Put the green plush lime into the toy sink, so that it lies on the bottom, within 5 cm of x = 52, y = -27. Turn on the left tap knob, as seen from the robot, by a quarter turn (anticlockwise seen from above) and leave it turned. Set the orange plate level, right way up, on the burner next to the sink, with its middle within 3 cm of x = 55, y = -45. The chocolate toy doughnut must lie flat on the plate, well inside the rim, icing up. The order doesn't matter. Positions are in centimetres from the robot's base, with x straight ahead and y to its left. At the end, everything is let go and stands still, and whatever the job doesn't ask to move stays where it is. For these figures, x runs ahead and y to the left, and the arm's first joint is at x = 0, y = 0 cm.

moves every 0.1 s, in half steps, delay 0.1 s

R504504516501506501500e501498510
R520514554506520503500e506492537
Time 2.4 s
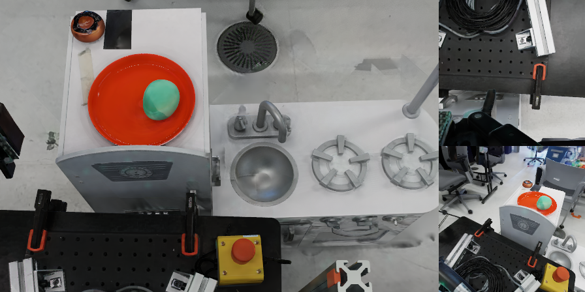C567 R427654301504596471400503496088e450553210

R546532610514542506500e513486578
R587556665520564506500e519482623
R636582703523584500500e523486661
R612570654514564497500e516490634
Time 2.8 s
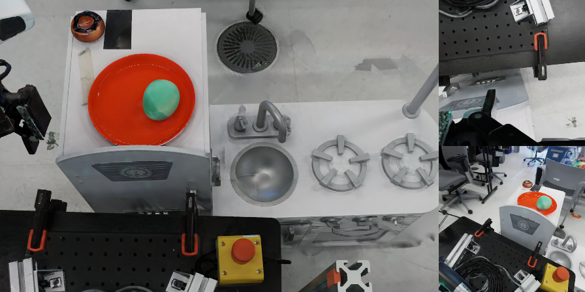C567 R434658316495598480401499517088e451552217

R643586654513570493500e517500647
R672594651517578486500e517510647
R707598646520584480500e520520647
R707592618515574479500e519524634
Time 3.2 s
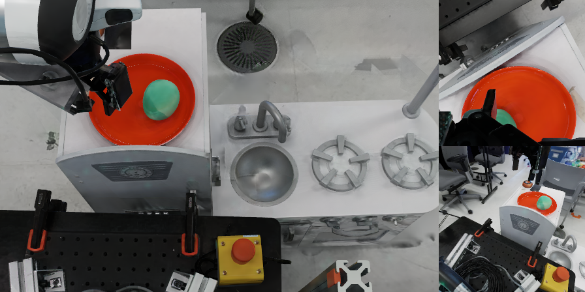C567 R457670339492599493415497552088e455551237

R660570580510554482500e512524605
R592542549506532489500e506516565
R538518530503516492500
R507502518503508494500
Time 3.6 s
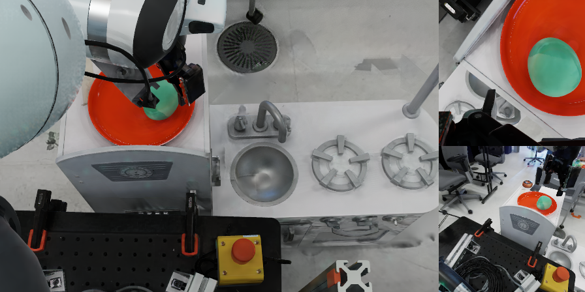C567 R480681350498600499432499573088e457554251

R500494511501504496500
R501496507
R507496504
R507498501
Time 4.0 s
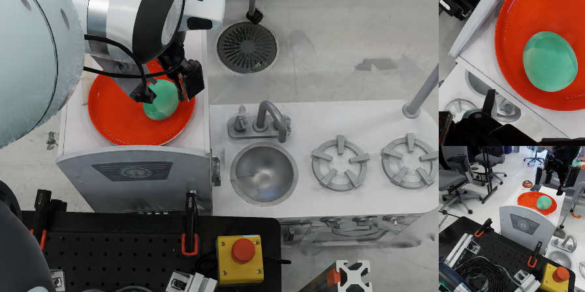C567 R480681352499600500433500574088e457555253

R504500501
hold
hold
hold
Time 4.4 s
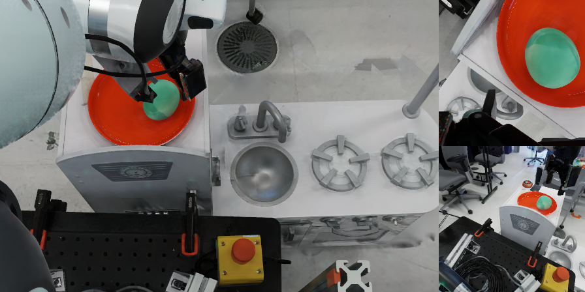C567 R481681352500600500433500575088e457555253

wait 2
R497502500500492500500
R494504500500484500500
R489508500501468501500
R483510500501456501500
R479516499501446501500
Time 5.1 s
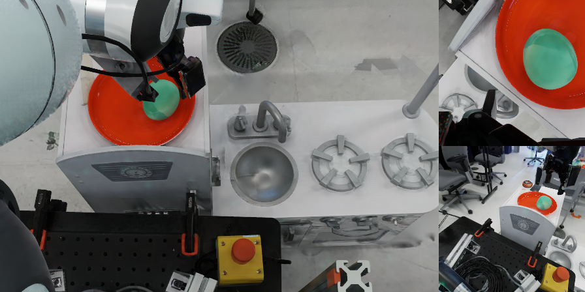C567 R480681353500600500428500569088e457555253

R476518496500442503500
R477536494500448503500
R480548494500456503500
R484544496500468503500
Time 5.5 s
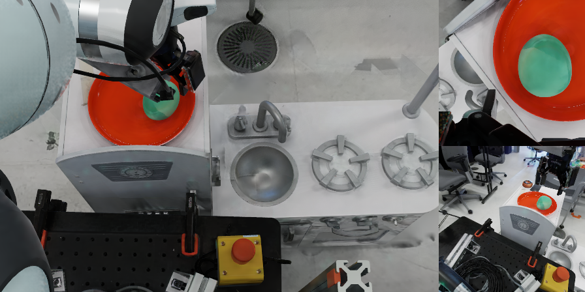C567 R477683353501600500413501550088e456555255

R487546496500480503500
R489542497500488503500
R490538496501492504500
R490534496500494506500
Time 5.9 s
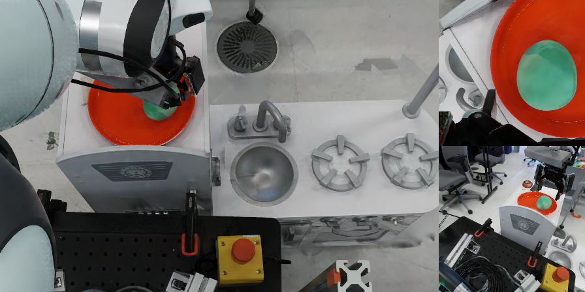C567 R477690353502600499409502542088e455556258

R490528496500494506500
R490524496501496507500
R489522497501496507500
R487522496501496507500
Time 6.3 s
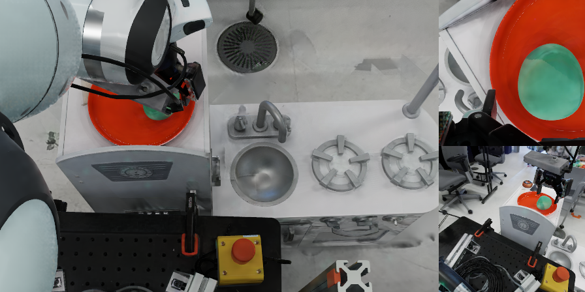C567 R477694353503600499409503541088e455558261

R487522496501496507500
R489518494501496507500
R489512494501496507500
R490508496501496507500
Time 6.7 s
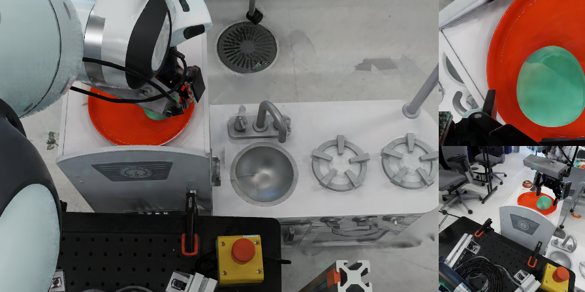C567 R477696353502600499409503541088e455558263

R490504496501498507500
R490502496501498507500
R493502496
R497502494
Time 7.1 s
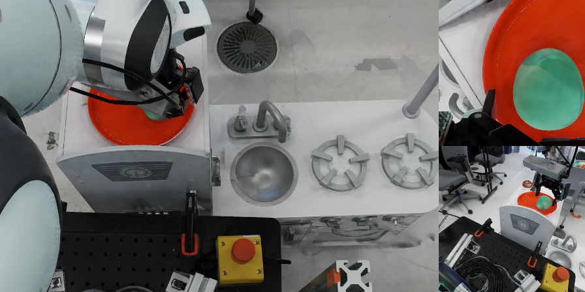C567 R476697353501600499409501540088e455558263

R499500496
hold
hold
R499496499
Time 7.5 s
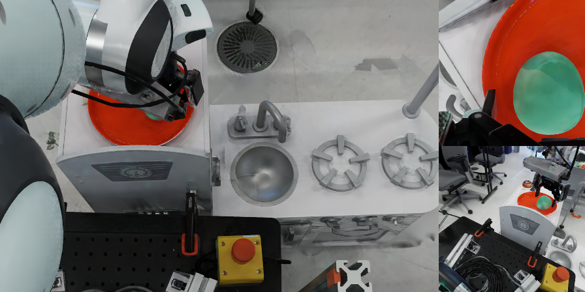C567 R476697353499600500408500540088e455558263

R499496499
hold
hold
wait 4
R500500500500500500460
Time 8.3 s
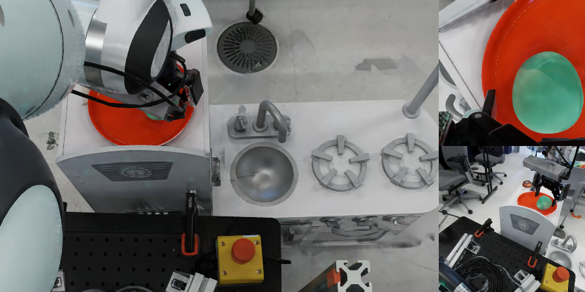C567 R476697353499600500408499540088e455558263

R500500500500500500460
R500500500500500500460
R500500500500500500460
R500500500500500500460
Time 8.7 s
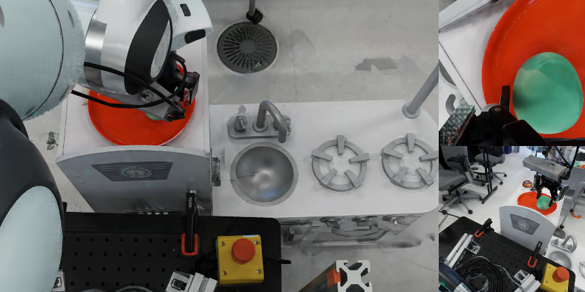C567 R476697352499600500408499540062e455558263

R500500500500500500460
R500500500500500500460
R500502500500500500460
R500502500500500500460
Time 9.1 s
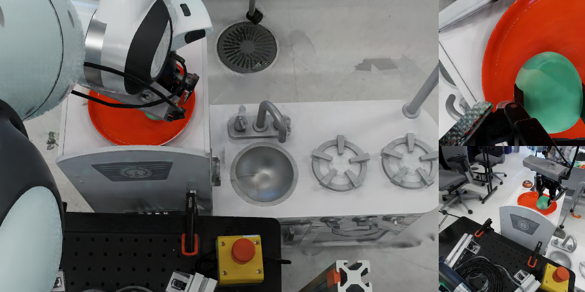C567 R476697352499600500408499540047e455558263

R500500500500500500460
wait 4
R500478500
R500454500
R524420499500506500490
R548396494499514501490
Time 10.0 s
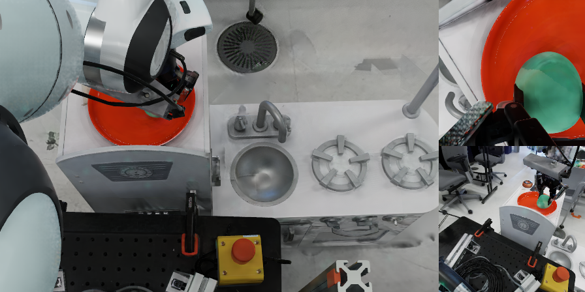C567 R476694353499600501408498540047e456557261

R578414490497522503490
R599442488496528501490
R605474488496532501490
R576496491493526501490
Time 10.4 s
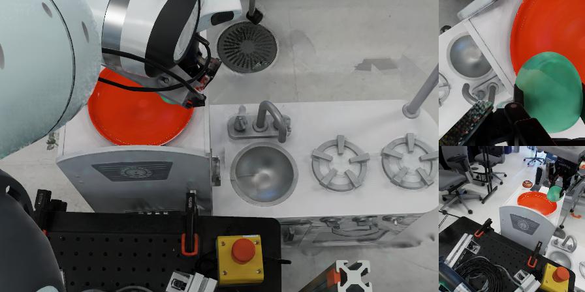C567 R486683352497600504412496548047e458555254

R571504497494526503490
R574508503494528506490
R588510505494532506490
R574510505494526503490
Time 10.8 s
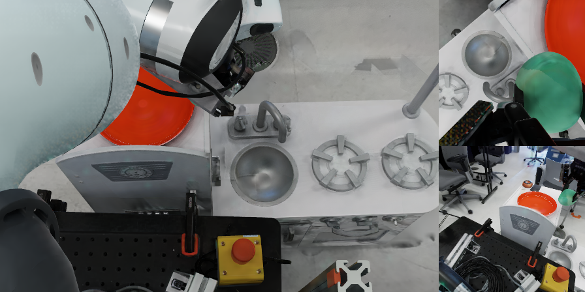C567 R497682351495600505419493559047e460555254

R579514505494526503490
R581516507493526504490
R592516507494530506490
R575514507493524504490
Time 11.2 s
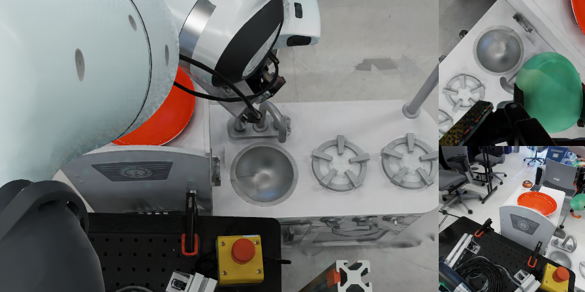C567 R509683350494600506428491569047e462557257

R575528507494522506490
R572540507494524509490
R581552507494526509490
R566544507494518506490
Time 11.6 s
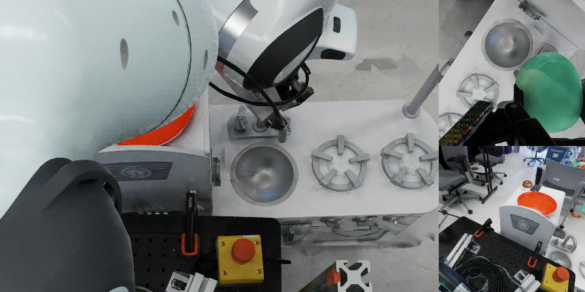C567 R519686349492599508438489578047e465559262

R554560508496514507490
R541574513497512508490
R537590514497512508490
R533576515497508506490
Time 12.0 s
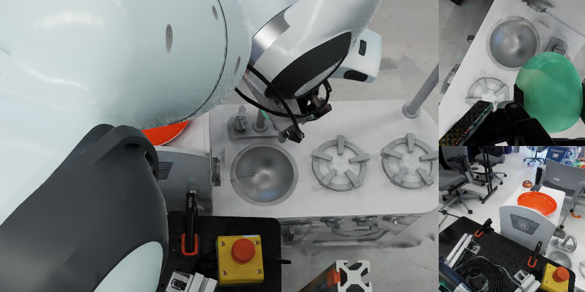C567 R526694348488599508447487584047e469563268

R526584517499506504490
R517590520501504504490
R511600520501504504490
R511582517
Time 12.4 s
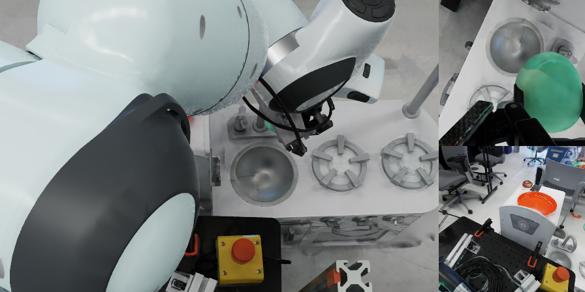C567 R528705348485598509451485586047e472568275

R510586516500502503490
R510590518501502504490
R507600518503504506490
R510584516
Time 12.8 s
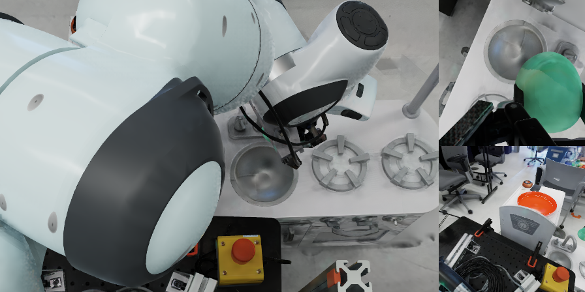C567 R528716348483598510454483587047e476574281

R510588516501502504490
R509592517503502506490
R507602518504504507490
R509586517
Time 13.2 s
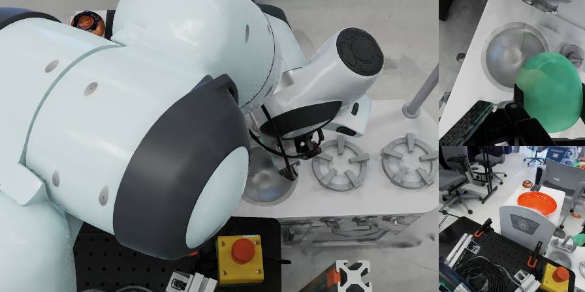C567 R528728349480597512456481588047e480581286

R510590516501502504490
R509586517501502504490
R507584518
R506580517503502503490
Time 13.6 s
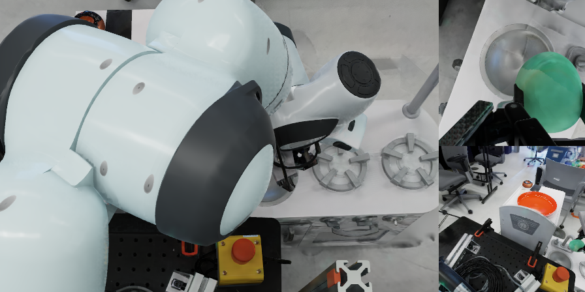C567 R528739348478597513459479589047e484588289

R507570516503502503490
R506560514
R506550514503500503490
R506544514
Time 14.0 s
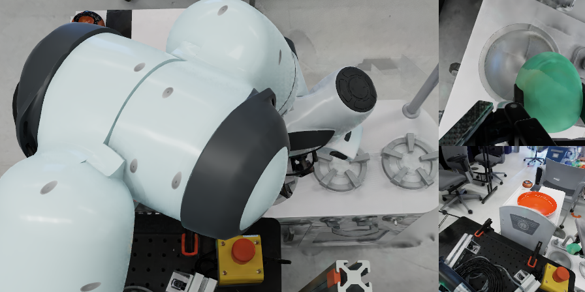C567 R528747349477596513461478589047e488594292

R504540513
R504538513503500503490
R503538511
R503538511
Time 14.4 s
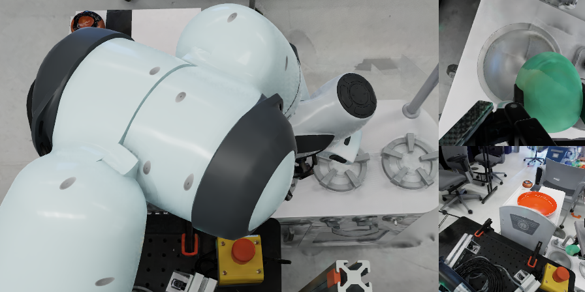C567 R528750349476596514461477589047e489597292

R503534511
R501528510
R501522510
R501518510
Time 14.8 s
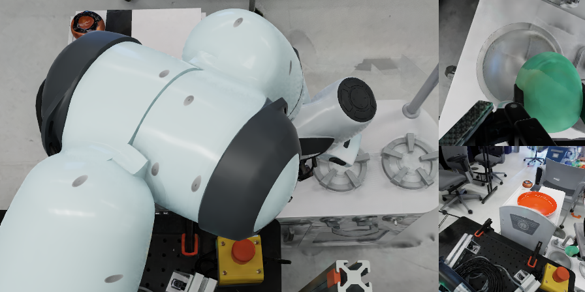C567 R528752349475596515462476589047e490599293

R501518510
R503518508
R501516507
R501514504
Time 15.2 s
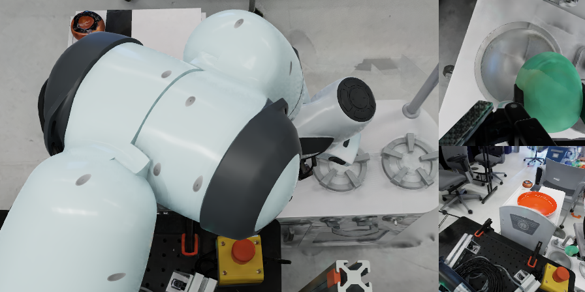C567 R528753350475596515461476589047e491599293

R501508501
hold
hold
R500496500
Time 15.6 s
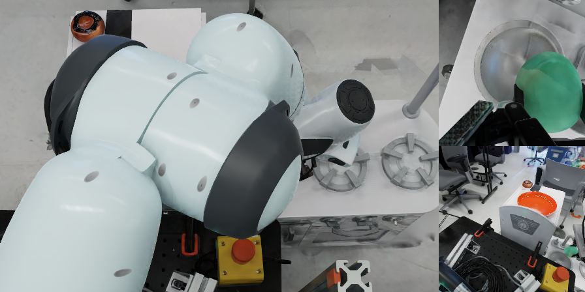C567 R529755351475596515461476589047e491601294

R499496499
R499496499
R499496499
R499496499
R499496499
R499496499
R499496499
R497518500
R494542503
R494570506
R497596508
R500612511
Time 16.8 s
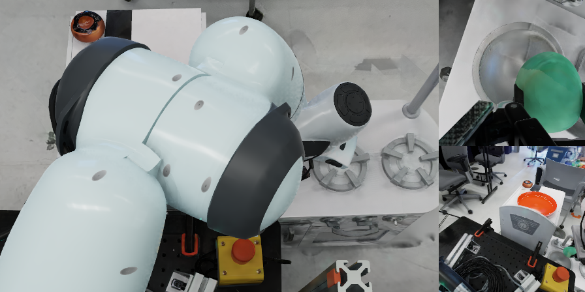C567 R527759351474595515461476589047e492604294

R504592510
R507592513
R507594516
R506602520
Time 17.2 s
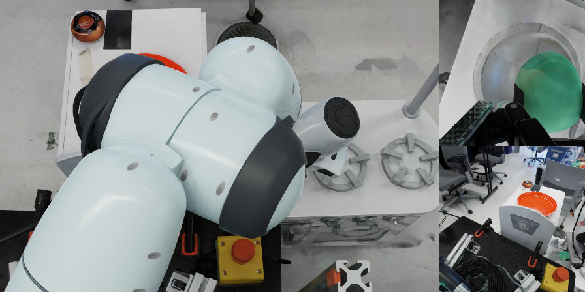C567 R526771351474596514461476589047e494615297

R506582517
R506588514
R506590514
R504590516
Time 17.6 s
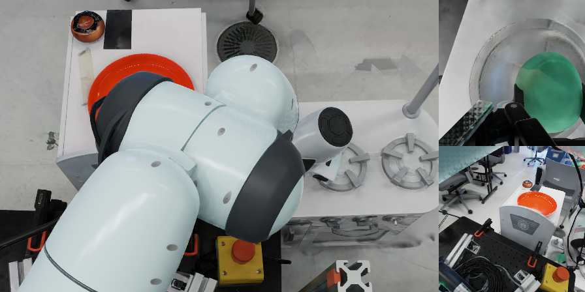C567 R526782352474596515461476589047e495625298

R506580514
R506574511
R506564511
R506556508
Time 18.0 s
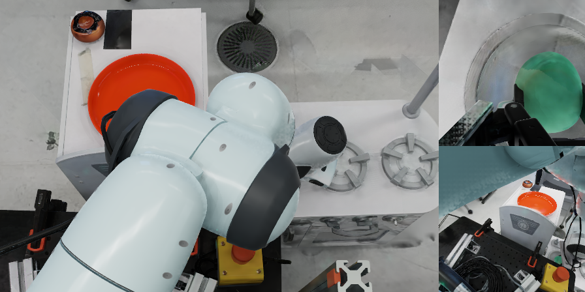C567 R526792353474595515461475589047e496634298

R504550507
R503544506
R504536504
R503534503
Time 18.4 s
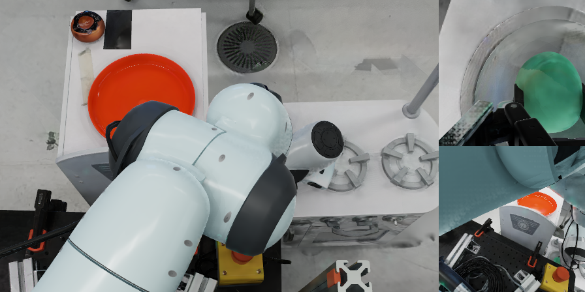C567 R526797354474595516461475589047e495640298

R501532501
R501534501
R500532500
R499528499
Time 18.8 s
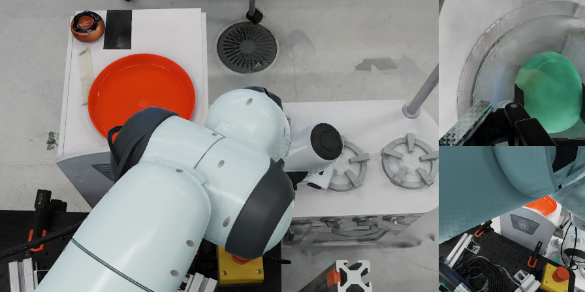C567 R526799355475595516461475588047e495643298

R499522499
R499518499
R499516499
R499514496
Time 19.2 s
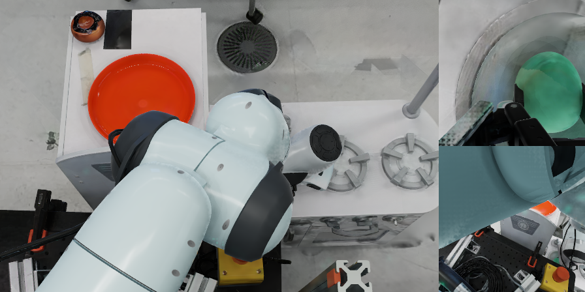C567 R526801355475595517461474588047e495645297

R497514494
R499510496
R499506499
hold
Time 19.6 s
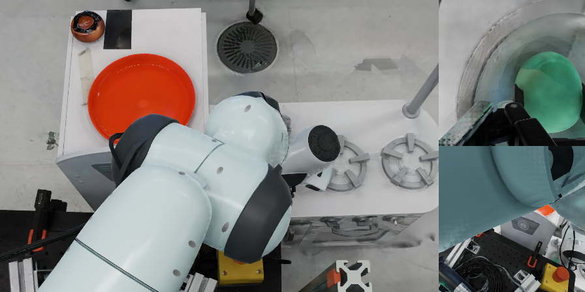C567 R526803355475596515461476589047e495646297

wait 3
R497498497
R497498497
R497498497
R497498497
R497498497
hold
hold
R499498499500500500528
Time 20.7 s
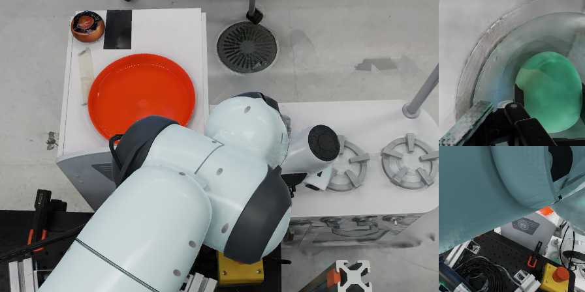C567 R526803355475596515461476589047e495647297

R499498499500500500528
R499498499500500500528
R500498497500500500522
R500498497500500500513
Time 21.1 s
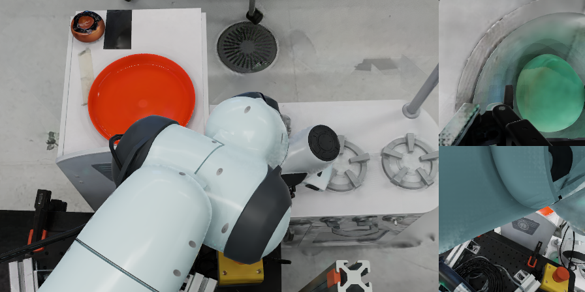C567 R526803355475596515461476589066e495647297

hold
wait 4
R501496501
R501496501
hold
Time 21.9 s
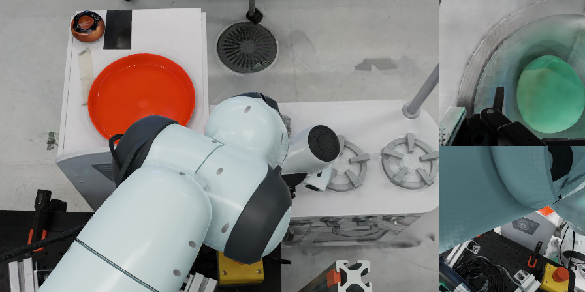C567 R526803355475596515461476589075e495647297

R501476499
R501456496
R506414491500500500495
R508378489500502500495
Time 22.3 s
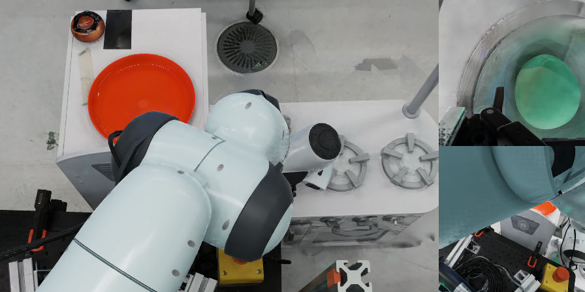C567 R526800355475596515462476589075e495643297

R514352489500504500472
R518338487500508500476
R517336486500512500460
R516338484501516501460
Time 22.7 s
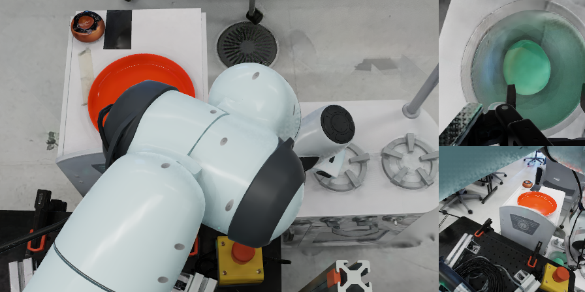C567 R530781356476596516463476590053e496626297

R508364486500516503460
R504388487499516504461
R499432490499512504470
R496466493499508504479
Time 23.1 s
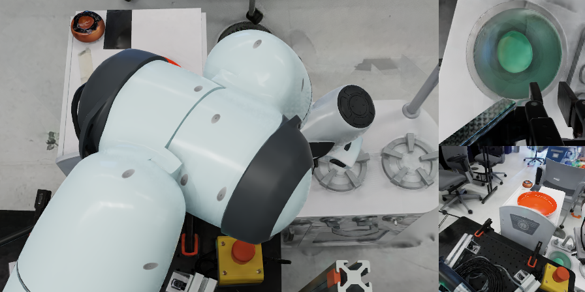C567 R533761354477596518468475591016e495608294

R494490497499506501489
hold
R500502506
R503500508
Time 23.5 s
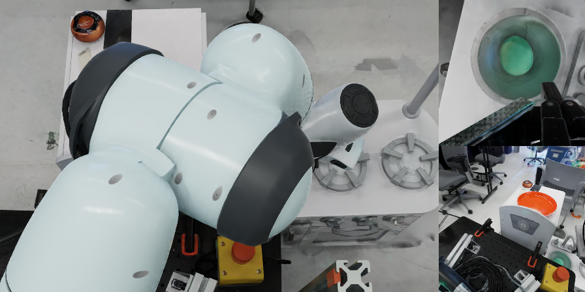C567 R532758352476596518470476592000e494605293

R503500511
R504500510
R506500508
R506500508
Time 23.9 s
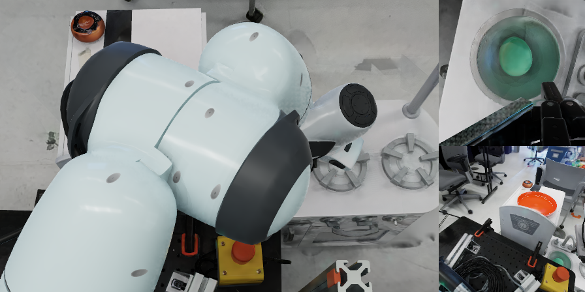C567 R532758353477596518471476593000e494605294

R506502506
R503502503
R503504500
R500504500
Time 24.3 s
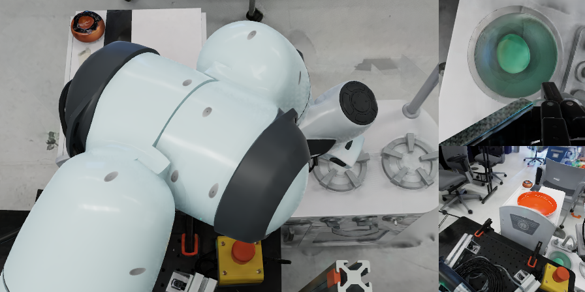C567 R532758354477596518471475593000e493605294

R500504500
R499506501500502503500e503506500
R496508501499510504500e503506500
R492510503497522508500e504510501
R486514506497536514500e503512503
R480516509496548518500e504514504
R477518511494560523500e504518504
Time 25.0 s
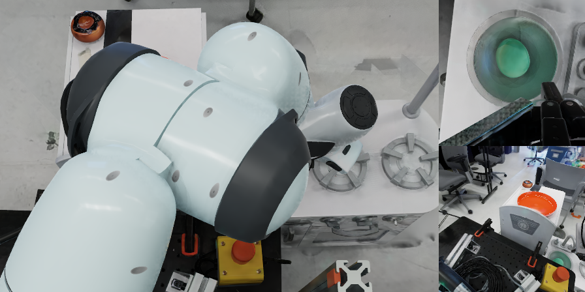C567 R531759354476595520484476596000e493605294

R473522516492572528500e503520506
R469522520490580533500e504522507
R468524521489588537500e504524507
R468524524486594540500e504526507
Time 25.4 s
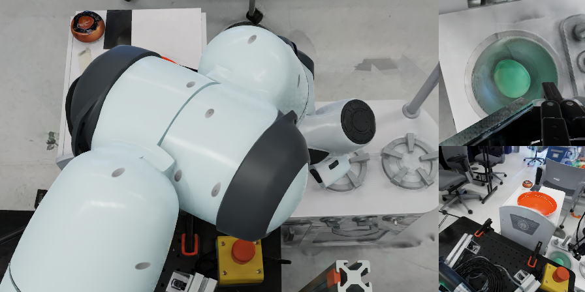C567 R527761356471592526524480595000e494608295

R468524527486598542500e504528507
R468524530485600547500e504528507
R468524533485602550500e506530506
R472524534485602552500e506530506
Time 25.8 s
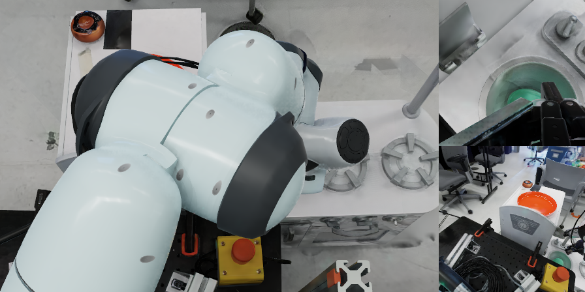C567 R522764359467587536570497571000e494611296

R473522535483600554500e506530506
R476520535485596555500e506528506
R480518534486592554500e504528504
R482516533487586552500e506526503
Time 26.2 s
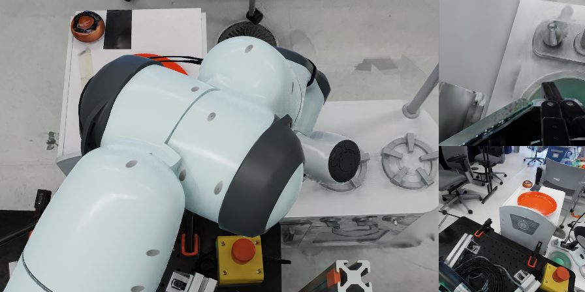C567 R519767364466582547594524526000e494614297

R485516530487578550500e506524503
R487514527487570547500e506522503
R490512524490562541500e504520501
R490510521493552535500e504518501
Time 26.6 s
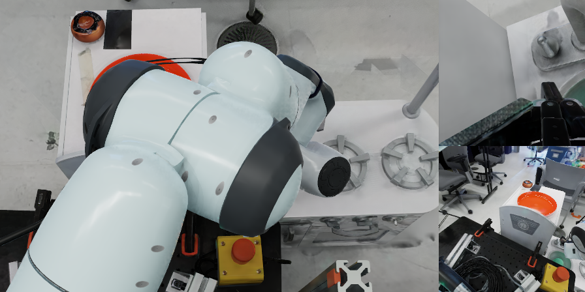C567 R517769368468577555587547486000e494617298

R492508517494540528500e506514500
R493506510496526521500e504512499
R496504507499514513500e504508499
R496504504500508508500
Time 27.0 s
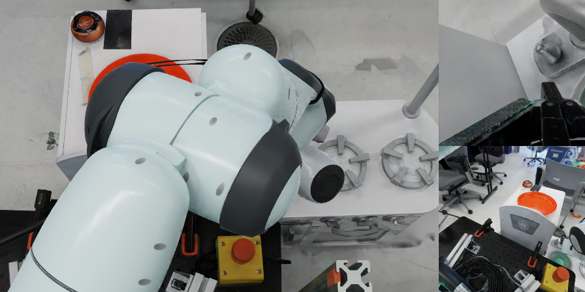C567 R516769371469574559576557469000e494619298

R496504501500504506500
R497504500
R499504499
R499504499
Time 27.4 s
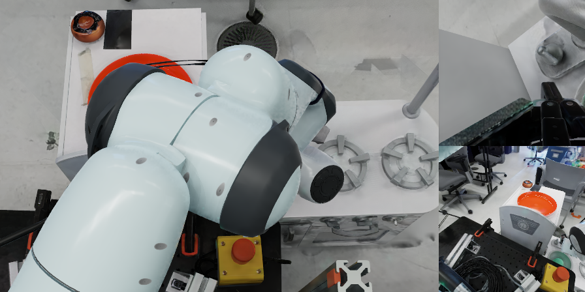C567 R516769371469574560574558467000e494619298

hold
hold
hold
hold
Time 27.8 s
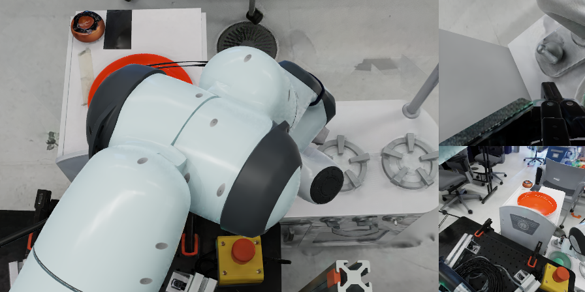C567 R516770371468573560574559467000e494620298

hold
R494516506504498499500
R492532509508494494500
R486560517514490491500
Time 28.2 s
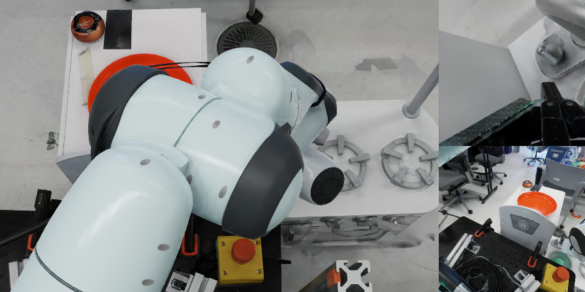C567 R516770371468573561573559467000e494621298

R483580526518486490500
R489572523517488491500
R490566530514492491500
R492558537510496493500
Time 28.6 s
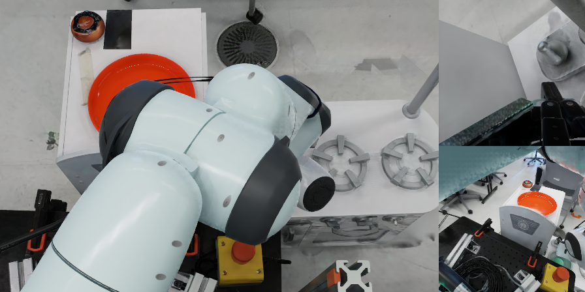C567 R513779374466570563576560474000e495630298

R494546540507498493500
R499540538504500493500
R511530525503506492500
R521522515500510492500
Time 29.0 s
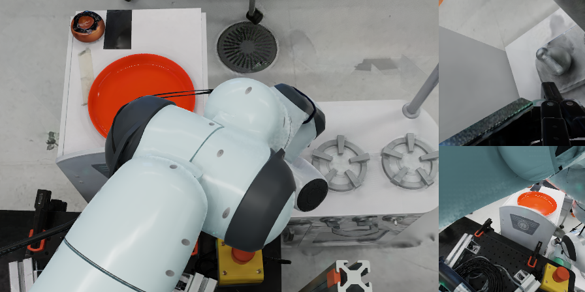C567 R511785378466567566576561477000e495638298

R528516511499514493500
R531512511497514492500
R528510517497514492500
R524508518497514494500
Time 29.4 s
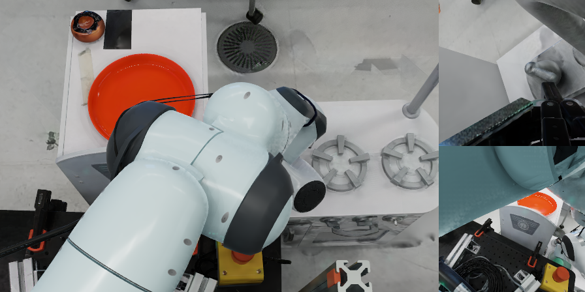C567 R515786381471567568575561473000e495641298

R517508514497512494500
R511510514496512496500
R509510514496512496500
R507510516496512496500
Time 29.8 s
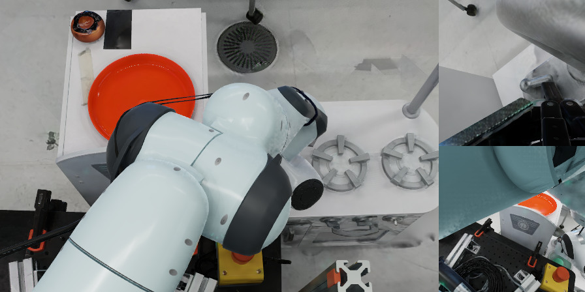C567 R517786383475566570574560469000e494642298

R506510511494508494500
R504510510494508494500
R501510510494508494500
R500510506493508496500
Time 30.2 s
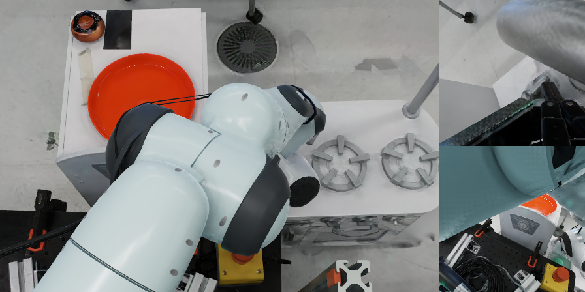C567 R517786386477566571572560467000e494642298

R499512501493504496500
R499512499493502496500
R499512499494502494500
R499512499494502494500
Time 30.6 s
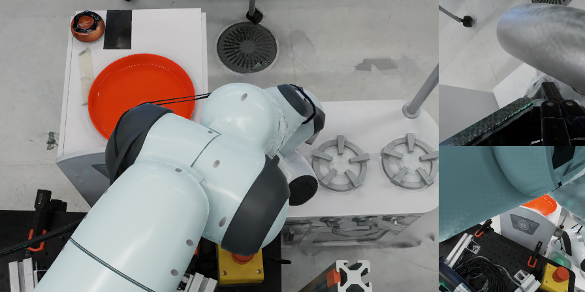C567 R518786386479566572572561465000e494643298

R499512499494502494500
R496510499496500496500
R494508500
R493504501
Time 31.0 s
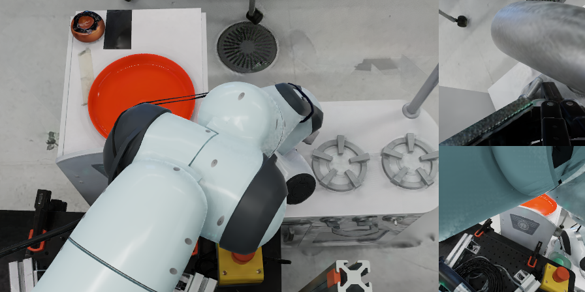C567 R518787386480568570572559463000e493643299

R496500501
R500496503
R499496501
R499496501
R499496501
R499496501
R499496501
R499496501
R499496501
R499496501
R501498499
R504500496
R506490480499500501500
R507480465496500501500
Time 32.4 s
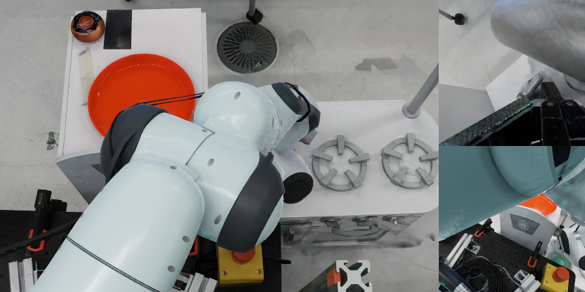C567 R517788386481569570573558463000e493643299

R507450445490500504500
R508418429484500504500
R515384411482498504500
R518360397479496504500
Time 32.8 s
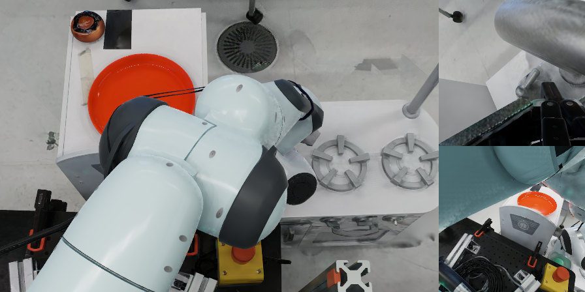C567 R519784382481571568573557462000e493637299

R511386409483496506514
R507380411480488500506
R504374414479478496500
R504372425475468489504
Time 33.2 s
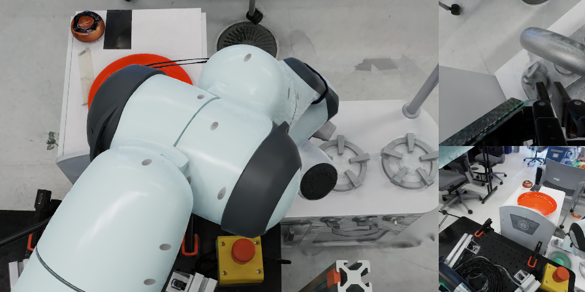C567 R523767375479575563576553462008e493618298

R507368439474462483508
R505372452474458480514
R503378458474458477507
R504386459476458476514
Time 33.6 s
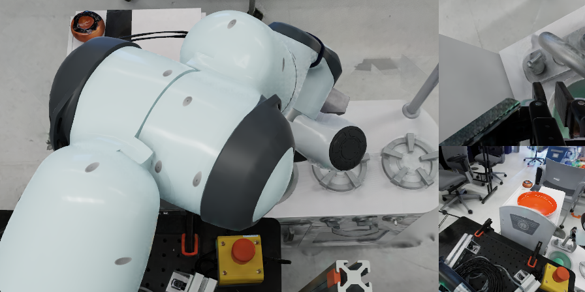C567 R526750370475582551587542474019e489603295

R506390460477458477508
R506392460477456477514
R507392462477456477508
R506392466480456477514
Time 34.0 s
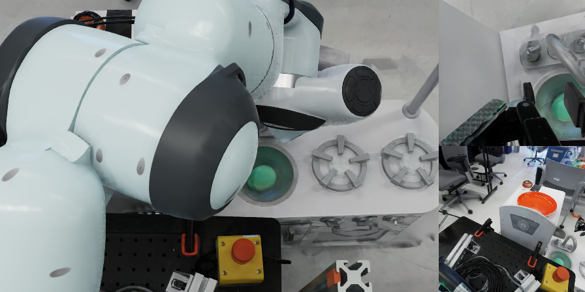C567 R527734369476590537596528493035e481591293

R503394469480458477508
R497396472482458479514
R494398475482456479508
R490400479482456479514
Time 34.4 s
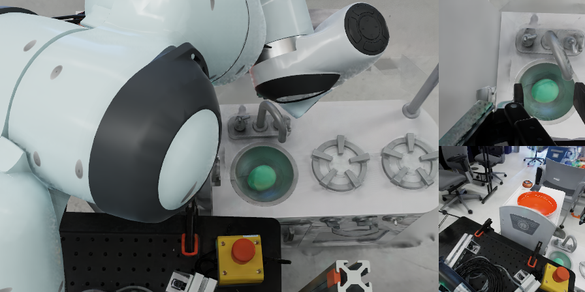C567 R527719369480595525597516515051e474583290

R487402482483456477507
R480404486484456479514
R475406489484454479508
R467410493486454480513
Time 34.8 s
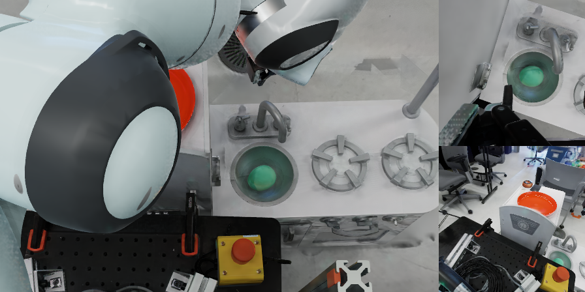C567 R524705370486598514592508539066e467577286

R463410497486452480507
R453416504489452480512
R445420510489450480507
R436436513491454483510
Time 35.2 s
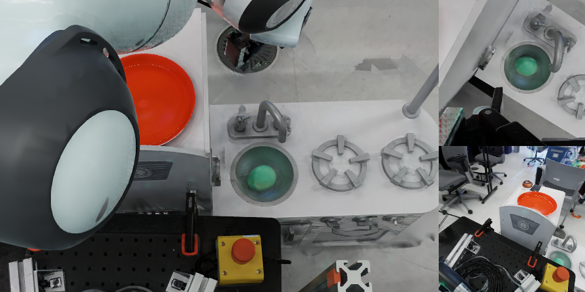C567 R516693372493600506580503560080e462571282

R432450514493456487505
R434462513494460489500
R434478510494466492500
R429488512496472493500
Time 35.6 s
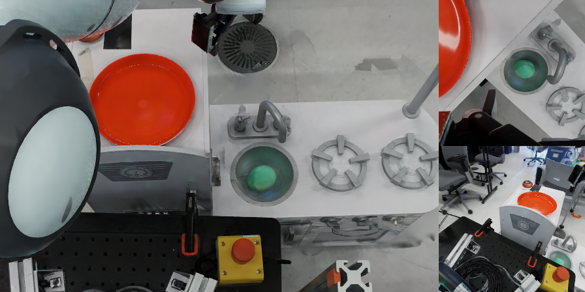C567 R503686376497600502566500575088e456569279

R427494512497474494500
R448496507499480496500
R448498507499482496500
R445498510500482494500
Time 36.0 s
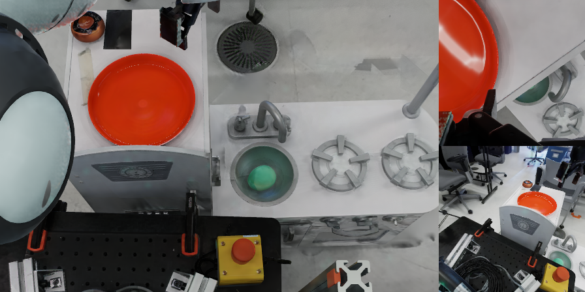C567 R490686380498600500557501582088e453568279

R434500513500480494500
R448500510500482494500
R446500514501482496500
R446502517501482496500
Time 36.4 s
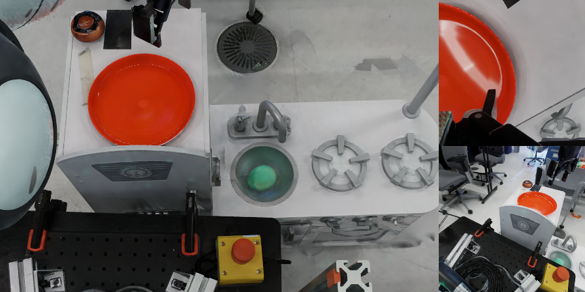C567 R478687382498600500550502587088e450568279

R438504523503482494500
R453504521501484493500
R449504526503482492500
R448508530503482492500
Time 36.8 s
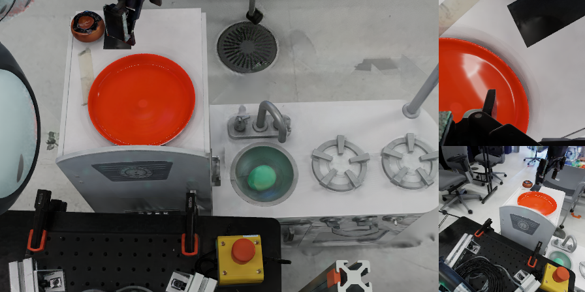C567 R467688383497600499543502590088e447569280

R438510534504482493500
R455510531503486494500
R453512533504486493500
R458510534504486493500
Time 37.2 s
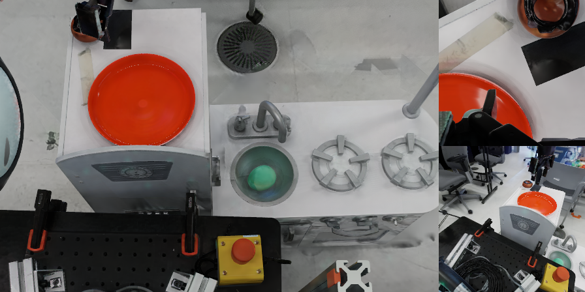C567 R455689386497600499536502593088e444570280

R458510534504486493500
R462510533504486493500
R472508531503488492500
R482508527503490492500
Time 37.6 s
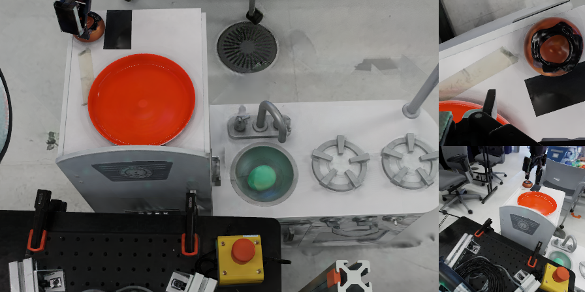C567 R446690388497600499530502595088e441571282

R490506524501492493500
R496504521503494494500
R497504520503494494500
R499502518503494494500
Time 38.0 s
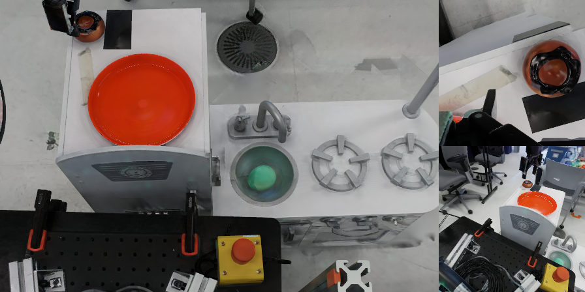C567 R441691390497600500526501596088e439573283

R497502517501494493500
R497502517501494493500
R501504516501494493500
R509502514500496494500
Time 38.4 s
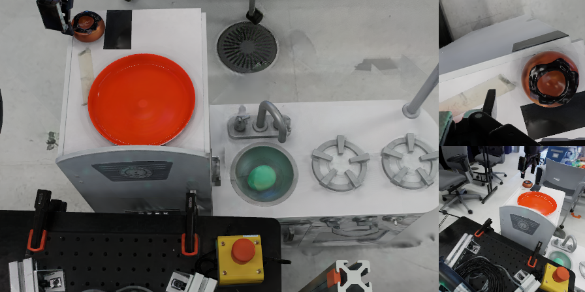C567 R439691391498600500524501597088e439573284

R514502511
R517500511
R517500508
R517500508
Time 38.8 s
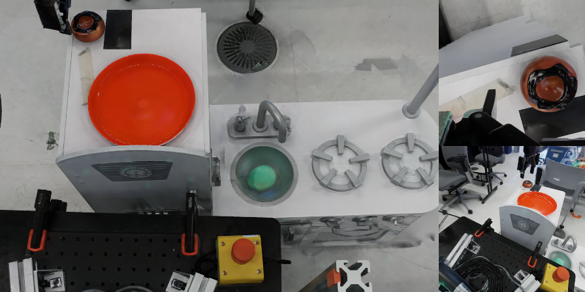C567 R438691392498600500524500597088e438574284

R516500507
R510500504
R504500504
hold
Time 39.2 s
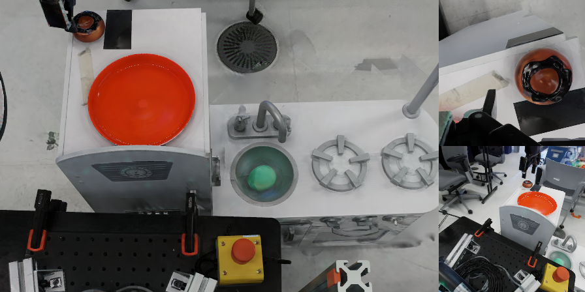C567 R440691392500600500522500597088e439574285

hold
hold
hold
hold
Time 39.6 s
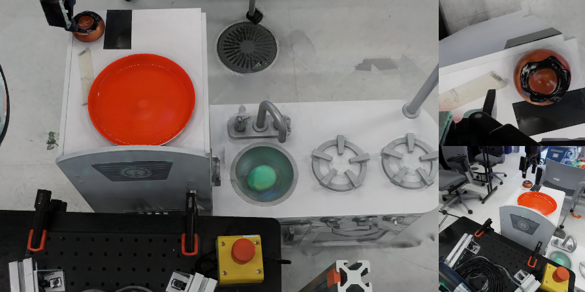C567 R440691393500600500522500597088e439575285

R500520500
R501536501
R501536501
R500540506
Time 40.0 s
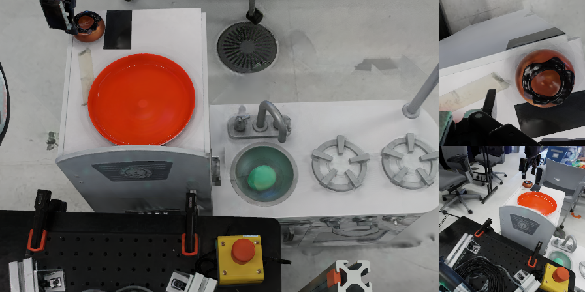C567 R440694392500600498523501597088e439575286

R499538510
R499534513507500501500
R499530513507500501500
R499526513506502503500
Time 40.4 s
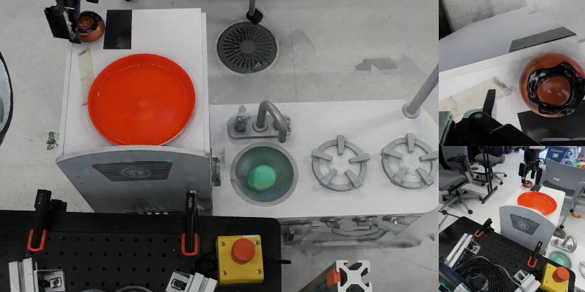C567 R440699391501600497523502597088e438577288

R497518511506502503500
R496518513507502504500
R496518513507502504500
R494520511507502504500
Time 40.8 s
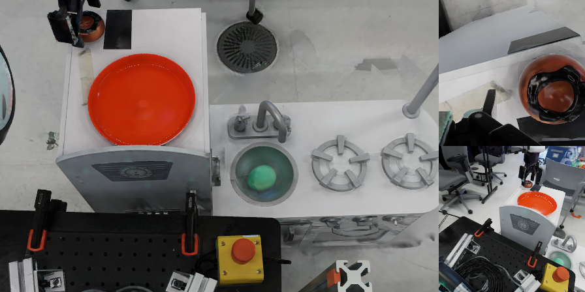C567 R441702391502600497523502597088e438579289

R494518511507502504500
R494514511507502504500
R494508511507502504500
R494504511507502504500
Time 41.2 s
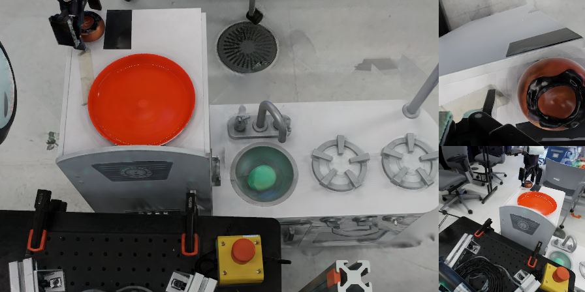C567 R441704392502600497523502597088e438580289

R494502511507502504500
R494502506504500504500
R496504501
R499504499
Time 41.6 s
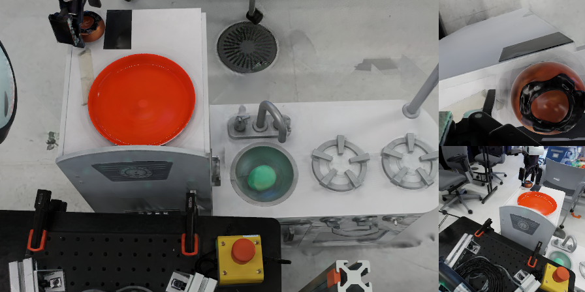C567 R440704393501600500524500597088e438580290

R500502497
R501500496
R501500496
hold
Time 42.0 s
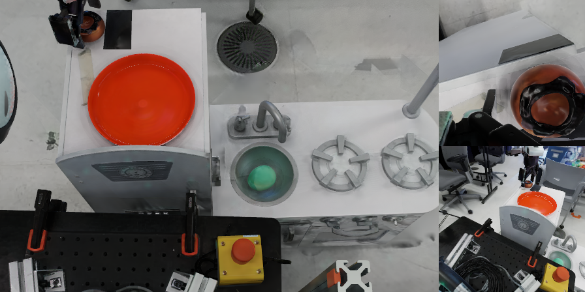C567 R440705393500600500524500597088e438580290

hold
hold
hold
hold
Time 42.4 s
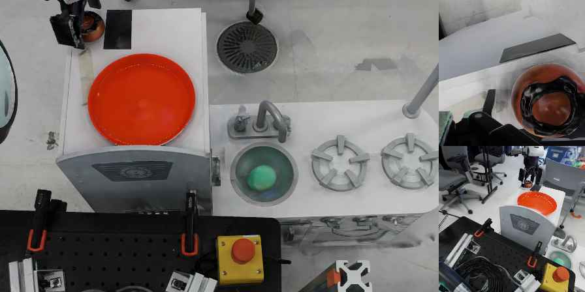C567 R440705393500600500523500597088e438580290

R499496499500500500460
R499496499500500500460
R499496499500500500460
R499496499500500500460
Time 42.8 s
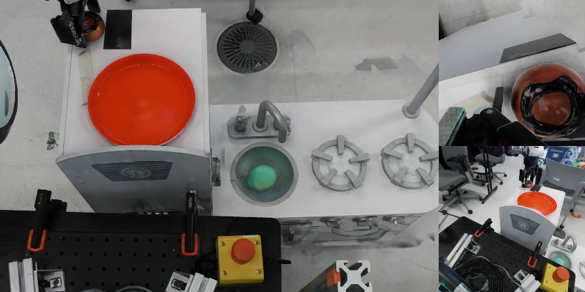C567 R440705393500600500523500597071e438580290

R499496499500500500460
R500498497500500500460
R500498497500500500460
R500500497500500500460
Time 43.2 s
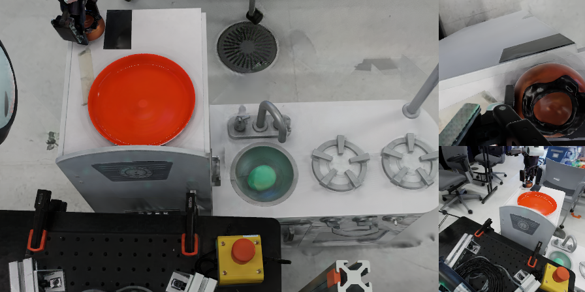C567 R440704393500600500523500597061e438580290

hold
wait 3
R499478501
R499456501
R511430483500490500490
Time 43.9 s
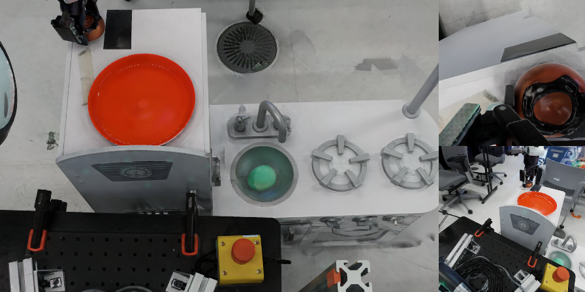C567 R440703393500600501523500597061e438579289

R525410460499480499490
R545428432496468499490
R561452411494460497490
R552478419493468496490
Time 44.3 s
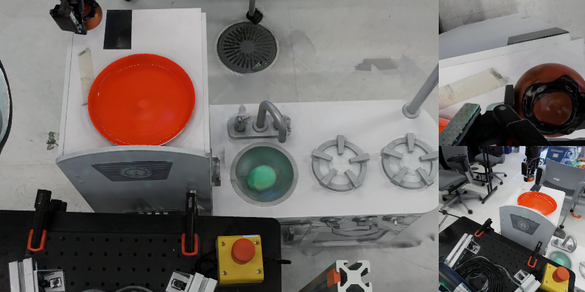C567 R442693390498600503513497599061e440573283

R555494419494466494490
R556498421497460494490
R548500440500468494490
R552496436501466496490
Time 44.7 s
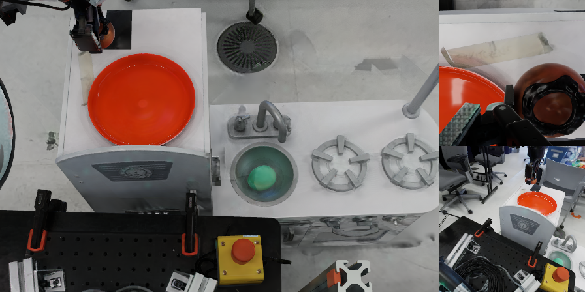C567 R449692379498600500494500600061e444567276

R556494432501460496490
R548494443501468496490
R554492438501466496490
R556492435501462496490
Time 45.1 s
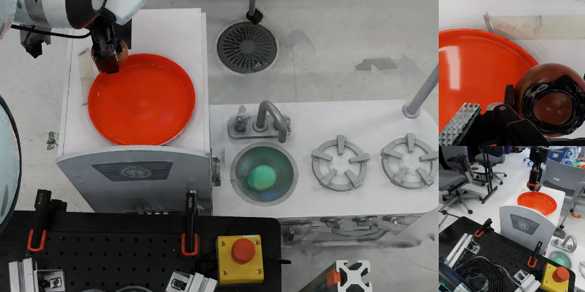C567 R455692370498600500477500597061e447563271

R548492446501468496490
R552496442501466496490
R554500440501464496490
R549502448501468496490
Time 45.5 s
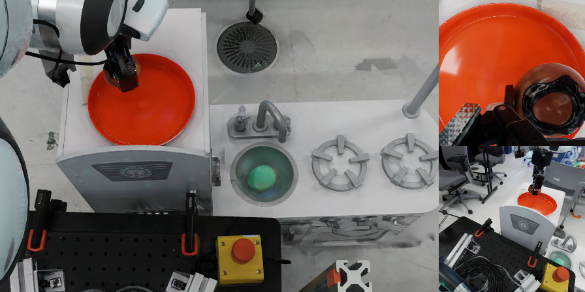C567 R461693361498600500461499592061e450559265

R539516463501476496490
R530524479501484496490
R523530491500490494490
R520532500500494494490
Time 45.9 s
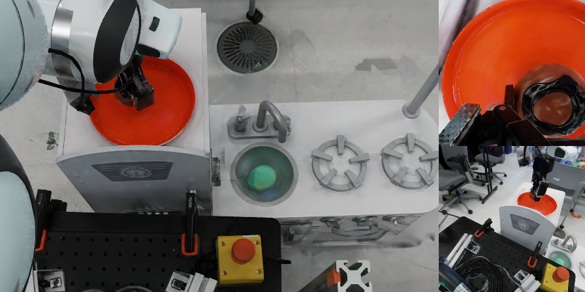C567 R464695354498600500450499587061e452558262

R520530506500496494490
R518528510
R518528510
R518522513
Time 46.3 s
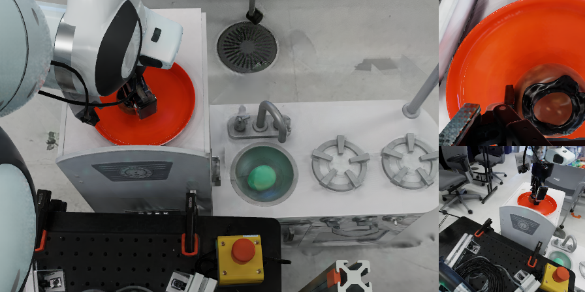C567 R465699352498600500448499586061e452558263

R517522514
R516522516
R514522514
R513518516
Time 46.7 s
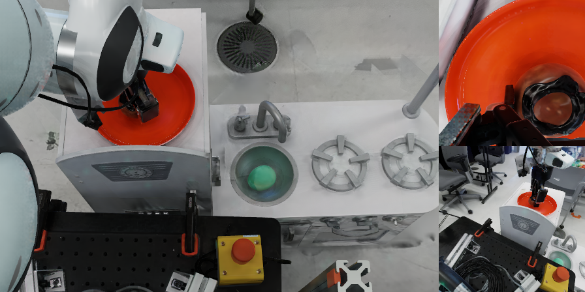C567 R465701352499600500448499585061e452559265

R513512516
R513508516
R513506516
R513506516
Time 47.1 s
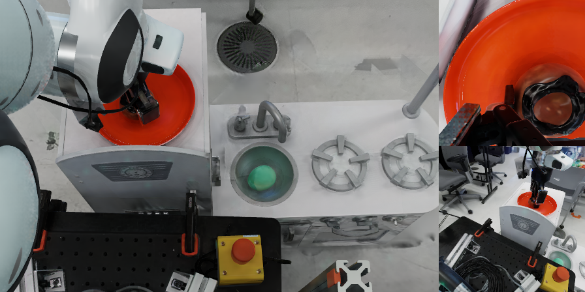C567 R466702352499600500448500585061e452560266

R510506516
R509506514
R503504511
R501502507
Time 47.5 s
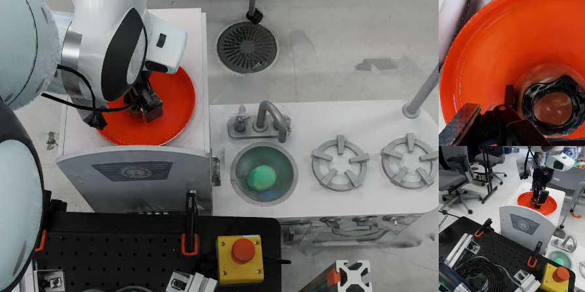C567 R467703353500600500448500586061e452560267

hold
hold
R500498497
R499498496
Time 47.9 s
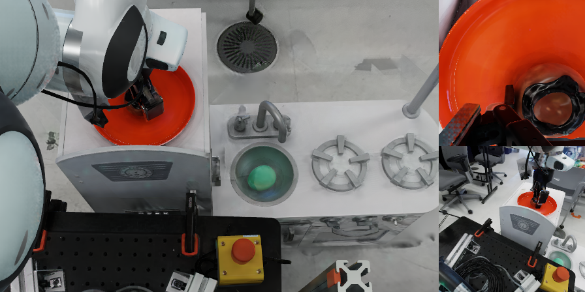C567 R467703355500600500448500585061e452561268

R499498496
R499498496
R499498496
R499498496
R499498496
R499498496
R499498496499498501521
R499498496499498501521
R499498496500498500521
R499498496500500500515
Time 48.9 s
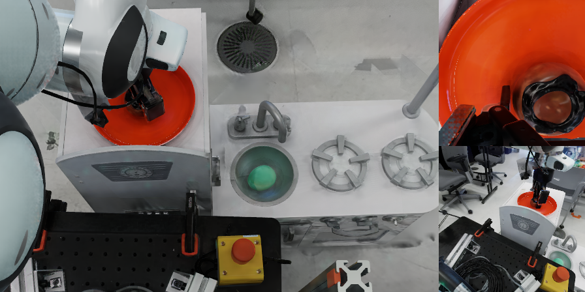C567 R467703355500600500448500585071e452561268

R499498496500500500506
R499498496
R500496497
R500496497
hold
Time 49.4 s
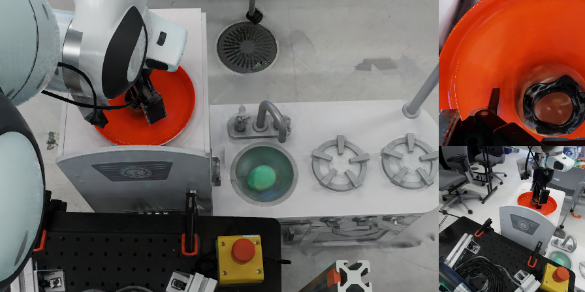C567 R467703354500600500448500585082e452561268

hold
hold
hold
R500478500
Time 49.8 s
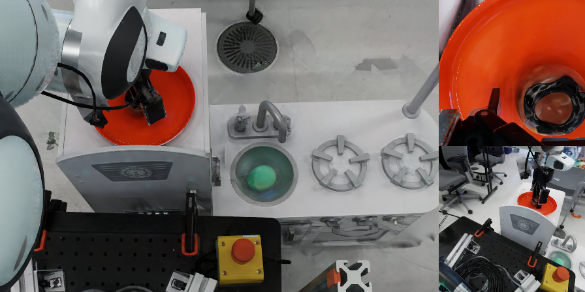C567 R467703354500600500448500585082e452560267

R501456501
R516436499503488506494
R530424496507476510494
R548442491511464514488
R552464487513460518493
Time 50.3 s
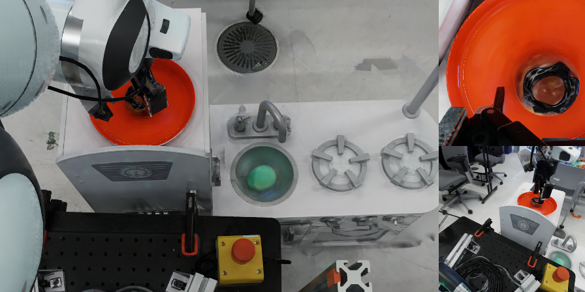C567 R469695354497600502441497581074e453558262

R551486483511456520487
R548498486511454520493
R545504489514454520487
R544504493514454520493
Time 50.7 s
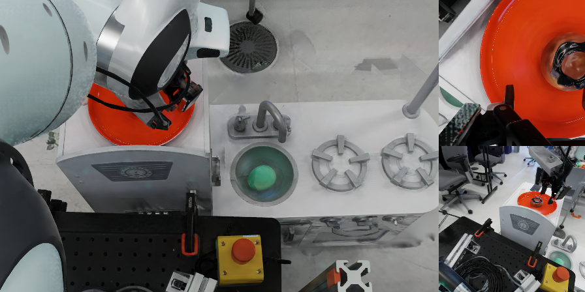C567 R477691351487599506426486565060e457556257

R545504494514454520487
R544502498513456518493
R533502507511468514494
R530504513510474513493
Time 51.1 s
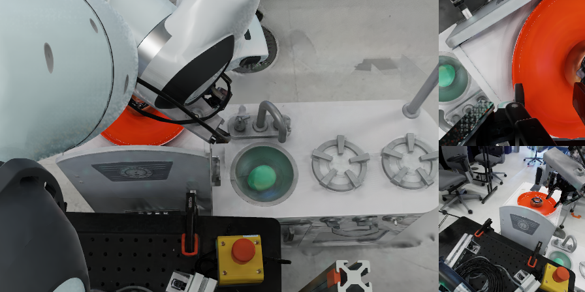C567 R484691348475596509415474545046e460556257

R524508515509476511493
R524512515507478510494
R526514517506480508500
R524514518504486507500
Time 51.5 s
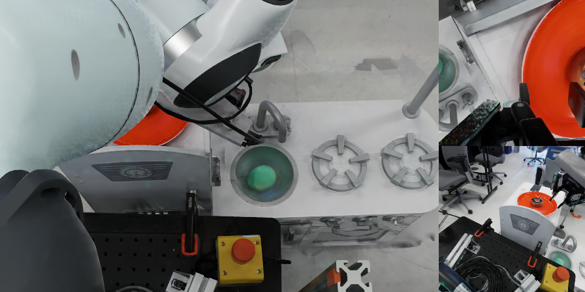C567 R487690347469595509411467532038e462556257

R524514518504486507500
R524512518504486507500
R523512517504488507500
R518512518503492506500
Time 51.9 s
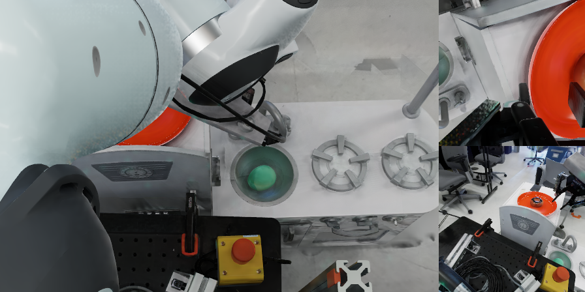C567 R489690346465593508410464524038e463557259

R514514520
R511514520
R509514520
R507512518
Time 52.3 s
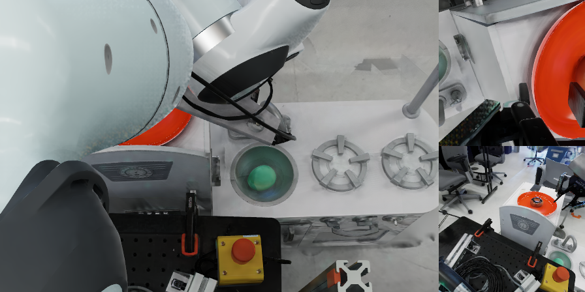C567 R491690346463593508410462521038e464558260

R507512518
R507512516
R506510511
R504506507
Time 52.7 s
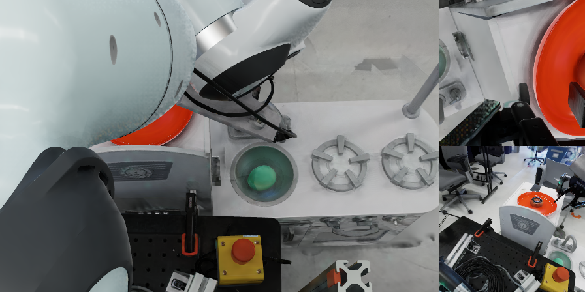C567 R491691348463592508410462521038e464559262

hold
hold
R499496499
R499496496
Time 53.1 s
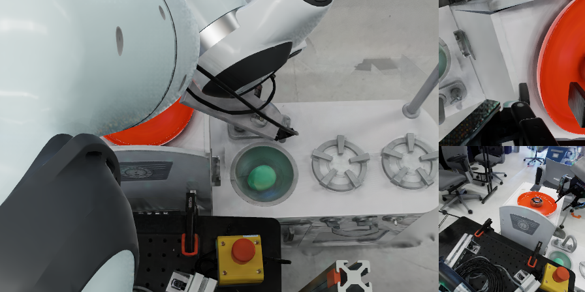C567 R492692349463592508410462521038e465559263

R499496496
R499496496
R499496496
R497496497
R497496497
R497496497
R494512497501500499490
R490526496501500499490
R492528497501500499492
R494534500
R499538504
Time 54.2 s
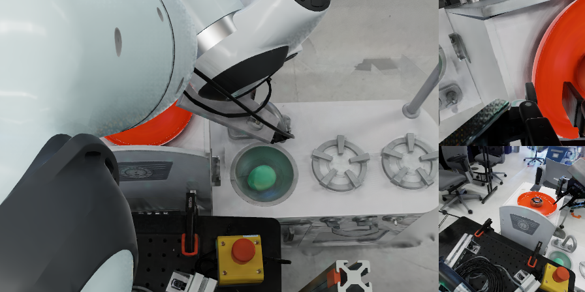C567 R490693348461592508411460521028e465559263

R501540507
R503542508
R504540507500502494500
R504540507500502494500
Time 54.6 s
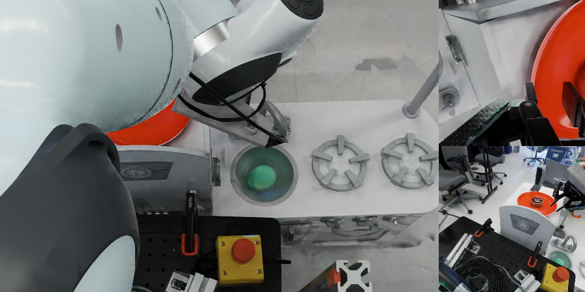C567 R488696348461592508411460521028e465560265

R506538508500502494500
R506536508501502493500
R509530508501502493500
R509524508501502493500
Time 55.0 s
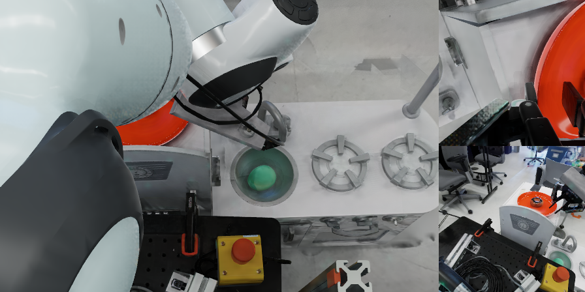C567 R487699348461592508411460521028e465561266

R510520507
R510518507
R510518507
R510518507
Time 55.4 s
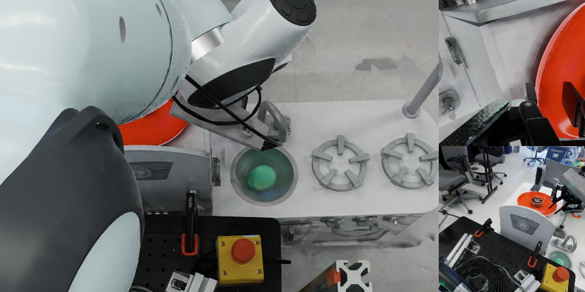C567 R487700349461592508411461521028e465561267

R507516504
R503512503
R501506501
hold
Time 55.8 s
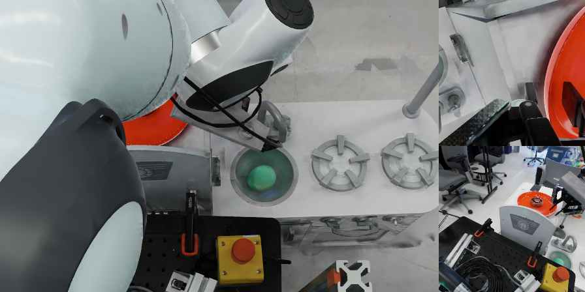C567 R488702349463593508410462522028e465562268

hold
hold
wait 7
R500496500501500501471
R500496500501500501471
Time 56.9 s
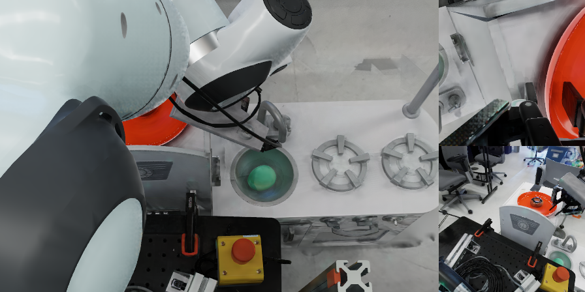C567 R488702349464593508410463522027e465562268

R500498500500498500474
R499498499499498501484
R499498499499500501493
hold
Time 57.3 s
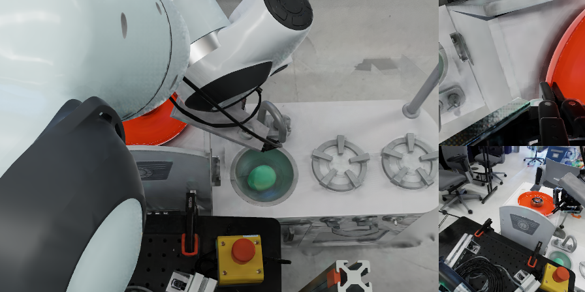C567 R488702349464593509410463522003e465562268

hold
hold
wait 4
R500474506
R501450513
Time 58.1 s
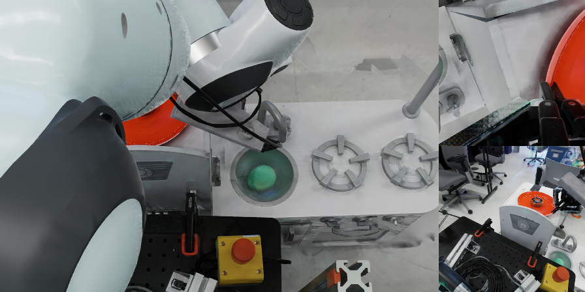C567 R488702349463593509410462522003e465562268

R523416517500508500497
R541390518499516499497
R566412507499526499497
R585444494497534497497
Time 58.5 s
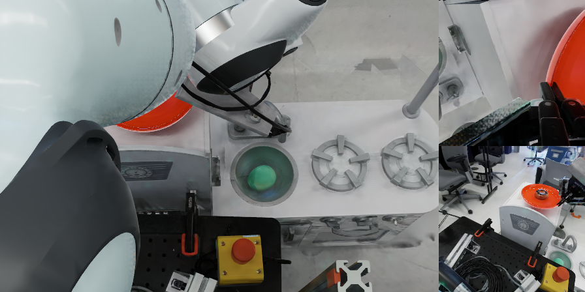C567 R492691353463592511411461525003e465560264

R589480484496536499497
R592504478496538499497
R593512480494538500497
R589514487496538499497
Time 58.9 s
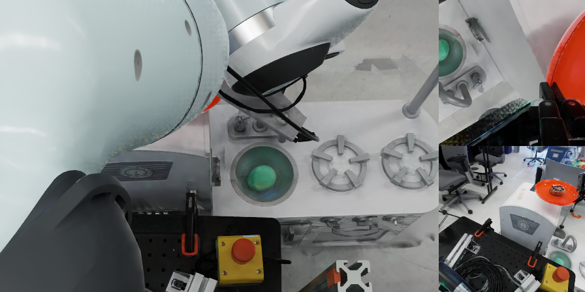C567 R505685350465592517417461539003e467558260

R593518494499542499497
R596524500499544499497
R589526504499542499497
R592532504500544497497
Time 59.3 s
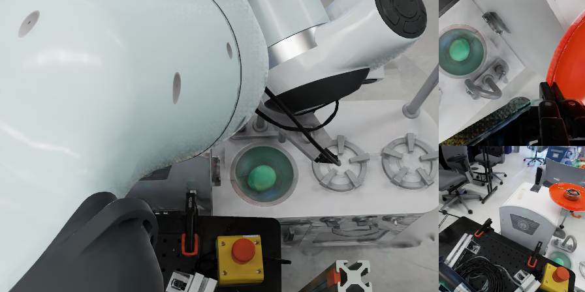C567 R518685347468592522426461555003e469559260

R596538502499546496497
R583536504499542496497
R586542501499544496497
R589544501499548496497
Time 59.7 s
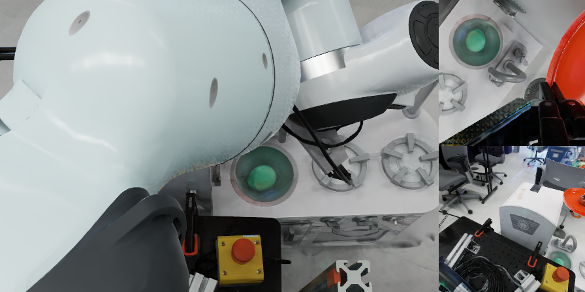C567 R529688345473592528438461568003e472561262

R576540503499540496497
R581546501499542496497
R586552498499548496497
R572546501499540496497
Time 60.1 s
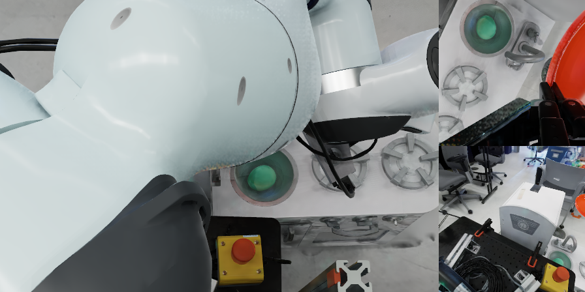C567 R540692343479592533453461579003e475563265

R575556498497542497497
R581562498497548497497
R566554501499540496497
R565566500497542497497
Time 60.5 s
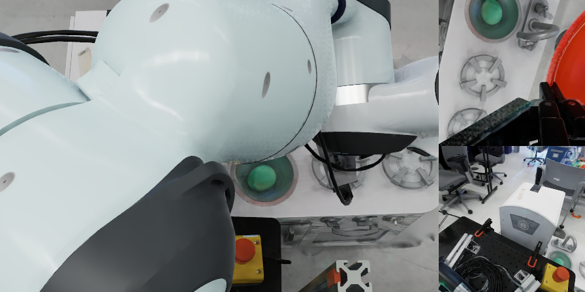C567 R549697342486592536470461587003e478566269

R565576500497548497497
R554564503499538496497
R550578501499540496497
R548588503499544496497
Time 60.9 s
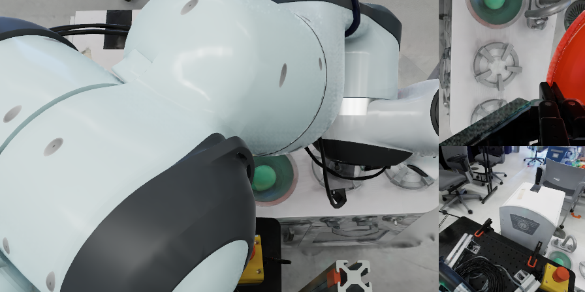C567 R556705341492592538486461591003e481571274

R541578504497540497497
R535590504497540497497
R531598506497542497497
R528596506499540496497
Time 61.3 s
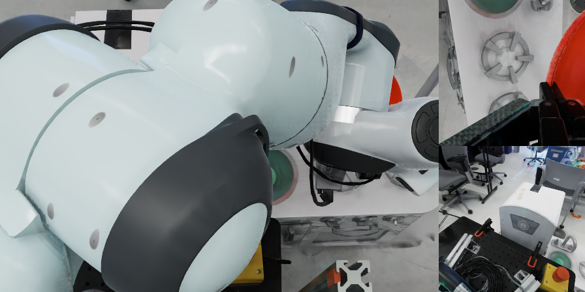C567 R560714341499592539503462592003e484577280

R523606503497540497497
R518610504497540497497
R516616504497542497497
R514592503497532497497
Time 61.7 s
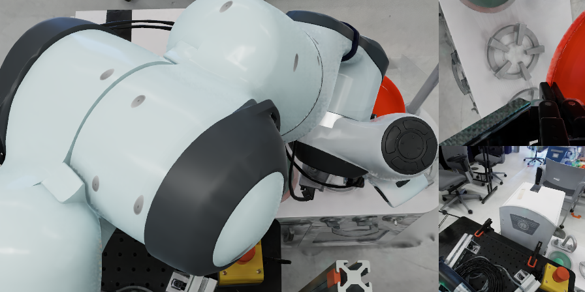C567 R561727342506592538520461590003e486584285

R513594501496532496497
R511596500497534497497
R510606501499538496497
R507592499497532497497
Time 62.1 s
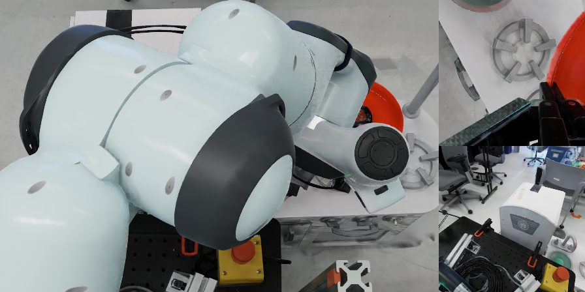C567 R561739343511592537533462586003e489593290

R507600496496528496497
R508604494496526496497
R508612494496528496497
R508598491496522496497
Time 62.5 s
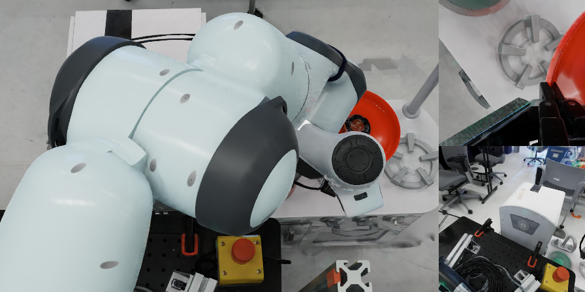C567 R560750344516592535544462581003e491603295

R508602489496516496497
R508598489496510496497
R510594487496508496497
R508586486496506496497
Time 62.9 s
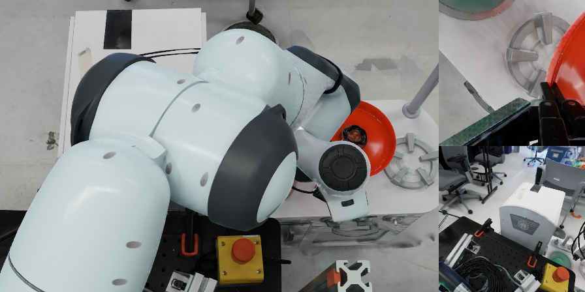C567 R560762345518592534549462578003e492613298

R508576486496506496497
R506566486496506496497
R504556484496504496497
R503550483494504494497
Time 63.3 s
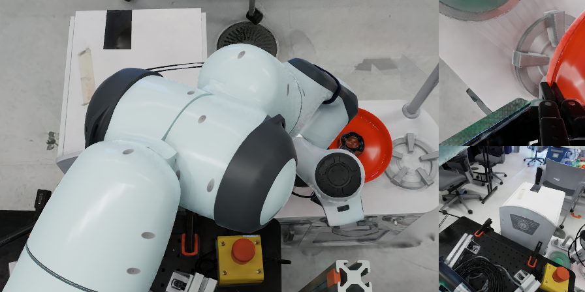C567 R561770345518592534551462577003e493621299

R503546483494504494497
R503542480493504496497
R500542480494502497497
R499542479494502497497
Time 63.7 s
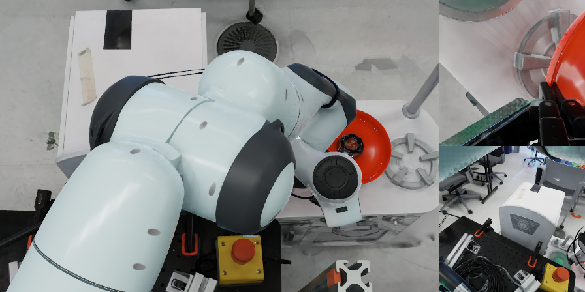C567 R561774346519592534550461577003e493625299

R499538479494504497497
R500532477494504497497
R500526477494504497497
R500522477494504497497
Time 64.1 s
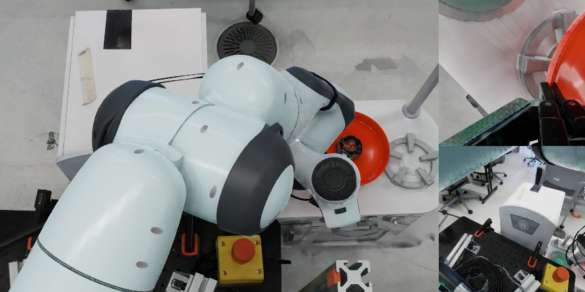C567 R561776346519592534550461577003e493628299

R500520477494504497497
R499520476494504497497
R497520480
R496516487
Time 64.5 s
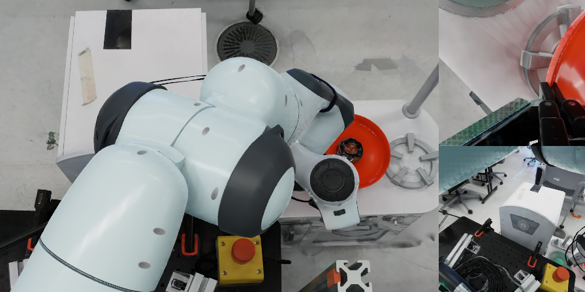C567 R562778344520592532551462577003e494629299

R499508496
hold
R501496501
R501496501
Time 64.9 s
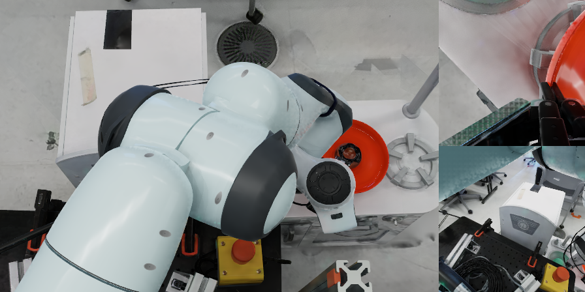C567 R561780343521593531551463577003e494630299

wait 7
R499508499
R499518499
R499532499
R499542501
R500544503
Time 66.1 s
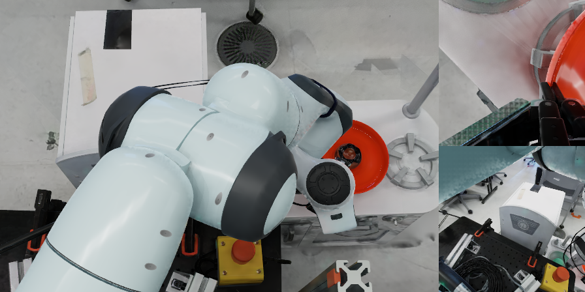C567 R561781342521593531551463577003e494631299

R501542504
R503534506
R504528507
R506526508
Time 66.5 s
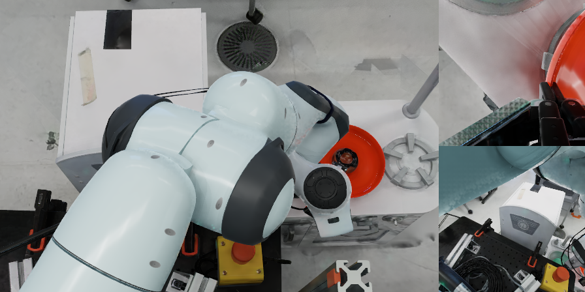C567 R561785342520593531551463578003e494635299

R506526508
R506526506
R506524506
R504520504
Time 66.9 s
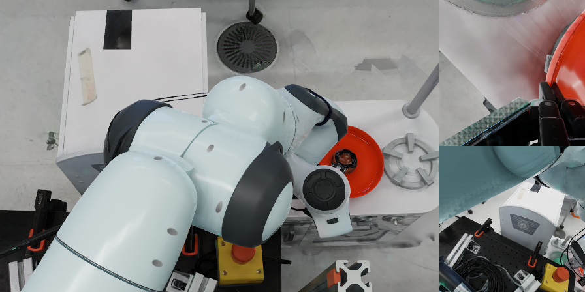C567 R561788342520593531551463578003e494638299

R504514504
R504512504
R504508504
R504508504
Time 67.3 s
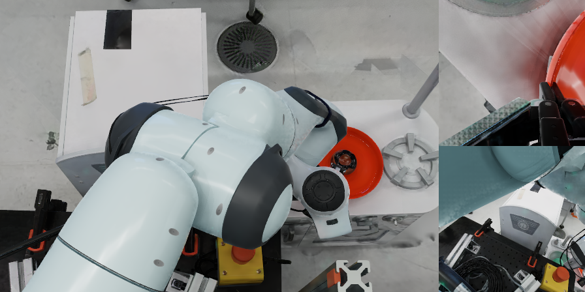C567 R561789342520593531551463578003e494639299

R503508503
R503506503
R501504501
hold
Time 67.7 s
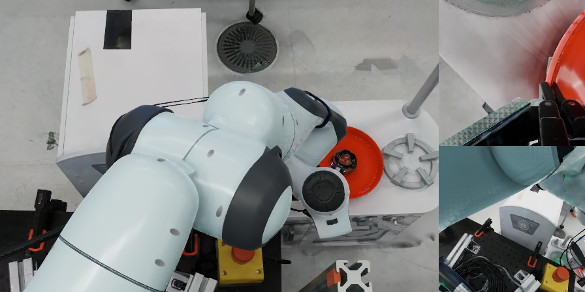C567 R561790343521593531550462578003e494640299

hold
hold
hold
R497500500500500500524
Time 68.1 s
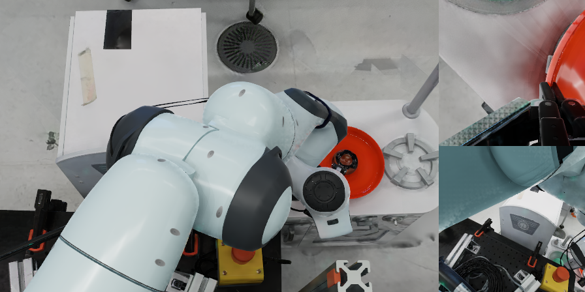C567 R562790343521593531551462577003e494641298

R497500500500500500524
R497500500500500500522
R496500501500498500513
hold
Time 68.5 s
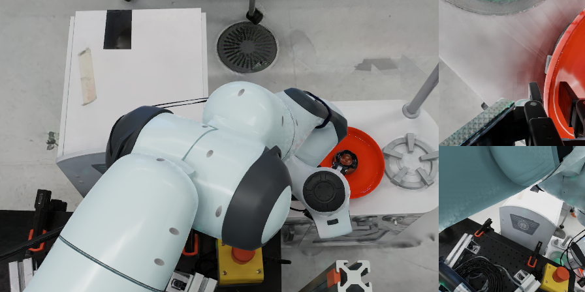C567 R562790343521593532551462577024e494641299

hold
hold
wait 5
R496486493
R493472487
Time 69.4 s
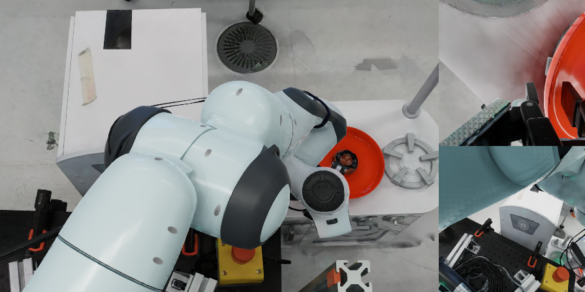C567 R561790343521592532551462577026e494640299

R487438482
R482406479
R480372486500500503524
R479348493500500503524
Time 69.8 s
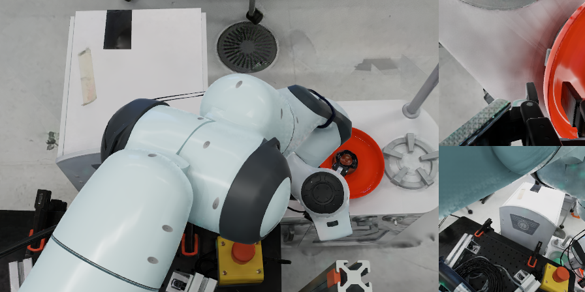C567 R562785341522592531551462577027e493635299

R477358497501498504533
R476374493499496504524
R475416489497496506515
R474452486497498506506
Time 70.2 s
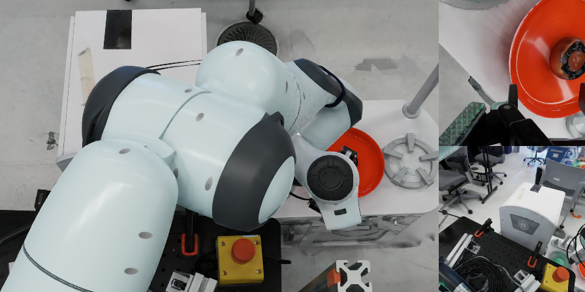C567 R562767342523592533550460577059e492619299

R476478487
R479490493
R483492497
R486490503
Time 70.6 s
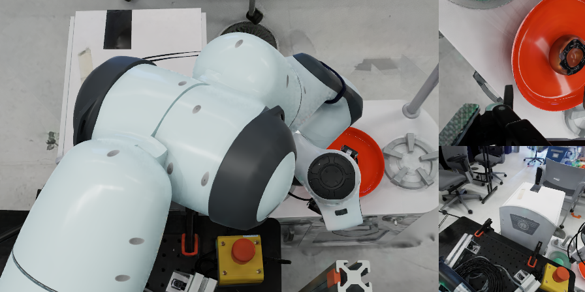C567 R560764340522592532551462577062e492614298

R490488504
R497488503
R500492500
R503496497
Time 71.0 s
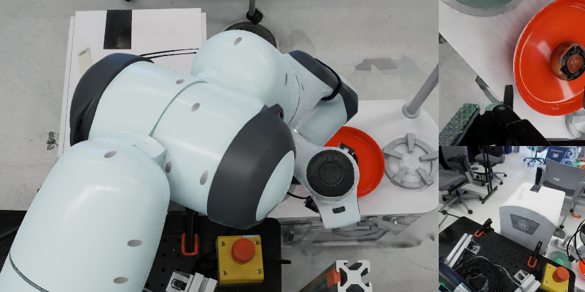C567 R558763341520593532551462578062e491613298

R503502497
R503504497
R504504499
hold
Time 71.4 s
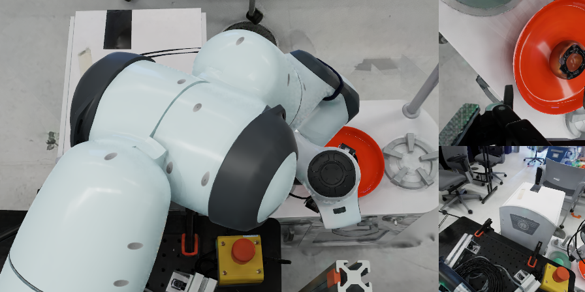C567 R559762341520593532551462577062e492612297

hold
hold
hold
hold
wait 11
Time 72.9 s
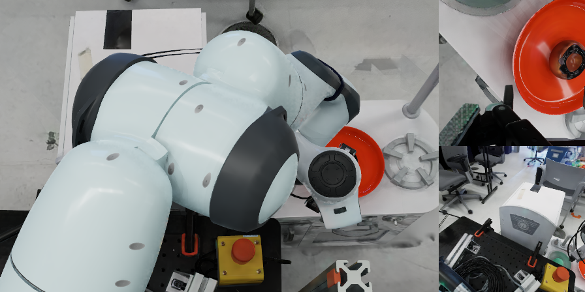C567 R559762341520593532551462577062e492612297

done
